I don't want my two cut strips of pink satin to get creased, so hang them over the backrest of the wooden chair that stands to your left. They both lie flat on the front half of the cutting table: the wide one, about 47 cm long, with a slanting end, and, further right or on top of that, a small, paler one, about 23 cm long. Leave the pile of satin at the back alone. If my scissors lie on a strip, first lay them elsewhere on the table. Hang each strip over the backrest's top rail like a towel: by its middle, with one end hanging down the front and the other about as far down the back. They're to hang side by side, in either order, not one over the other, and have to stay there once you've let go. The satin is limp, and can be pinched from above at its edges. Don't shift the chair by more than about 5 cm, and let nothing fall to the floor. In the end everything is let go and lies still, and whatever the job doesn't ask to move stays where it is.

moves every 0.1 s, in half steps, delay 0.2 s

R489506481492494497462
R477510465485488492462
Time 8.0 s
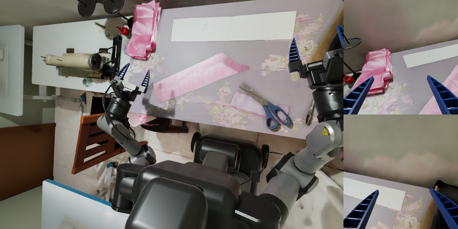C614 R539671302482524595598499519102e534693187 L380680291533529590593503464102e369701180

R458518429472476484476
R440528401459466479494e599442468
R441538391456462474500e606430461
R446556388456462470500
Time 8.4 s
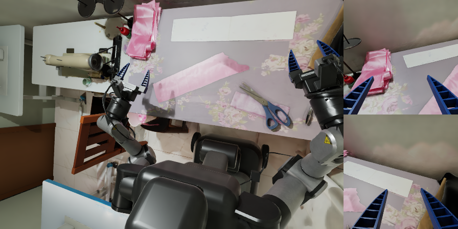C614 R531674291471541587594497533065e541689185 L380680291533529590593503464102e369701180

R453566391460466473500
R459576393462466473500e570418454
R461584392462466475500e556424466
R466584396463468477500
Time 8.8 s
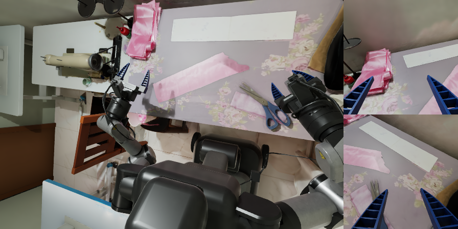C614 R519685269461569561582495558065e559675178 L380680291533529590593503464102e369701180

R473564421472476484500
R481542448482482488500e522454497
R491518475491490495500e518464496
R500508488
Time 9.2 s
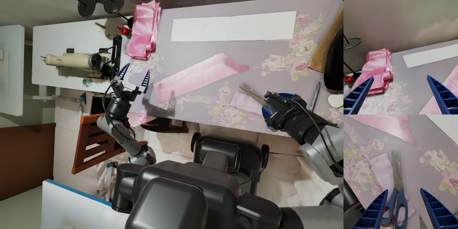C614 R513699251462585537568499573065e566664174 L380680291533529590593503464102e369701180

hold
hold
hold
hold
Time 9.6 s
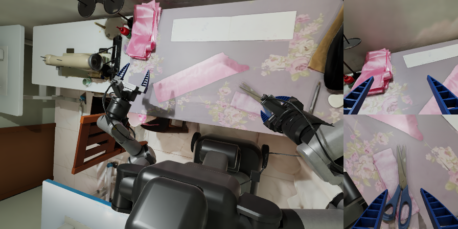C614 R512701249462587533566500575065e568660174 L380680291533529590593503464102e369701180

R501516504
R501530506
R501558506e504494483
R501576506500502500500e506490481
R506574497
R499560494
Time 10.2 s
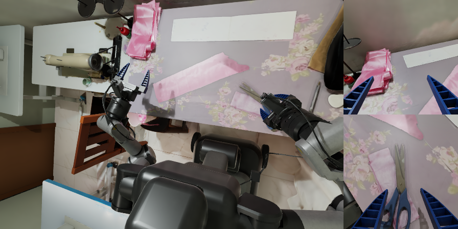C614 R512708251462586534566499575065e568661172 L380680291533529590593503464102e369701180

R498540498e503494495
R497528496e506484499
R503514495
R502506498
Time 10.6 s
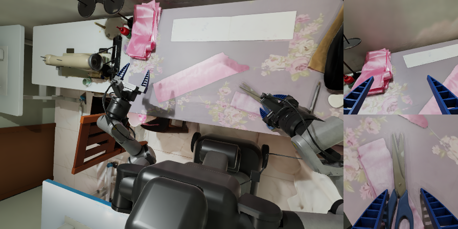C614 R512719251462586534567500575065e568661170 L380680291533529590593503464102e369701180

hold
hold
hold
R500500500500500500460
R500500500500500500460
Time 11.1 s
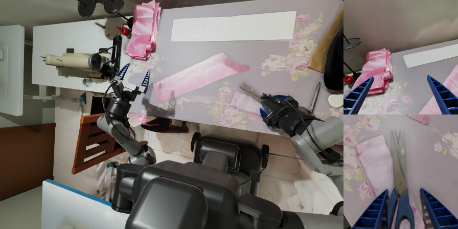C614 R513720250463586534567500574065e569660170 L380680291533529590593503464102e369701180

R500500500500500500460
R500500500500500500466
R500500500500500500466
R500500500500500500466
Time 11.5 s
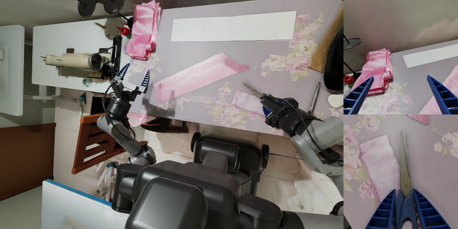C614 R513720250463586534567500574034e569660170 L380680291533529590593503464102e369701180

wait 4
R500486500
R500474500
R499442506
R499420510e517440522
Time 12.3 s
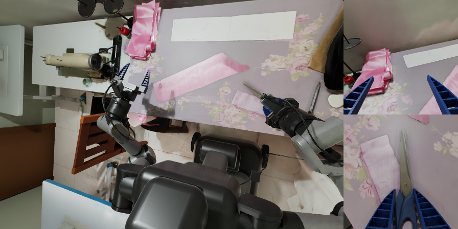C614 R513719250463587533567500574034e569658171 L380680291533529590593503464102e369701180

R511432551e513446549
R521458584
R524482602500498500490
R519492608
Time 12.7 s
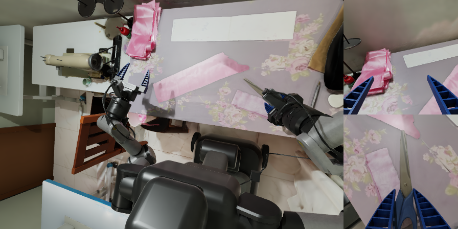C614 R513707254462587533566500575034e571651175 L380680291533529590593503464102e369701180

R519502606e473498584
R518506604502498502490e471492581
R514528571
R503548540
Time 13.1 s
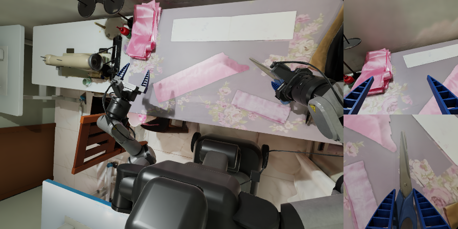C614 R520707277462587532565500576034e566652193 L380680291533529590593503464102e369701180

R500558514
R497554505
R498540498e498506498
R498528498e500498500
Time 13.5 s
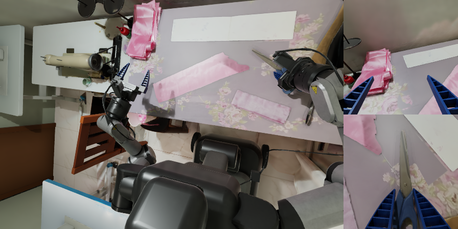C614 R521716284462586533565499576034e562655199 L380680291533529590593503464102e369701180

R500512500
hold
hold
hold
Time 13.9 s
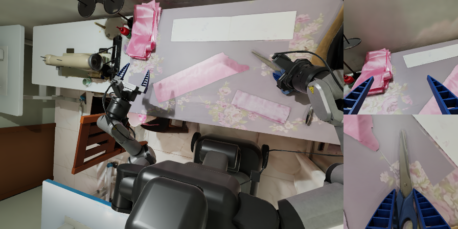C614 R521720284462586533565500576034e562656198 L380680291533529590593503464102e369701180

R498500498500500500531 L514502500499504510460
R498500498500500500531 L530504500501510522460
R500500498500500500527 L563504502502522544460e455478514
R500500500500500500507 L585506503502530558467e438466531
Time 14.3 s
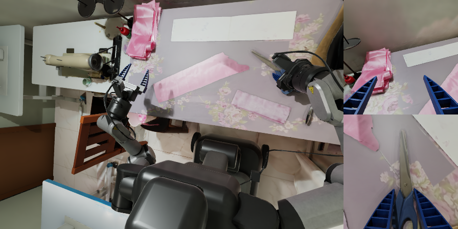C614 R521720284462586533565500576047e562656198 L382680291533531589592508463079e367701181

R500482500 L599508503503538564479
R500464502 L599508503505540564492
R503424504 L599506503504542562500
R506398503502502500500 L601506500504544560500e444422594
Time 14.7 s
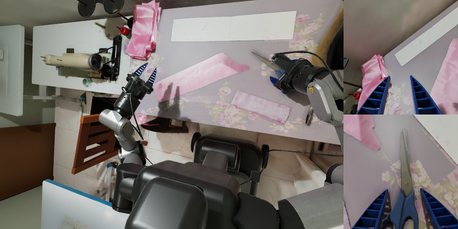C614 R521719284462587532565500576064e563655198 L398682292536544582572543445037e357694189

R527388502510506503500 L599506503506548558500e449406600
R544394498515510506500e534434455 L593510503506550560500
R563404491517516508500e536434437 L593510498508550555500
R571410490517516508500 L594508493509550553500e519420596
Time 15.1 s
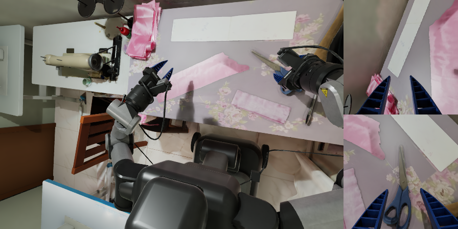C614 R524700284461584536567499574064e566646196 L418684292539558571527567431037e350680208

R571416488517516508500 L591514484509552553500e524416590
R571416490517516508500 L586514478512552555500
R555438490513512506500 L584518466513552553500
R542460494508510503500 L585518458513552551500e563442566
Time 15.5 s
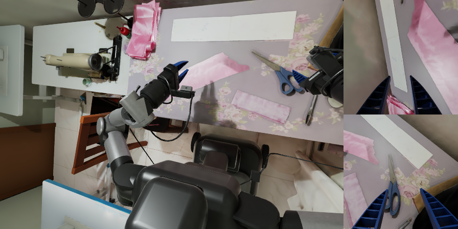C614 R535683282460577549574496567064e572636184 L434686290539568562480572434037e353667225

R522484495502506502500 L580522451513552551500e567434562
R508494499 L576524449513554553500
L577526445511556551500
L578524447511556549500e594422542
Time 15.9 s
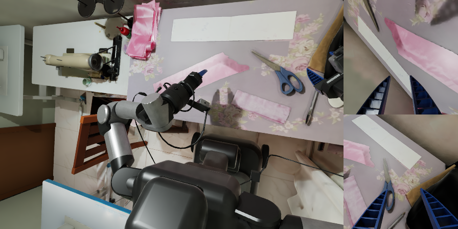C614 R543674281461572557578494562064e573630177 L453691281533578554428557461037e368654239

L578524447510556547500e601430531
L576522447510558547500
L576524447508558545500
L574524448506556542500
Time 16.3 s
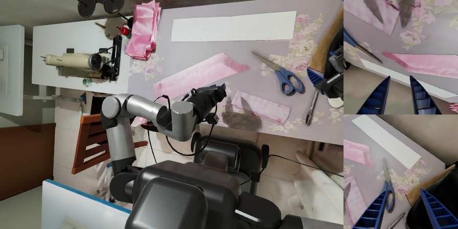C614 R543674281461573557579494562064e573630177 L469697269525584547404528500037e387642247

L555518462502540530500e582448493
L537510475501526520500e557444490
L516502496504514512500
L506500497
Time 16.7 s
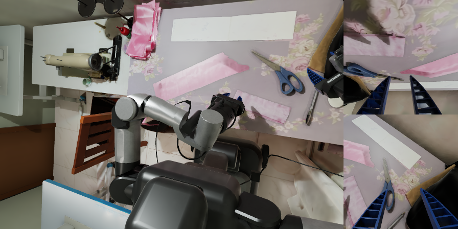C614 R543674281461572557579494562064e573630177 L481701260518589542406504534037e405635247

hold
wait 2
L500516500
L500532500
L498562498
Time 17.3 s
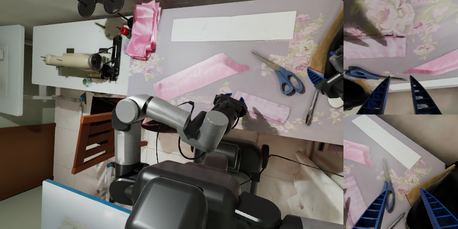C614 R543674281461572557579494561064e573630177 L483702259517589542407500537037e408632246

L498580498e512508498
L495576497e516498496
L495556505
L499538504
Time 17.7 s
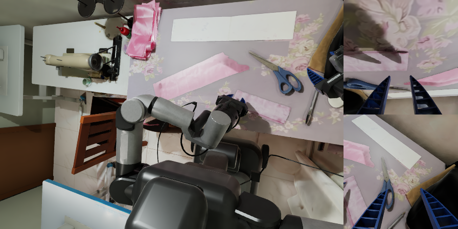C614 R543674281461572557579494562064e573630177 L483714259518589542407501537037e409635246

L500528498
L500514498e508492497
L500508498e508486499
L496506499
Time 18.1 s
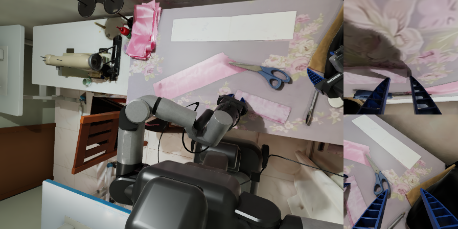C614 R543674281461572557579494562064e573630177 L483720259517589543407500537036e411637246

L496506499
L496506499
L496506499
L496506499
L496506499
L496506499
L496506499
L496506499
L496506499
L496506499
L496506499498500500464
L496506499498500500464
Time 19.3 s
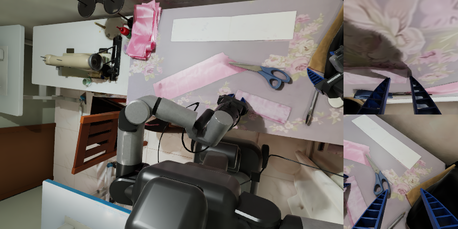C614 R543674281461572557579494561064e573630177 L483721259518589543407500538036e412635245

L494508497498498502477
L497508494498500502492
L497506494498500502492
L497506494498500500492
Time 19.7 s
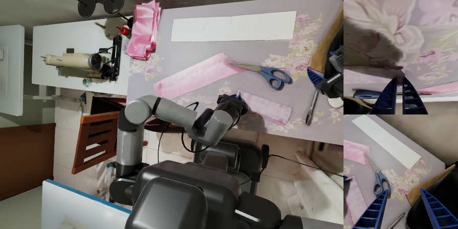C614 R543674281461572557579494562064e573630177 L483720260518589543407500537009e411635245

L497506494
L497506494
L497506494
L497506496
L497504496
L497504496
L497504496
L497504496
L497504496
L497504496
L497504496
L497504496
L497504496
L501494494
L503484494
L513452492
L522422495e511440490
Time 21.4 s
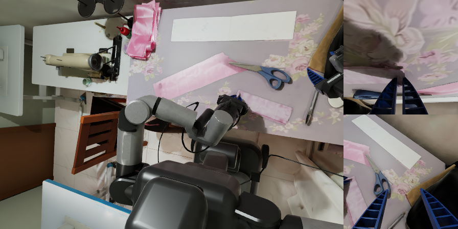C614 R543674281461572557579494561064e573630177 L483721260517589542407500537009e412635245

L526386496498500482492e473426496
L522366497492500469492
L512354500488498459492
L508352497486500457492
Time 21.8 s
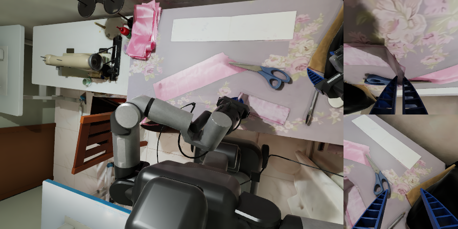C614 R543674281461572557579494561064e573630177 L486704257523590538407507537009e408624245

L475360509488494459492
L446372521489486461492
L408412537495478475492
L387442546498474484492e376510462
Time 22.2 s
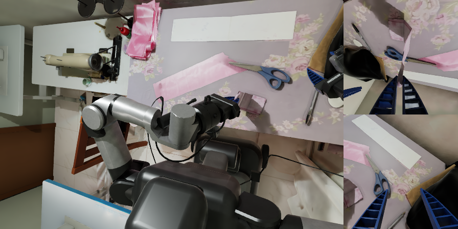C614 R543674281461572557579494561064e573630177 L483677257546583531413537532009e386617243

L374466549499474492492e383518455
L370474552501474494492
L368478552501472496492
L370478552501472496492
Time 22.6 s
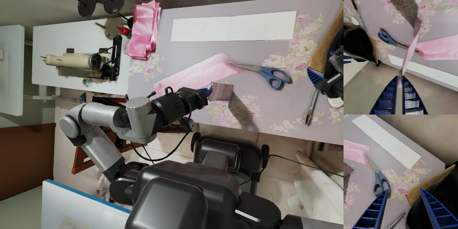C614 R543674281461572557579494561064e573630177 L460666265549579537413546516009e361617235

L370478554501472496492
L368478552501470496492
L366478553501470496492e443500419
L366478553503470495492e453498422
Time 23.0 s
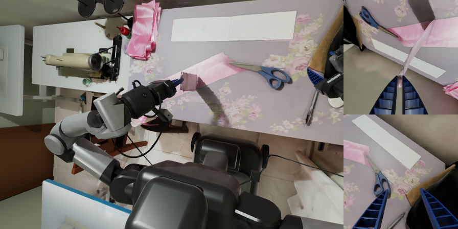C614 R543674281461572557579494561064e573630177 L434663275543578545412548499009e344616219

L362480541502466498492
L357482532500464502492
L357484513501460506492
L355488500499456510492
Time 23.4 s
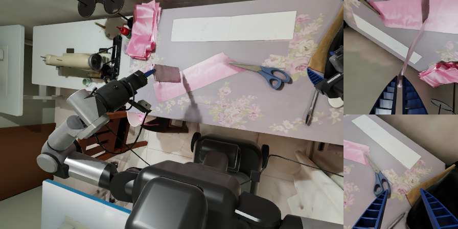C614 R543674281461572557579494561064e573630177 L406660284533578554416550480009e335614203

L358492479494454515492
L359492469492450515492
L365492458490450517492
L368494447488450518492
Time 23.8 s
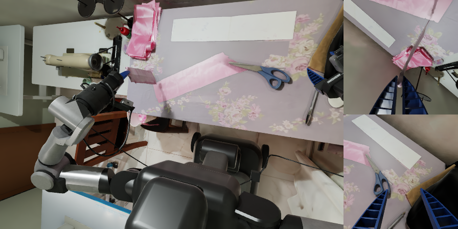C614 R543674281461572557579494561064e573630177 L377658282509581558423543452009e332610190

L369494445486450516492e509472462
L367492445486448516492e514468470
L367494443484446514492
L367496443482448513492
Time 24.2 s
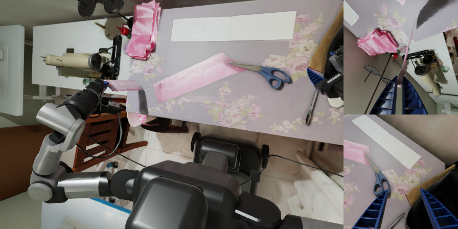C614 R543674281461572557579494561064e573630177 L350658271480586547442528423009e333607182

L369494441483448508492
L372494437483446506492e519468493
L375494426487446506492e526456484
L380492419491446505492
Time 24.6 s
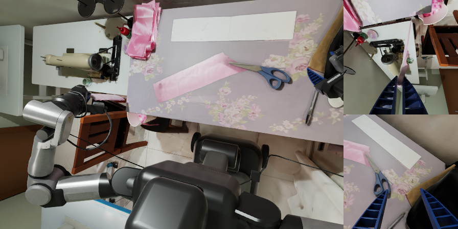C614 R543674281461572557579494561064e573630177 L324658259460589523474513404009e335603180

L388492406496446503492
L397492399500444500492
L406490390506446503492e541452460
L414490387511448505492e549448457
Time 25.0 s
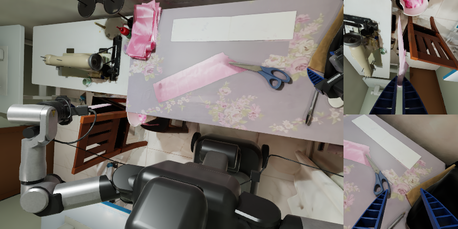C614 R543674281461572557579494561064e573630177 L301658241455589501511507401009e339596176

L414486374511446509492
L421488378513446508492
L425488379514448510492
L425488379514450510492e525482478
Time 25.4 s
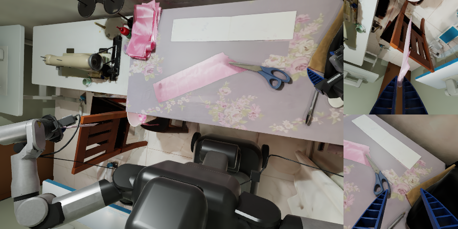C614 R543674281461572557579494561064e573630177 L284656218454588491547515413009e346589168

L425488377512450513492e518486487
L422486371508448515492
L425488377508448515492
L425488379508448515492
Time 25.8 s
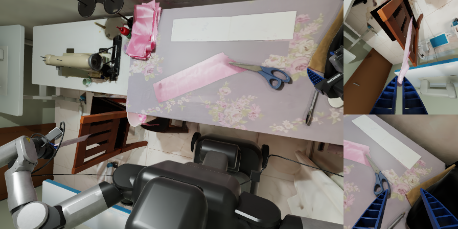C614 R543674281461572557579494561064e573630177 L269655194453586481573527437009e349587163

L433492392508456513492
L441494405506460513492
L459494435503472510492
L475496461501484506492
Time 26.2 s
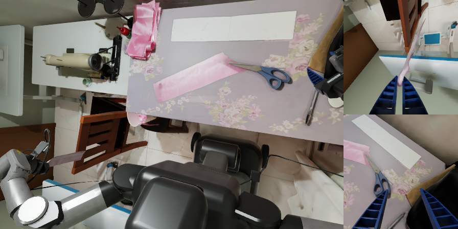C614 R543674281461572557579494561064e573630177 L255653170453583469587537467009e346590163

L488498484500492502492
L495498497
hold
hold
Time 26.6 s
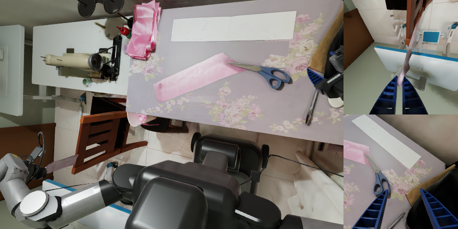C614 R543674281461572557579494561064e573630177 L250653163454581465589540477009e344592165

hold
hold
hold
hold
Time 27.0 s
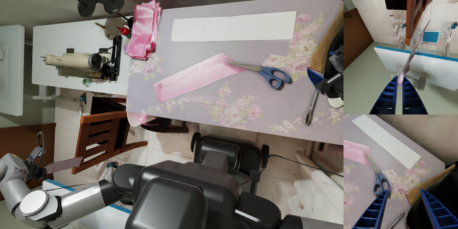C614 R543674281461572557579494561064e573630177 L250653163454581464589540477008e343592165

hold
hold
hold
hold
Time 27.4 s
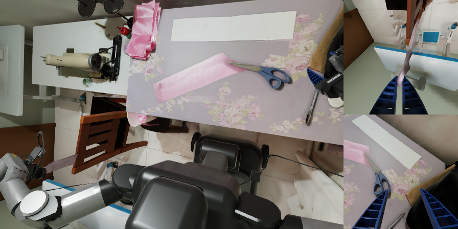C614 R543674281461572557579494561064e573630177 L250653163454581465589540477008e343592165

hold
hold
hold
hold
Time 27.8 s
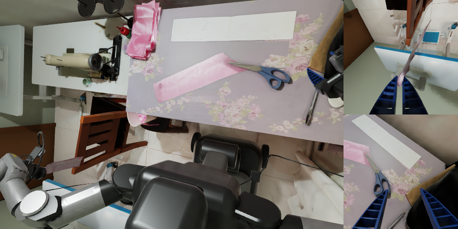C614 R543674281461572557579494561064e573630177 L250653163454581465589540477008e343592165

hold
hold
hold
hold
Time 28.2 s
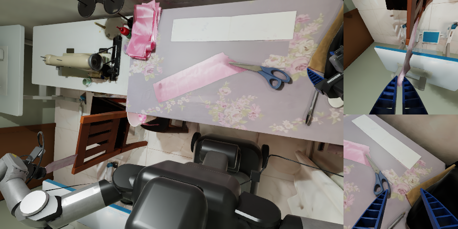C614 R543674281461572557579494561064e573630177 L250653163454581465589540477008e343592165

hold
hold
hold
hold
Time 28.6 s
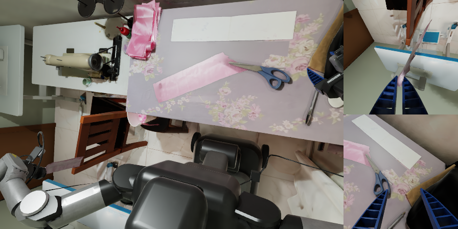C614 R543674281461572557579494561064e573630177 L250653163454581465589540477008e343592165

hold
hold
hold
hold
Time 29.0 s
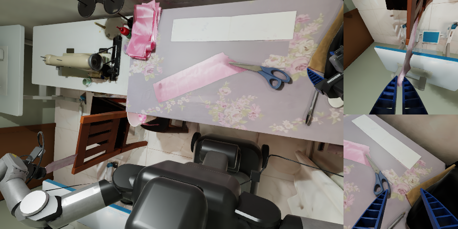C614 R543674281461572557579494561064e573630177 L250653163454581465589540477008e343592165

hold
hold
hold
hold
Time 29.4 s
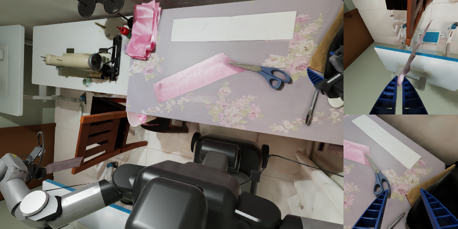C614 R543674281461572557579494561064e573630177 L250653163454581465589540477008e343592165

hold
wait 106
L476500505503500510493
L455500510504500518493
L414504520507500533493
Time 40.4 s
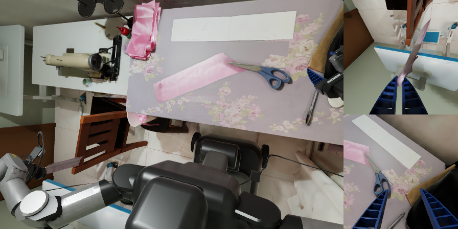C614 R543674281461572557579494561064e573630177 L249652163453581465588542478008e343593165

L381504528510500547493
L379534529510502543493
L386558526509502539493
L435602515502502518492
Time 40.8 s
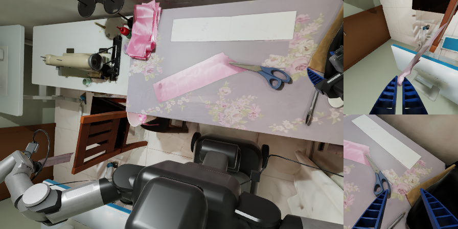C614 R543674281461572557579494561064e573630177 L230653168433568470573565482008e339597169

L482630500496502499492
L511642492494500487493
L527642490493500481493
L557622476488500471493
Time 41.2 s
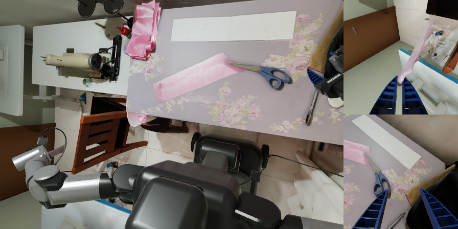C614 R543674281461572557579494561064e573630177 L219674171426561473566573483008e332608178

L584604464487500463493
L604586466488498459493
L612574465488498459492
L588574478495500475493
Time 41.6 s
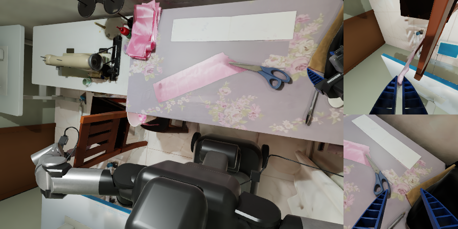C614 R543674281461572557579494561064e573630177 L232698167441574469581555478008e330613183

L565584487498500488493e497510525
L543568488497502494492e496516529
L528546484
L511518488
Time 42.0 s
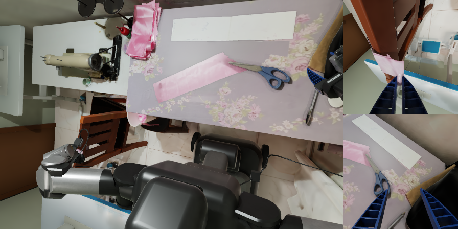C614 R543674281461572557579494561064e573630177 L248713164453581466588542477008e330612184

L506510497
hold
hold
hold
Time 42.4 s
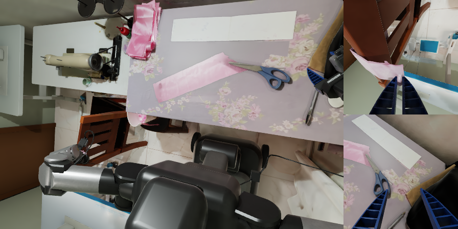C614 R543674281461572557579494561064e573630177 L250717162453581465588541476008e330614186

hold
hold
hold
hold
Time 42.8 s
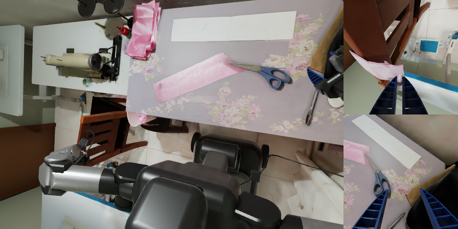C614 R543674281461572557579494561064e573630177 L250717162453581465588541476008e330614186

hold
hold
hold
hold
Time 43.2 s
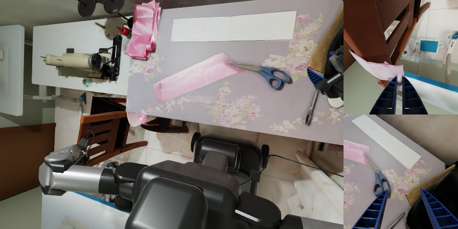C614 R543674281461572557579494561064e573630177 L250717162453581465588541476008e330614186

hold
hold
hold
hold
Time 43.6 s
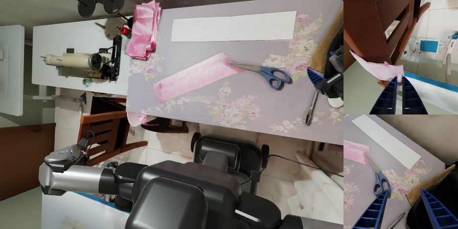C614 R543674281461572557579494561064e573630177 L250717162453581465588541476008e330614186

hold
hold
hold
hold
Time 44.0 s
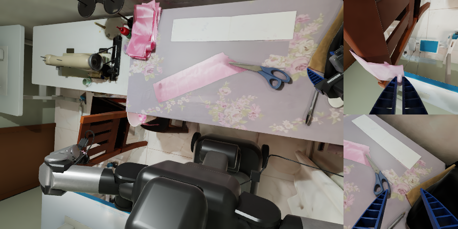C614 R543674281461572557579494561064e573630177 L250717162453581465588541476008e330615186

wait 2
L498508500
L496518503
L492540501500500502493
L488556500501498504492
L490564499500500502493
L488560500501500504492
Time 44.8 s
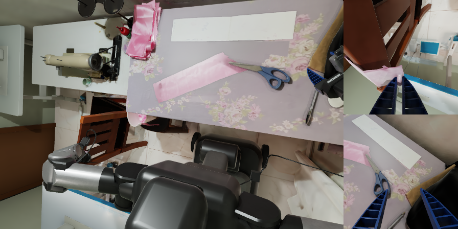C614 R543674281461572557579494561064e573630177 L249723163452581466588542477008e329619187

L490544497
L494528497
L495510497
Le499502490
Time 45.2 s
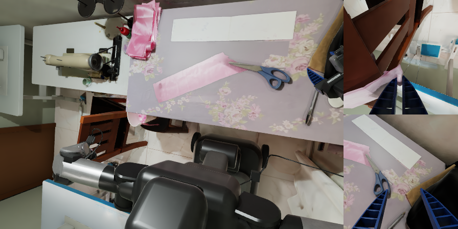C614 R543674281461572557579494561064e573630177 L247734163451580466587544477008e327630189

Le499498490
hold
L497496496
hold
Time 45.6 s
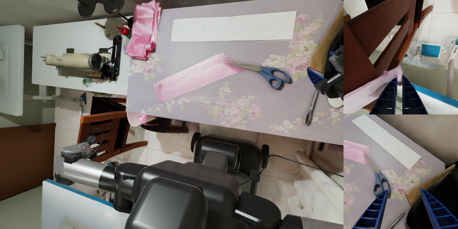C614 R543674281461572557579494561064e573630177 L246735163451580466587544477008e326631188

hold
hold
hold
hold
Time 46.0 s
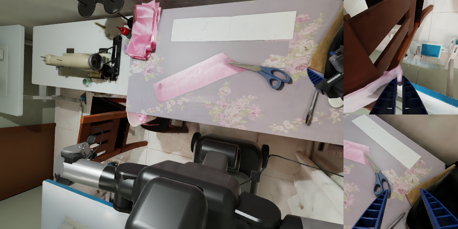C614 R543674281461572557579494561064e573630177 L246735163451580466587544477008e326631188

hold
hold
R482506504498492500500 L500500500500500500528
R463510511496484499500 L500500500500500500528
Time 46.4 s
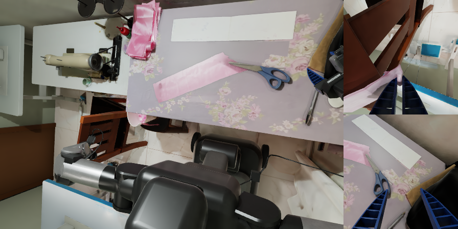C614 R543674281461572557579494561064e573630178 L246735163451580466587544477008e326631188

R427522524492468497500 L500500500500500500521
R398530534488454498500
R387550531487452496500 L510492501
R394564522490456489500 L520486501
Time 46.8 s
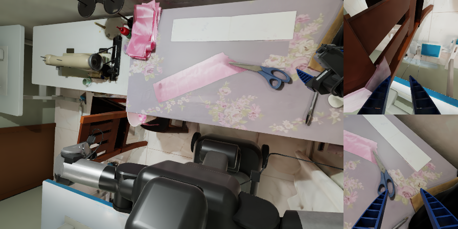C614 R534678283454576545567496574064e570635188 L246735163451580466587544477035e327630188

R404580507490460485500e452516577 L545474502
R409584500490462483500e451508569 L561464504
R439568496490472485500 L567460503
R457546498493482491500 L567460503
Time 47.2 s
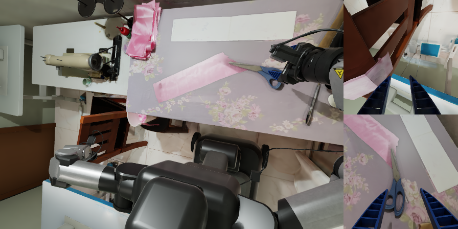C614 R513693286450583524541498591064e561643207 L252730163450580466587545478035e328623188

R482520500497492496500 L553472505
R494506499e500480502 L537482505
Re506478497 L519494504
R508500501 L506500503
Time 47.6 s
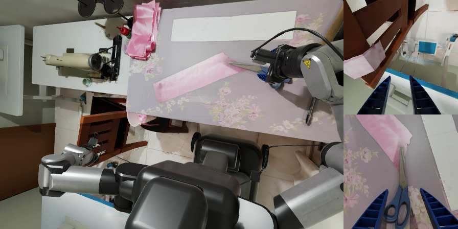C614 R505701286452586515530500595064e555644214 L263723163450580466587544477035e331611186

L505502503
L505502503
L502502502
L502502502
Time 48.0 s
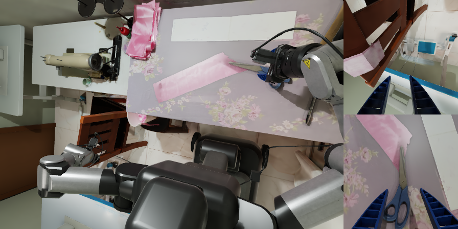C614 R506700286452587515530500595064e556642214 L264722163451580466587544477035e332609186

hold
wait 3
R499516504
R499532508500504500500
R497562508
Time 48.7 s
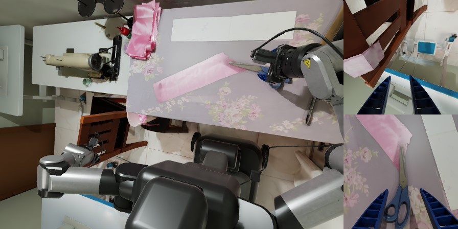C614 R506701286452587515530500595064e555642214 L264722164451580466587544477035e332609186

R497580508500504500500
R496576503e492524501
R500562498e494518501
R502542498
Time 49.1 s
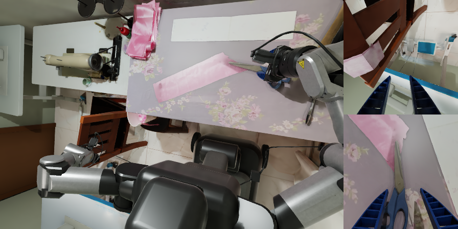C614 R505712289453586517533499594064e554646214 L264722164451580466587544477035e332609186

R500530498
R498516498
R498508498
R500502498
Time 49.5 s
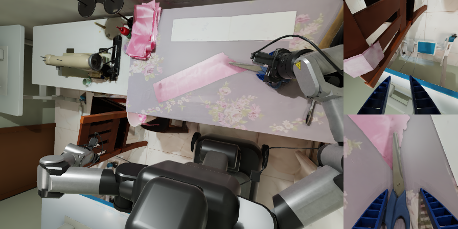C614 R505720289453586517533500594064e553649214 L264722164451580466587544477035e332609186

hold
R500502498500500500460
R500502498500500500460
R500502500500500500460
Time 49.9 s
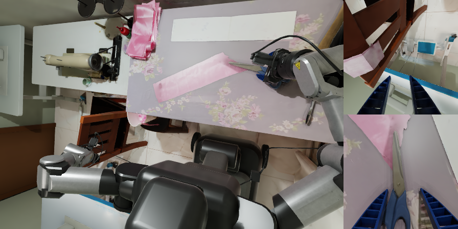C614 R505720289453586517533500594064e553649214 L264722164451580466587544477035e332609186

R500500500500500500467
R500500500500500500467
R500500500500500500467
hold
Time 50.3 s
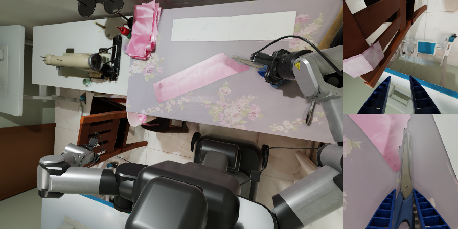C614 R505720288453586517533500594033e553649214 L264722164451580466587544477035e332609186

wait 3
R500486500
R500472500
R501442494
R500422484
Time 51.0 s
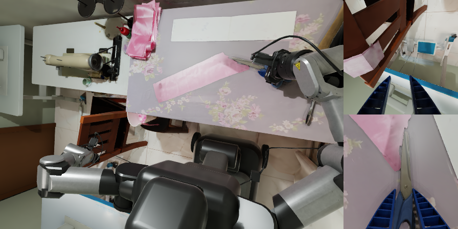C614 R506719288453587516533500594032e554648214 L264722164451580466587544477035e332609186

R509442446502492500490
R514474413502488500490
R522498392498488498490
R521500388498488500490
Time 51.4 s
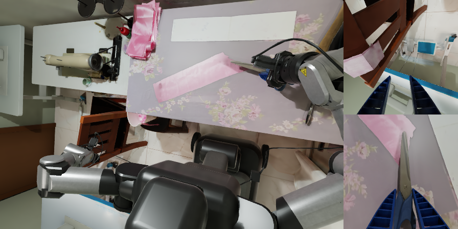C614 R507708281452586516530500595031e559642208 L264722164451580466587544477035e332609186

R518520411500490500490
R515540431500492500490
R505552461
R502554484
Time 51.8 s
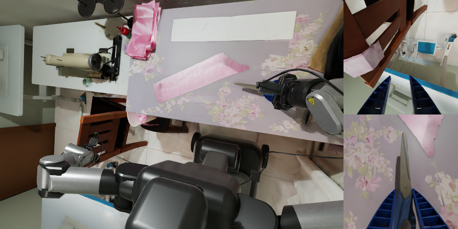C614 R510709263452587512524499597031e568638195 L264722164451580466587544477035e332609186

R497542496
R498528498
R498512500
R500506500
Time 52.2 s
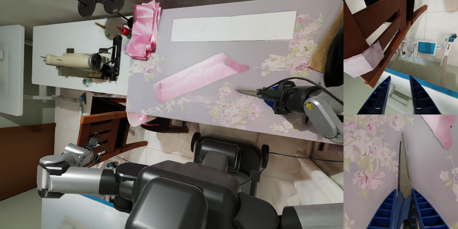C614 R511719258451587511522500598031e569641192 L264722164451580466587544477035e332609186

hold
hold
R502502500500500500534 L504486516504500499500
R502502500500500500534 L510470531508500499500
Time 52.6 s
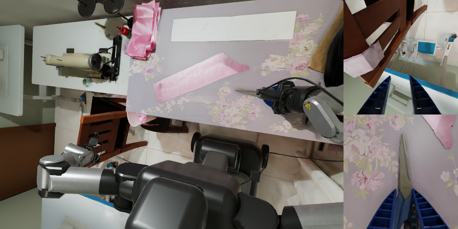C614 R511720258451586511521500598031e569642192 L264722164451580466587544477035e332608186

R500502500500500500529 L517436564518500500500
R500500500500500500509 L526412587524500499500
R500482500 L526398599528500498500
R500464500 L528400601528500496500
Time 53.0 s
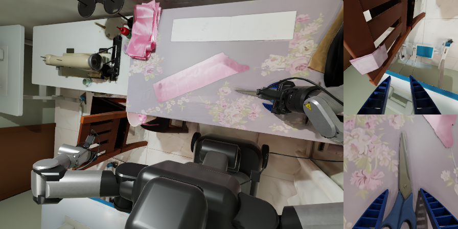C614 R511720258451586511521500598063e569641192 L268713172452583472588544481035e337600184

R503426506 L528400601528498496500
R505400507502502500500 L530400603530498496500
R528396526508510503500 L543408607529498494500
R548406538511514507500 L551416610527498492500
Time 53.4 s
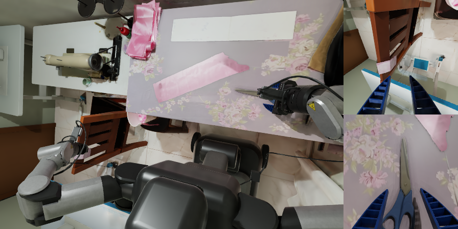C614 R512711258451586510522501597064e569637191 L274693191455589488589544490035e347587176

R569420547511520507500 L571438609523498489500
R573428551513522508500 L583454608521494489500
R578432552514522510500 L599480602514494486500
R578432552512522511500 L606496595510494486500
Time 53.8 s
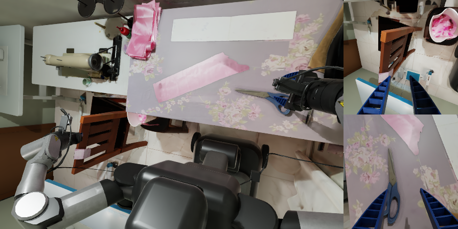C614 R521693266448583522532495594064e570629188 L286678213461592503592539501035e353582170

R575432550512522511500 L611508590508494485500
R574430553514522512500 L613510588508494485500
R556446539509516509500 L613514586506494483500
R536462527507510507500 L614516583504494483500
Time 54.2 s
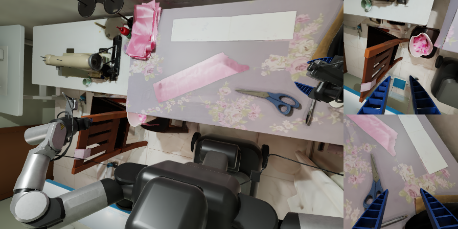C614 R536680276447576536547491588064e571626186 L308677232471595509595528510035e355580175

R512480515505504503500 L619526575502492484500
R503492506 L624532564500492484500
R498496500 L626542551496492484500
L627548543494490485500e494520572
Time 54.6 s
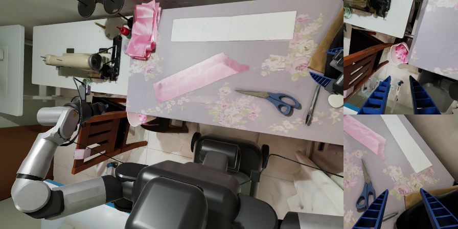C614 R543674281446573543553490584064e571626187 L331681248481598512597516518035e355581185

L628556535492490485500e498526577
L629558531490492485500
L627560527490492487500
L621558528490490487500
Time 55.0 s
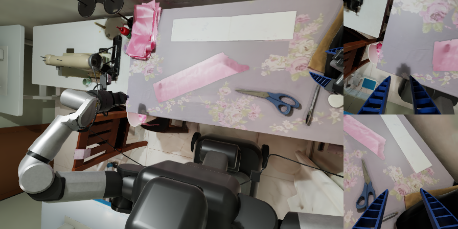C614 R543674281447573543553489584064e571626187 L354689257490599508596508525035e355584198

L590544520491492491500
L560530514493496495500
L529516506e507512521
L508506503
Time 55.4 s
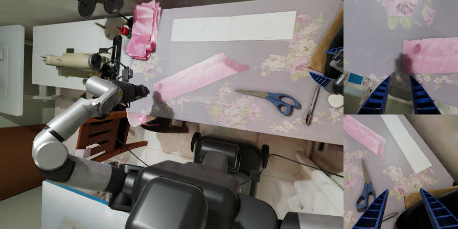C614 R543674281447573543553489584064e571626186 L379700262499600500595501532035e364587215

hold
hold
hold
L502516500
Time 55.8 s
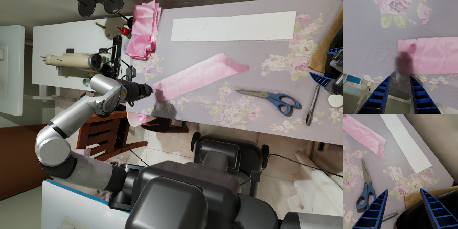C614 R543674281446573543553489584064e571626186 L381702263500600500595500532035e365589218

L504532497
L505560493
L505580491
L503576490
L501560492
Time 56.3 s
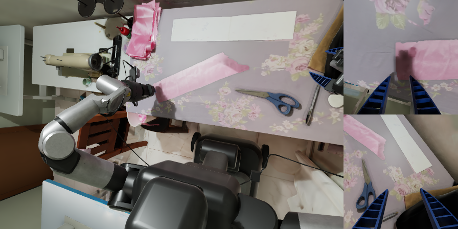C614 R543674281446573543553489584064e571626186 L382710263500600501595500532035e366591222

L499540496
L500526498
L500512502
L500506502
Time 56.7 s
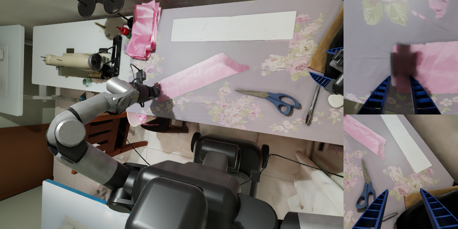C614 R543674281446573543553489584064e571626186 L382721262500600499595500532035e369596228

L500502500e511500505
hold
hold
hold
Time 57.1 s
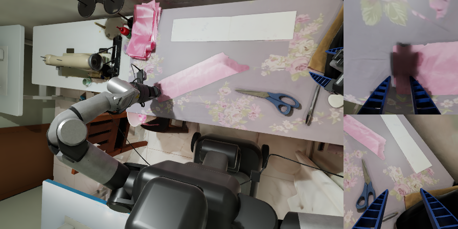C614 R543674281446573543553489584064e571626186 L382721262500600499595500532035e370596228

L500500500502498500465
L500500500502498500465
L497502496500500500478
L499502496498500500493
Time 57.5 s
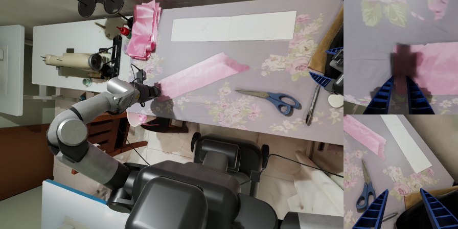C614 R543674281446573543553489584064e571626186 L382721262500600500594500533015e370596228

L499502496498500500493
L500502498500500500493
hold
hold
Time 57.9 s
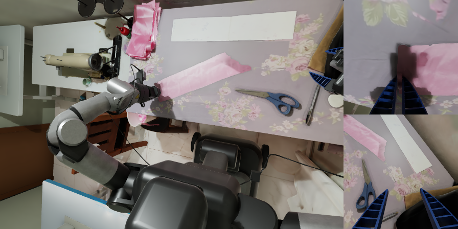C614 R543674281446573543553489584064e571626186 L382721262500600500594500533008e370596228

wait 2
L498492498
L496484499
L488462500
L482444502
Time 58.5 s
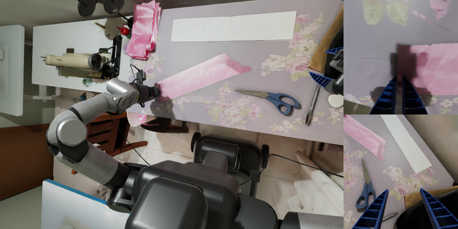C614 R543674281446573543553489584064e571626186 L382720261500600500594500533008e370595227

L452426504497506506493
L426418506494512515493
L405414513494514519493
L396414510493516521493
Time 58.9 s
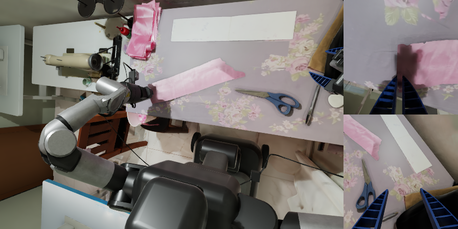C614 R543674281446573543553489584064e571626186 L375709260496600497596505529008e366591221

L394412508493516523493
L396408508495518525493
L402402505498518529493
L407398502498516531493
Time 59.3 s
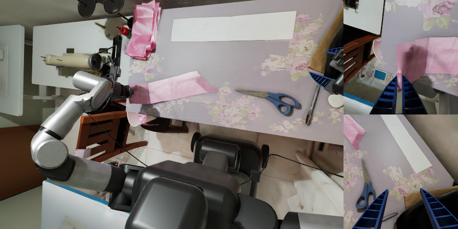C614 R543674281446573543553489584064e571626186 L354692261479597492596522515008e363587213

L415390501498516533493e505476463
L419386501501518534493e511474460
L427382500503518534493
L428378494503518538493
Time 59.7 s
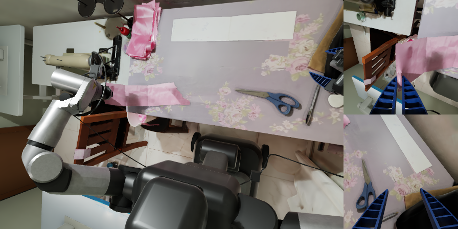C614 R543674281446573543553489584064e571626186 L335671260457590493590543502008e364582206

L430380493505518538493
L432380493505518536493
L432378491507518535493e524474442
L432378491509518537493e522478438
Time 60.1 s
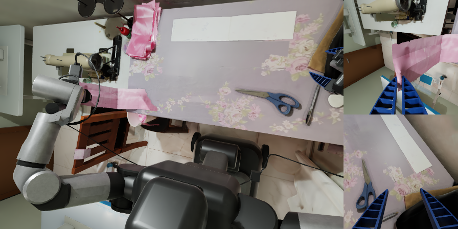C614 R543674281446573543553489584064e571626186 L322650260437577501577563492008e368576198

L432378489509518537493
L432382489509518535493
L425386484511516533493
L420392477512514531493e466514426
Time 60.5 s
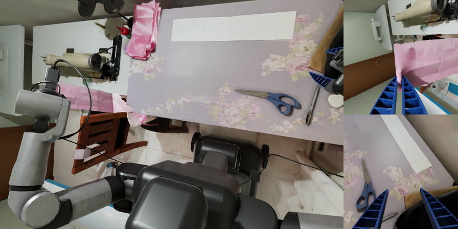C614 R543674281446573543553489584064e571626186 L306622258418555516553583485008e371572184

L412404461512512529493e451524422
L407420454511510523493
L397438441510506517493
L392450432510502515493
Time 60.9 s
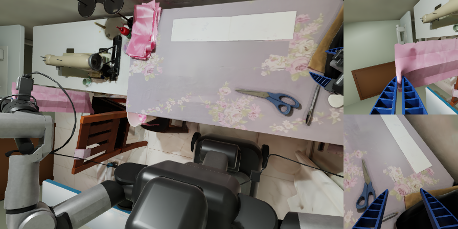C614 R543674281446573543553489584064e571626186 L289601253410534528531594487008e366575170

L390468420508496511493e460538447
L392480416505494507493e459540453
L392496418504494501493
L391502412504492499493
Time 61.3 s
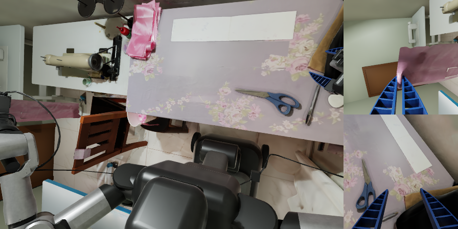C614 R543674281446573543553489584064e571626186 L267592239407523530521597490008e359581159

L391504410502490500493
L393504412502490502493
L398504415504492501493
L400506415502492500493
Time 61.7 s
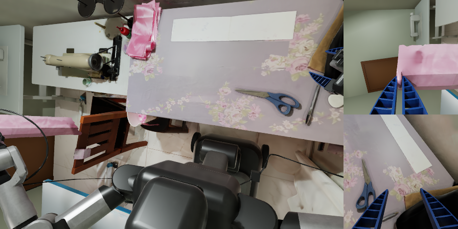C614 R543674281446573543553489584064e571626186 L246592222406522526520598492008e353587155

L416504429502492500493
L432502443504494499493
L455502464
L470500474502496502493
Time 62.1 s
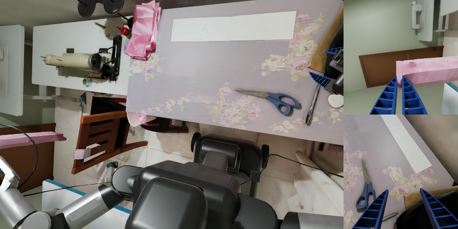C614 R543674281446573543553489584064e571626186 L229593208405521521520598493008e348592155

L487500492
L495500497
hold
hold
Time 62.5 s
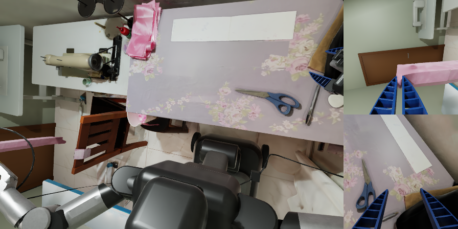C614 R543674281446573543553489584064e571626186 L222593203404521520520598494008e345594156

hold
hold
hold
hold
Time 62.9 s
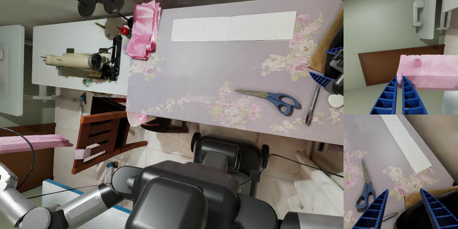C614 R543674281446573543553489584064e571626186 L222593203404521520520598494008e345594156

hold
hold
hold
hold
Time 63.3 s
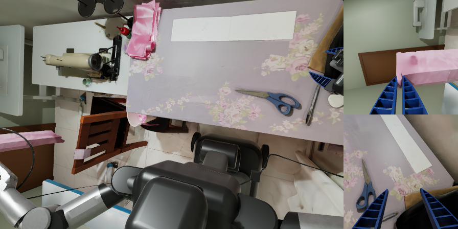C614 R543674281446573543553489584064e571626186 L222593202404520520520598495008e345594156

hold
hold
hold
hold
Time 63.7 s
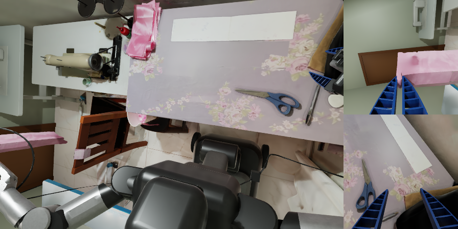C614 R543674281446573543553489584064e571626186 L222593202404520520520598495008e345594156

hold
hold
hold
hold
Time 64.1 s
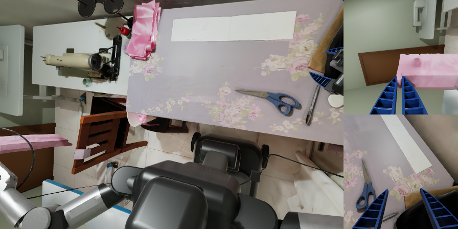C614 R543674281446573543553489584064e571626186 L222593202404520520520598495008e345594156

hold
hold
hold
hold
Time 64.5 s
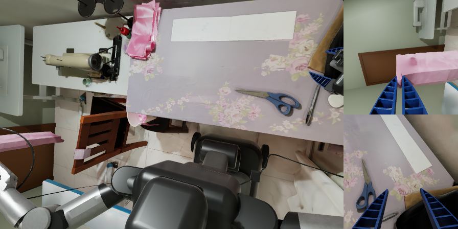C614 R543674281446573543553489584064e571626186 L222593202404520520520598495008e345594156

hold
hold
hold
hold
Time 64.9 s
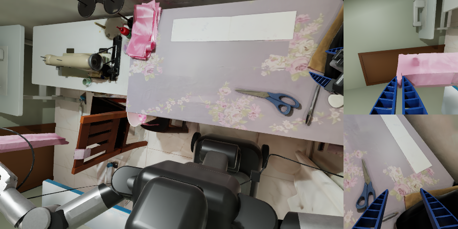C614 R543674281446573543553489584064e571626186 L222593202404520520520598495008e345594156

hold
hold
hold
hold
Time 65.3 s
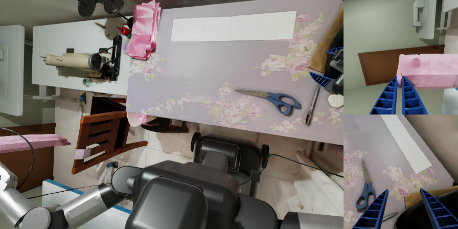C614 R543674281446573543553489584064e571626186 L222593202404520520520598495008e345594156

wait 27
L500522500499500494493
L500544500496500488493
L502588500493500477493
L506622501492500469493
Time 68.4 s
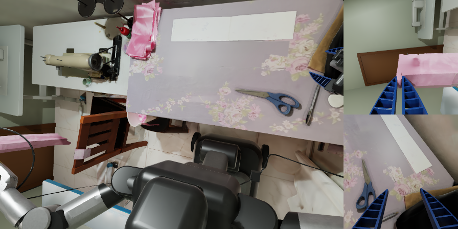C614 R543674281446573543553489584064e571626186 L222596202405523520522597494008e344595156

L506638501491500467493
L506638499491500467493
L508640499491500465493
L508638497491500465493
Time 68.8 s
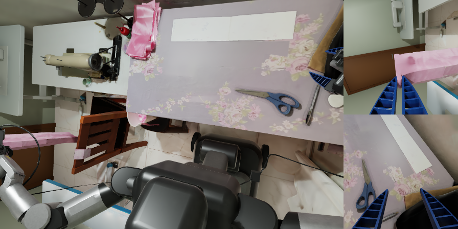C614 R543674281446573543553489584064e571626186 L223619202412543518542590489008e341598157

L514636496491500465493
L522636495491500465493
L533632491491500463493
L541630488491498463493
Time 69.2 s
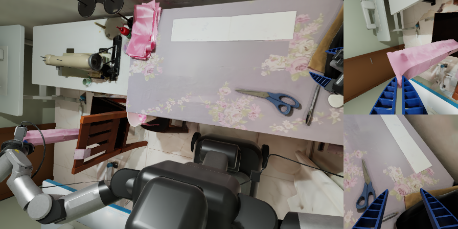C614 R543674281446573543553489584064e571626186 L225648202425565514563576483008e336605161

L551624487491498463493
L558624484489500463493
L560616482488500469493
L562610483485498476493
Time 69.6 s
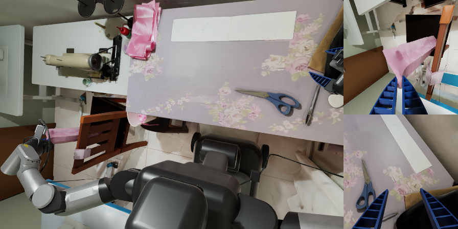C614 R543674281446573543553489584064e571626186 L235674199445583509581555479008e332611165

L567600485482498484493
L565592485479500491493
L564584479475500497493e507472537
L562578479474500502493e505470552
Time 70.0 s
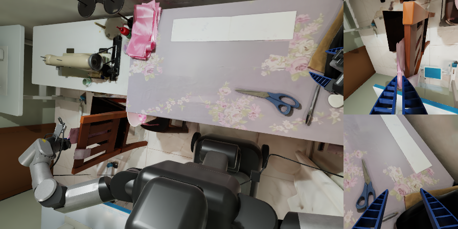C614 R543674281446573543553489584064e571626186 L247695197458591499588541475008e331612167

L563574475470500502493
L560570478470500504493
L547554488478500503493
L533538491486500500493
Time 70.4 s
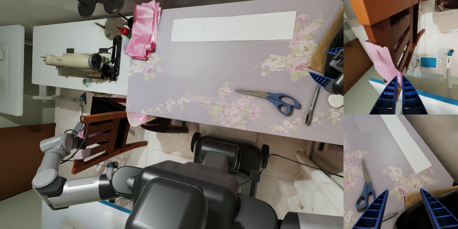C614 R543674281446573543553489584064e571626186 L257709193456589484588538471008e332608174

L515516494494500501493e501498524
L508506497e504494516
L501500494
hold
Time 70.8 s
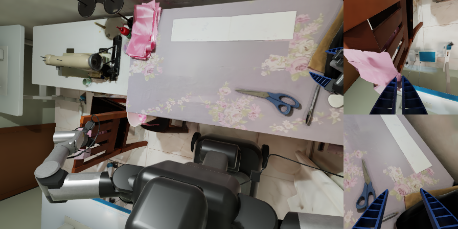C614 R543674281446573543553489584064e571626186 L264717192455586475587537467008e331610181

hold
hold
hold
hold
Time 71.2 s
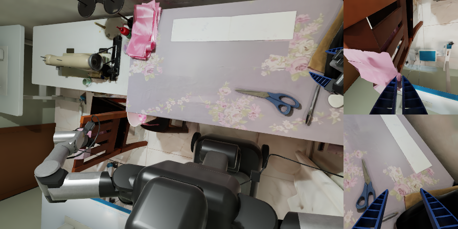C614 R543674281446573543553489584064e571626186 L264717191455585475587537467008e331610181

hold
hold
hold
hold
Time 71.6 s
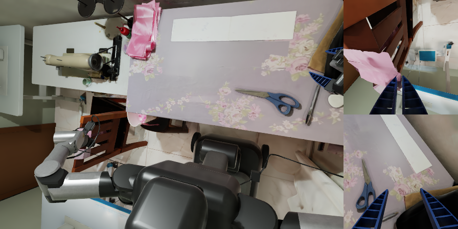C614 R543674281446573543553489584064e571626186 L264717191455586475587536467008e331610181

L500510502
L498520502503498504493
L492544499505494509493
L491564495506490511493
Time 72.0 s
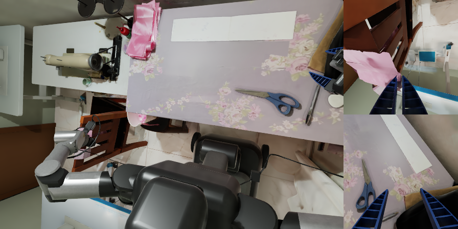C614 R543674281446573543553489584064e571626186 L264719192455586475587537468008e331611182

L491578495508490511493
L490582497508492513493
L489582493508492513493
L489582495508490513493
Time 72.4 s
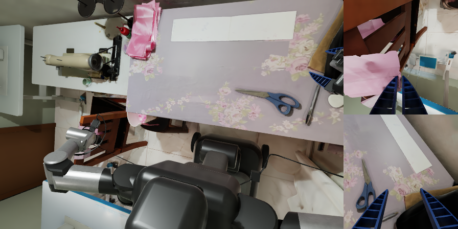C614 R543674281446573543553489584064e571626186 L263732193449583478586546477008e329619189

L489582493508490513493
L488582498510492513493e497586505
L487576496508492513493e499586492
L487576492510490515493
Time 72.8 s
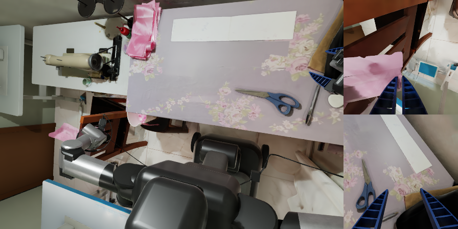C614 R543674281446573543553489584064e571626186 L261747193444580480583555487008e328632196

L491556491507494509493
L494532497505496505493
L490508501
L496502501
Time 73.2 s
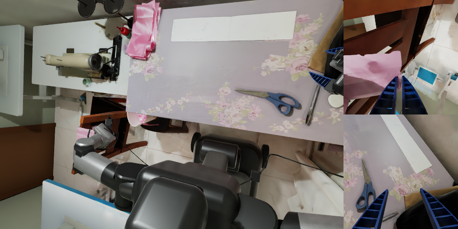C614 R543674281446573543553489584064e571626186 L260762193439577482579561495008e329649195

L494496499
L496498501
L496498501
L496498501
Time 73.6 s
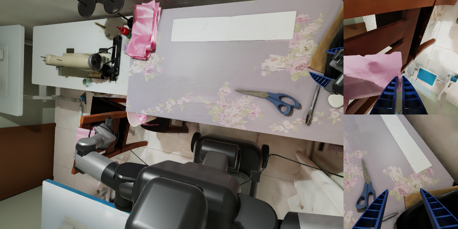C614 R543674281446573543553489584064e571626186 L259763193438577482578562496008e329650195

L496498501
hold
hold
hold
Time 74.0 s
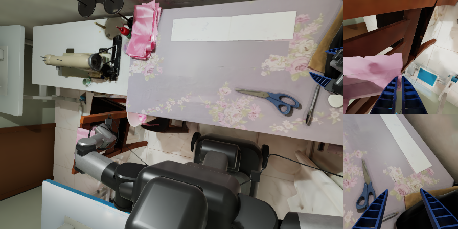C614 R543674281446573543553489584064e571626186 L259763193438576482578563496008e329651195

hold
L506492499
L512486496
L522468495498502498493
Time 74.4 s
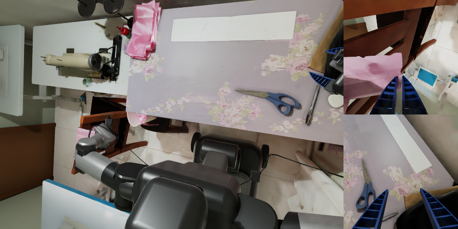C614 R543674281446573543553489584064e571626186 L259763193438576482578563496008e329651195

L531454494
L532438496497502496493
L532432498495504497493
L520426499495504497493
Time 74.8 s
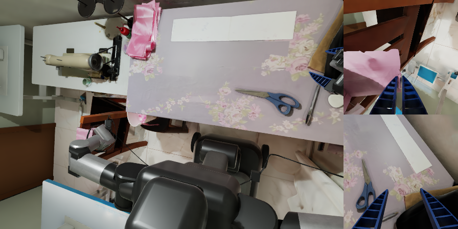C614 R543674281446573543553489584064e571626186 L264756191439577481579562494008e328641194

L516426502495504497493
L503420504497502496493
L497420506497502496493
L487412506498502500493
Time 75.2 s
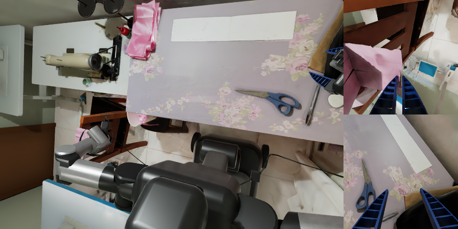C614 R543674281446573543553489584064e571626186 L268742190441578480580558489008e328625191

L485410508498504500493
L477398507502504502493
L473390508505504503493
L471386508505504505493e544420494
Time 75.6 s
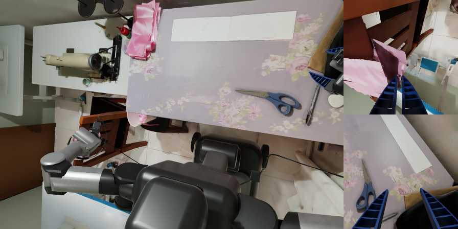C614 R543674281446573543553489584064e571626186 L267725191442579480582556486008e331611187

L471386510507504505493e549424501
L471384506505506505493
L470384504507504507493
L467386509509504507493
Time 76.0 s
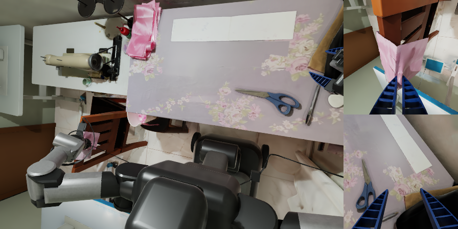C614 R543674281446573543553489584064e571626186 L261702192440578484580558485008e339596184

L463386509509504507493
L455388512511504509493
L451392513512504511493
L449394511514504510493
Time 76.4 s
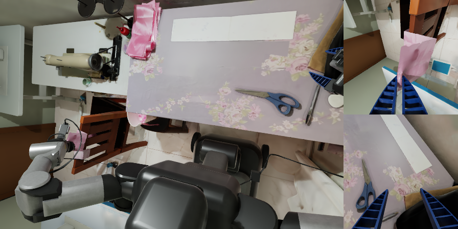C614 R543674281446573543553489584064e571626186 L255680194436576491577562484008e347587179

L447394513513504508493
L447394513513504508493
L448394515515504510493
L444412518513504508493
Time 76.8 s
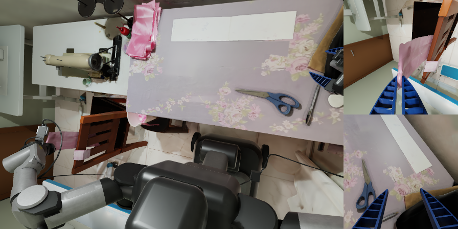C614 R543674281446573543553489584064e571626186 L244658196431573499572568486008e348586170

L440432518511504507493
L454470518508502503493
L465494513
L483506508
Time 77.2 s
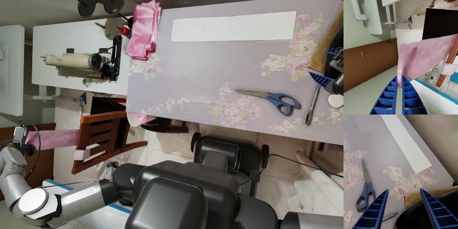C614 R543674281446573543553489584064e571626186 L233642199428569506568573489008e344591168

L494504501
hold
hold
hold
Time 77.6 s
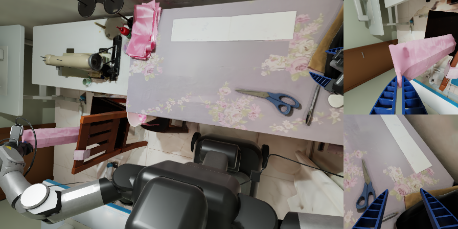C614 R543674281446573543553489584064e571626186 L230642201427568507568573490008e341594170

hold
hold
hold
hold
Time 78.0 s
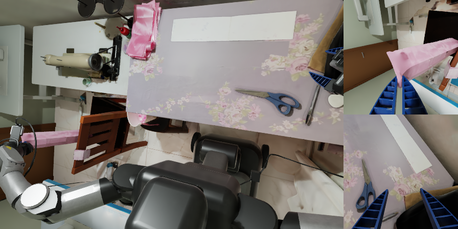C614 R543674281446573543553489584064e571626186 L230642201427568507568573490008e341594170

hold
hold
hold
L502510500500500498493
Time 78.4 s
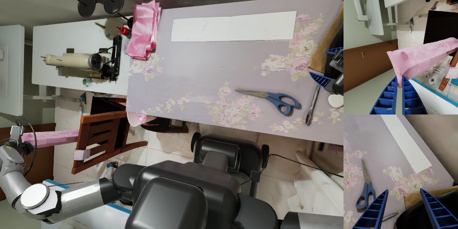C614 R543674281446573543553489584064e571626186 L230642200428569507568573490008e341595170

L502520500
L504548501497502494493
L504570501497504492493
L516588498497504490493
L525594495496502488493
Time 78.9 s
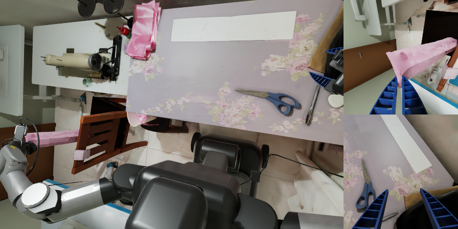C614 R543674281446573543553489584064e571626186 L230648200429570507570571489008e340595169

L552578485494504485493
L574558480494506483493
L587534474494504485493
L591528473494504485493
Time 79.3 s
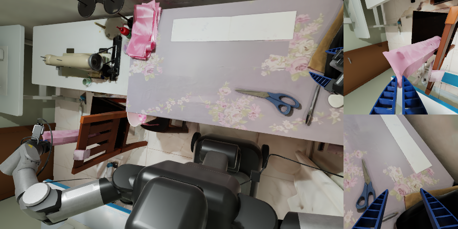C614 R543674281446573543553489584064e571626186 L238665199437577506576563485008e341596167

L592530475494506485493
L590536476494506483493
L586548476494504483493
L582554477494502485493
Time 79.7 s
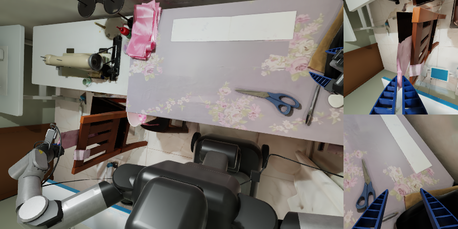C614 R543674281446573543553489584064e571626186 L256672194446584505582553480008e348589161

L576564478490500487493
L570570478488496487493
L562580481486492490493
L556584482485488494493
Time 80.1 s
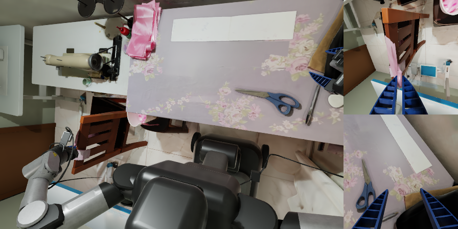C614 R543674281446573543553489584064e571626186 L272684189456590501587543477008e351586161

L549590487483486492493
L541594488481486493493
L527588494483488492493
L522580495485488492493
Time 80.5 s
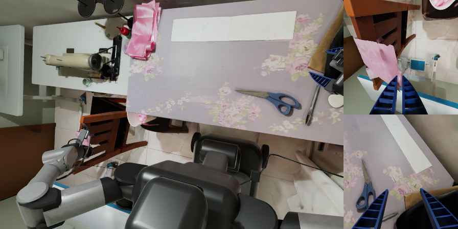C614 R543674281446573543553489584064e571626186 L282702186461591487591537483008e347588173

L508552499490490497493
L506532499494496497493
L500512500
L500504500
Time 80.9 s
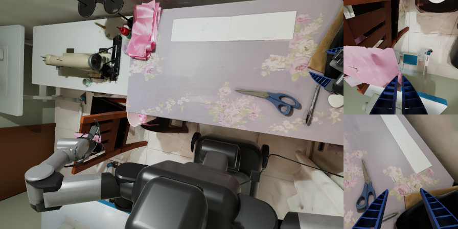C614 R543674281446573543553489584064e571626186 L286715185466591476594532487008e339596182

hold
hold
hold
hold
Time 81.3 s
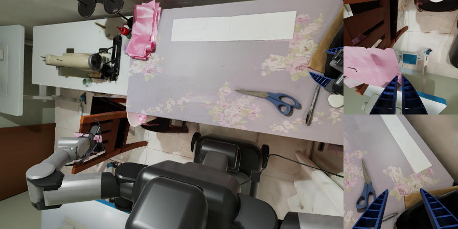C614 R543674281446573543553489584064e571626186 L286716185467591475594531488008e338597183

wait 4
L500500502500504500493
L500500502500508500493
L502498502500518500493
L500496500500526500493
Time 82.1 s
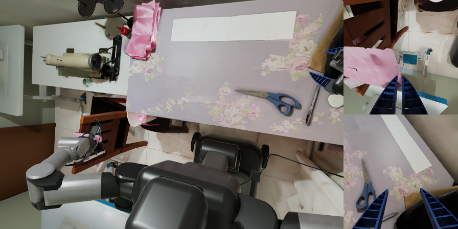C614 R543674281446573543553489584064e571626186 L286716186466591476594531486008e339597183

L501496496500528500493
L501496496500528500493
L501496496498520500493
L499496496498512500493
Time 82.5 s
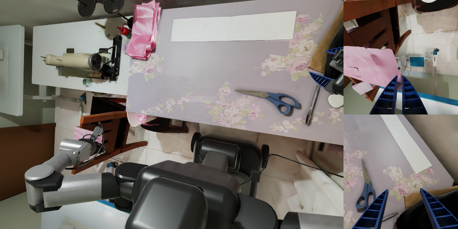C614 R543674281446573543553489584064e571626186 L286716187462591483590531469008e340595182

hold
L499498496
hold
hold
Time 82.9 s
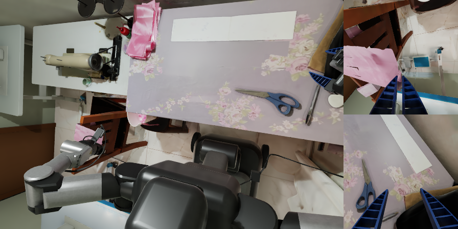C614 R543674281446573543553489584064e571626186 L286716187461591485587531462008e341594182

hold
hold
hold
hold
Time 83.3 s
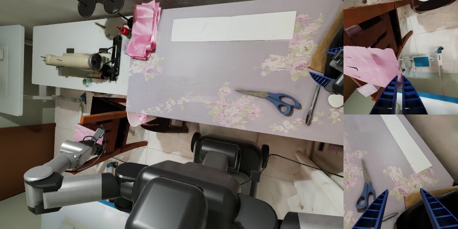C614 R543674281446573543553489584064e571626186 L286716186461591485587531462008e341594182

hold
hold
hold
hold
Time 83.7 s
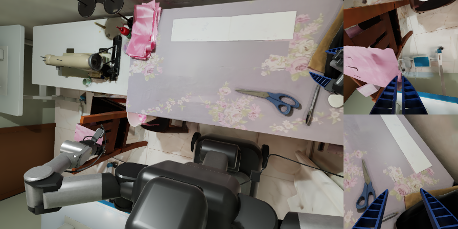C614 R543674281446573543553489584064e571626186 L286716186461591485587531462008e341594182

L498510500500498502493
L496518501502496502493
L496542501502492502493
L488558504503488504493
L487578506502486502493
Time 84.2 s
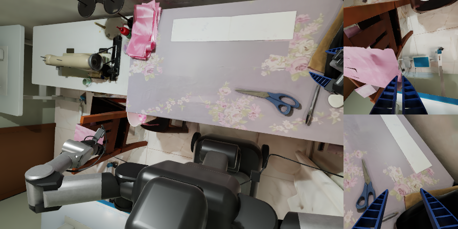C614 R543674281446573543553489584064e571626186 L286718186460591485588532464008e339596183

L482584504505484503493
L476588505505486507493
L473586508506488511493
L465582511508492513493
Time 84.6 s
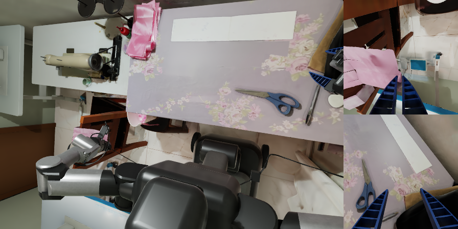C614 R543674281446573543553489584064e571626186 L283731187460590484590535474008e333607186

L459578512508494515493
L453574512509496521493
L449572513507496525493
L451562511507498523493
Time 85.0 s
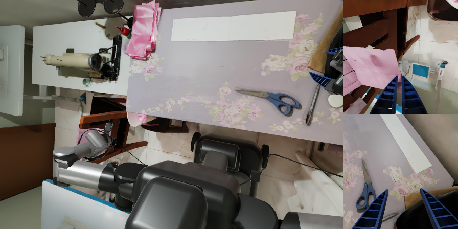C614 R543674281446573543553489584064e571626186 L275750189451586486587547483008e328627191

L454552514509500523493
L465534509506500517493e502562484
L481522507503500510493e501540478
L486508502503498506493
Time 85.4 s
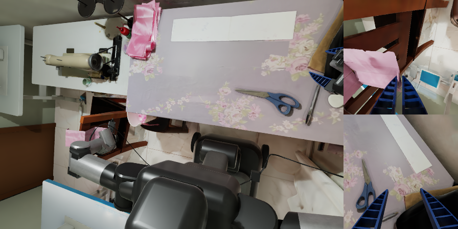C614 R543674281446573543553489584064e571626186 L265761191437577490578561487008e327644192

L494502501
hold
hold
hold
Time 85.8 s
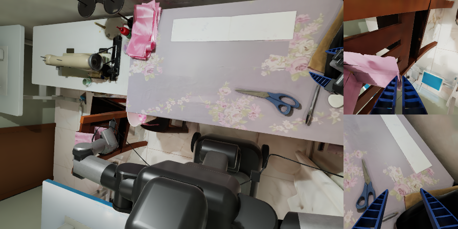C614 R543674281446573543553489584064e571626186 L263763192435576491576564488008e327648190

hold
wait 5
L506492499
L510486499
L522468495499500496493
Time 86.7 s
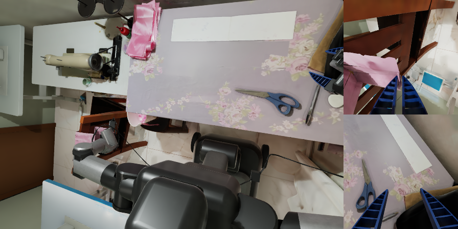C614 R543674281446573543553489584064e571626186 L263763192435575491576564488008e327648190

L529454492499500492493
L527438492499500490493e496422486
L525432493499500490493e501416490
L513426494499502490493
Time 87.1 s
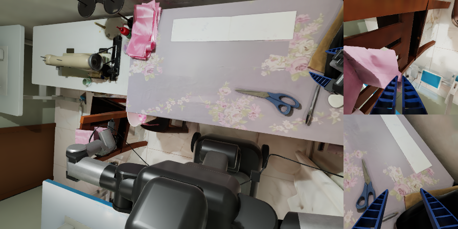C614 R543674281446573543553489584064e571626186 L268756191437577491578562488008e327638190

L507426493499502490493
L497424496497502490493
L495424497497502490493
L488418500501502490493
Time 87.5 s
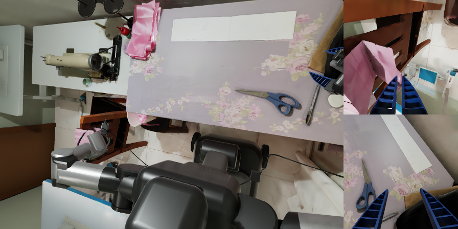C614 R543674281446573543553489584064e571626186 L270743191442581491581557487008e328623189

L487414496501502490493
L480404499503504492493
L478400503507508489493
L468390502507510491493
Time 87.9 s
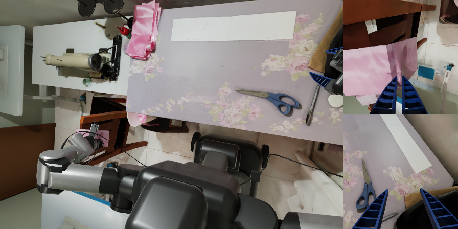C614 R543674281446573543553489584064e571626186 L268727191449585492585550485008e333608191

L465386497505512491493
L467388494505512489493
L465386493505510491493
L461388497506508499493
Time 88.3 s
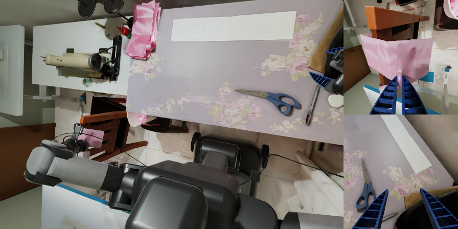C614 R543674281446573543553489584064e571626186 L263703194458590503589542481008e343598203

L460388499507508505493
L456392506509506521493
L451392509511502535493
L453398512514498541493e537458493
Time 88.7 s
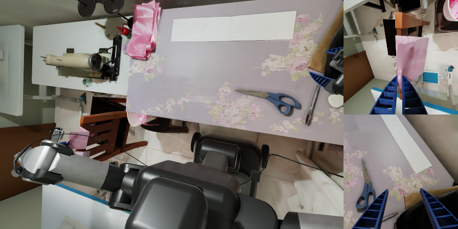C614 R543674281446573543553489584064e571626186 L255681195457590510587544477008e346595203

L451398513512498545493e536458485
L453400510512496545493
L453400512514498545493
L450420515513498535493
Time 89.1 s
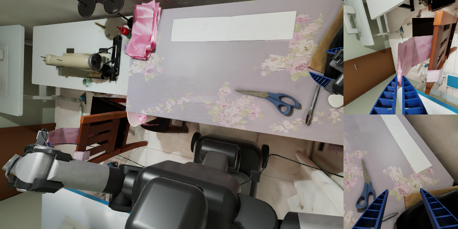C614 R543674281446573543553489584064e571626186 L244659197431571516568571480008e352587200

L446440517512498527493
L454470514506500513493
L467500513
L483506506
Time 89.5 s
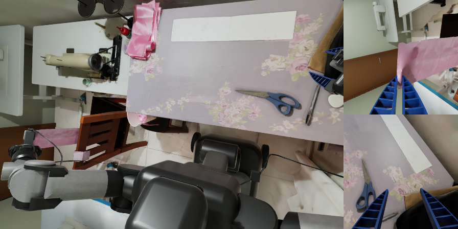C614 R543674281446573543553489584064e571626186 L233643200417551520550586486008e353583192

L496502503
hold
hold
hold
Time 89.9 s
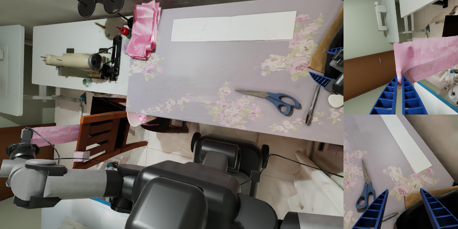C614 R543674281446573543553489584064e571626186 L230643201416551520549586487008e351585192

hold
hold
hold
hold
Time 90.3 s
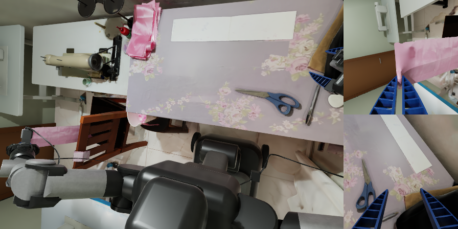C614 R543674281446573543553489584064e571626186 L230643201416551520549586487008e351585192

hold
hold
hold
hold
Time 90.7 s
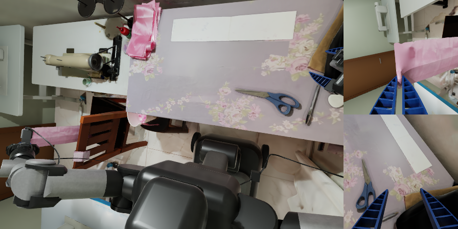C614 R543674281446573543553489584064e571626186 L230643201417551521549586487008e351585192

hold
hold
hold
hold
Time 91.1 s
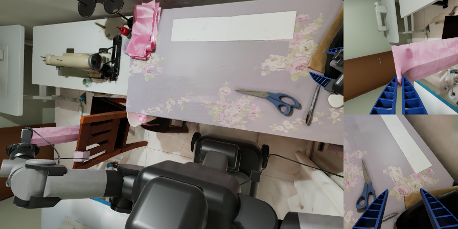C614 R543674281446573543553489584064e571626186 L230643201417551521549586487008e351585192

hold
hold
hold
hold
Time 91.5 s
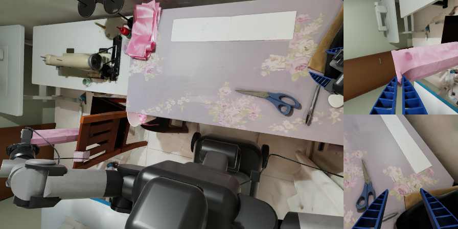C614 R543674281446573543553489584064e571626186 L230643201417551521549586487008e351585192

hold
hold
hold
hold
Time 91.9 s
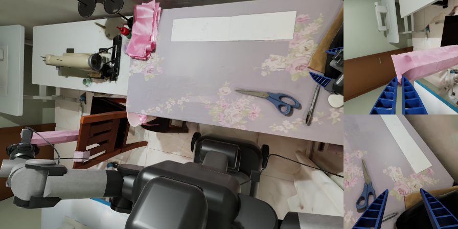C614 R543674281446573543553489584064e571626186 L230643201417551520549586487008e351585192

hold
hold
hold
hold
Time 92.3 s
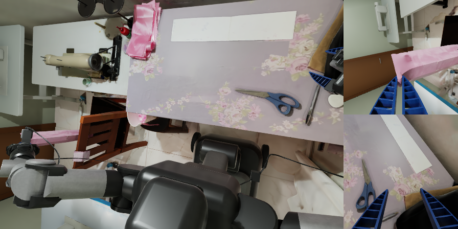C614 R543674281446573543553489584064e571626186 L230643201417551520549586487008e351585192

hold
hold
L500512500
L500522500
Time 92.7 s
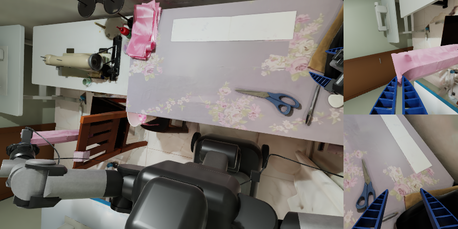C614 R543674281446573543553489584064e571626186 L230643201417551520549586487008e351585192

L504550499
L504570501
L518590500501498494493
L527594494499500494493
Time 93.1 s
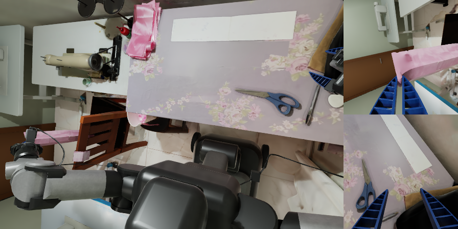C614 R543674281446573543553489584064e571626186 L230647200416550520548586486008e350586191

L554578485499500492493
L577560475496500488493
L588536478496500486493
L590528476498500486493
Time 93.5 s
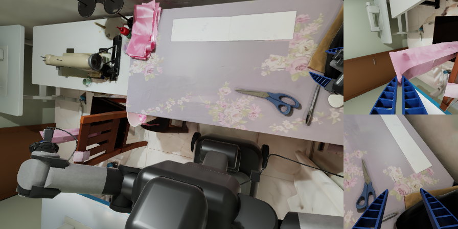C614 R543674281446573543553489584064e571626186 L238666199419555520553584486008e348589197

L590532476498500488493
L588540476496500488493
L584550477496500486493e516488502
L580554477496500486493e508494499
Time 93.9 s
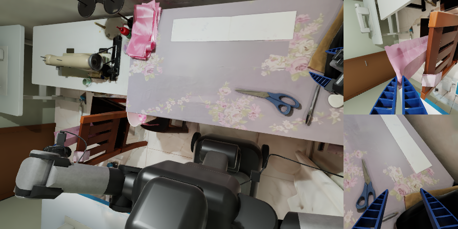C614 R543674281446573543553489584064e571626186 L257673194424562520560578484008e354585199

L574564480499500490493
L568568481
L562582483
L556588484502498500493
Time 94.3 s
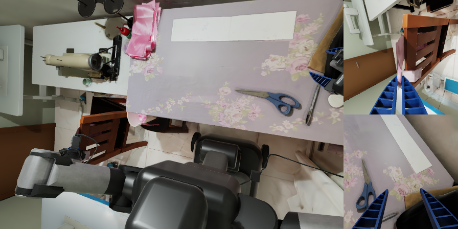C614 R543674281446573543553489584064e571626186 L272684190429567519565574482008e355585201

L549594487502500502493
L543598488502498502493
L531590494502498502493
L524582497502500502493
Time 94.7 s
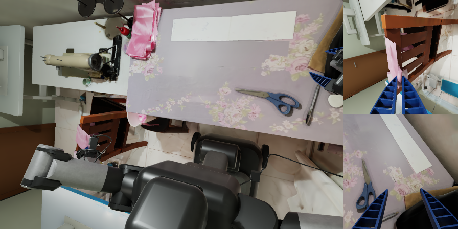C614 R543674281446573543553489584064e571626186 L282701187427566519563575482008e344596200

L512556500
L508536501
L501516504
L501508504
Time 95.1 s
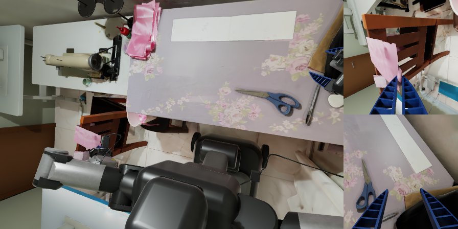C614 R543674281446573543553489584064e571626186 L286715185426565519563576483008e334608194

L499500504
hold
hold
hold
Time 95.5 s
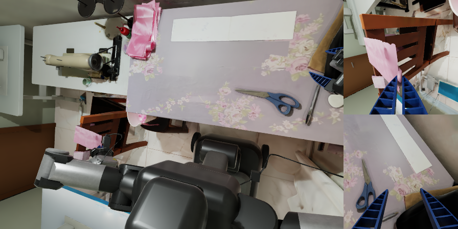C614 R543674281446573543553489584064e571626186 L287716185426565519563576483008e333609193

hold
hold
hold
hold
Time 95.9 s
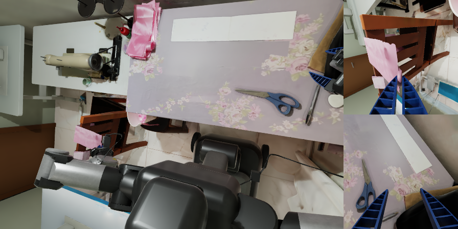C614 R543674281446573543553489584064e571626186 L287716186426565520563576483008e333609193

hold
hold
L498510500501500504493
L498518500501500506493
L498542500503498510493
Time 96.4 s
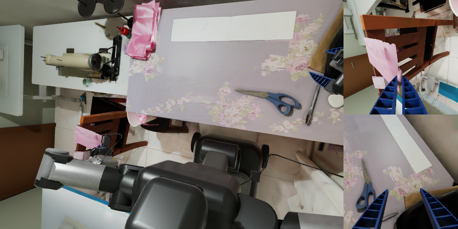C614 R543674281446573543553489584064e571626186 L286716186426564520562577483008e333611193

L494558503506500515493
L494576503508500517493
L488582504507498521493
L481586507507498521493
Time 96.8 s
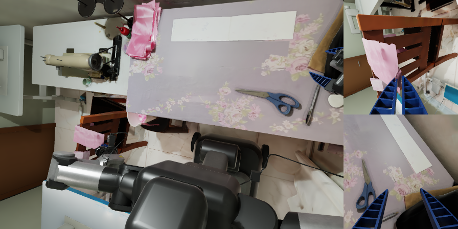C614 R543674281446573543553489584064e571626186 L285723186421558521556582484008e328621187

L475584509509500523493
L467578511507500525493
L463576511507500523493
L462562515507500521493
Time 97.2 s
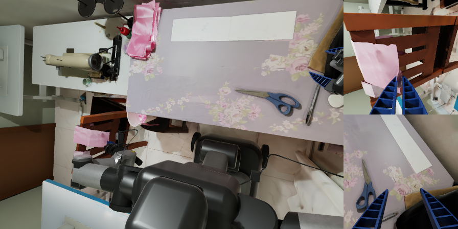C614 R543674281446573543553489584064e571626186 L280741187412541523539591489008e327650177

L463554513507500519493
L475538509504500514493e534564485
L484524504503500508493e524540487
L492510499
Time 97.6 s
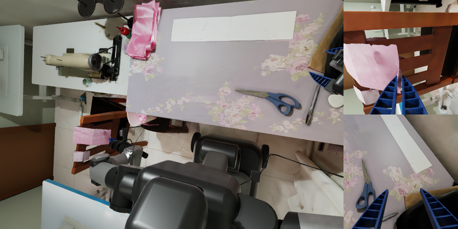C614 R543674281446573543553489584064e571626186 L272753190407526525525596493008e334670173

L499504496
hold
hold
hold
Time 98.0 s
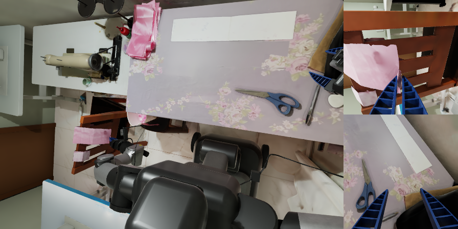C614 R543674281446573543553489584064e571626186 L270755190406524525523597494008e336674172

L502502500500500498529
L502502500500500500529
L500500500500500500521
hold
hold
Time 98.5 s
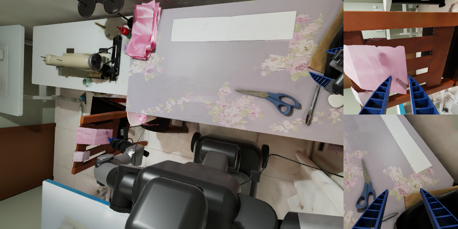C614 R543674281446573543553489584064e571626186 L270755190406524525523597494033e336674172

hold
hold
hold
hold
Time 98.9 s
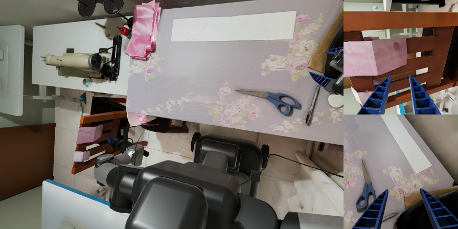C614 R543674281446573543553489584064e571626186 L270755190406524525523597494035e336674172

L512494496
L525490493
L548478485
L566466479
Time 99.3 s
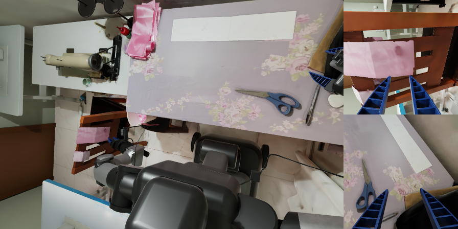C614 R543674281446573543553489584064e571626186 L272754190406524525523597495035e336673172

L565452475497500494500
L555440472497500492500
L543428474497500492500e473432481
L541428472497500492500e477430479
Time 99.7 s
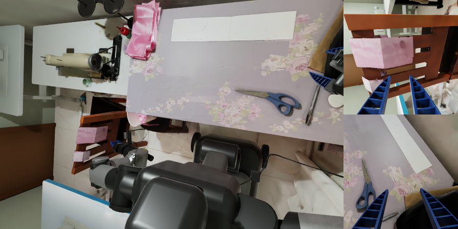C614 R543674281446573543553489584064e571626186 L284746186407526525525597494035e333667170

L528444480497500494500
L518464485
L509482493
L503494495
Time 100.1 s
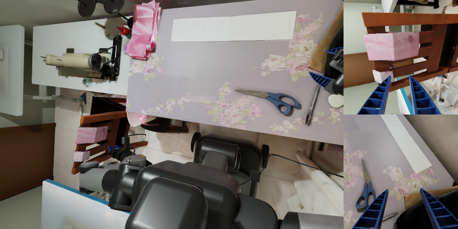C614 R543674281446573543553489584064e571626186 L291735182408530524529595493035e329656168

hold
hold
hold
hold
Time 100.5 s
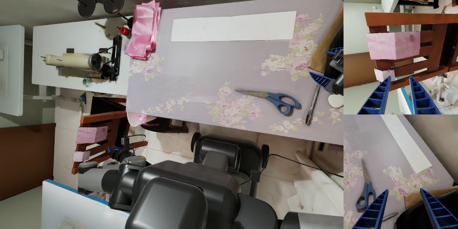C614 R543674281446573543553489584064e571626186 L292732181408531524530595492035e328654168

hold
hold
hold
hold
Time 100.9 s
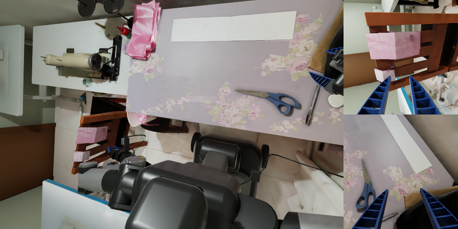C614 R543674281446573543553489584064e571626186 L292732181408530524529595492035e328654168

hold
hold
hold
hold
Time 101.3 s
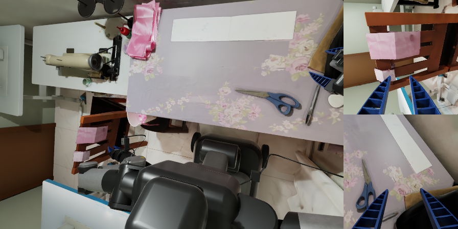C614 R543674281446573543553489584064e571626186 L292732181408530524529595492035e328654168

hold
hold
hold
hold
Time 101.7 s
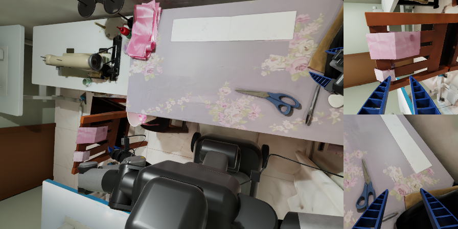C614 R543674281446573543553489584064e571626186 L292732181408530524529595492035e328654168

done
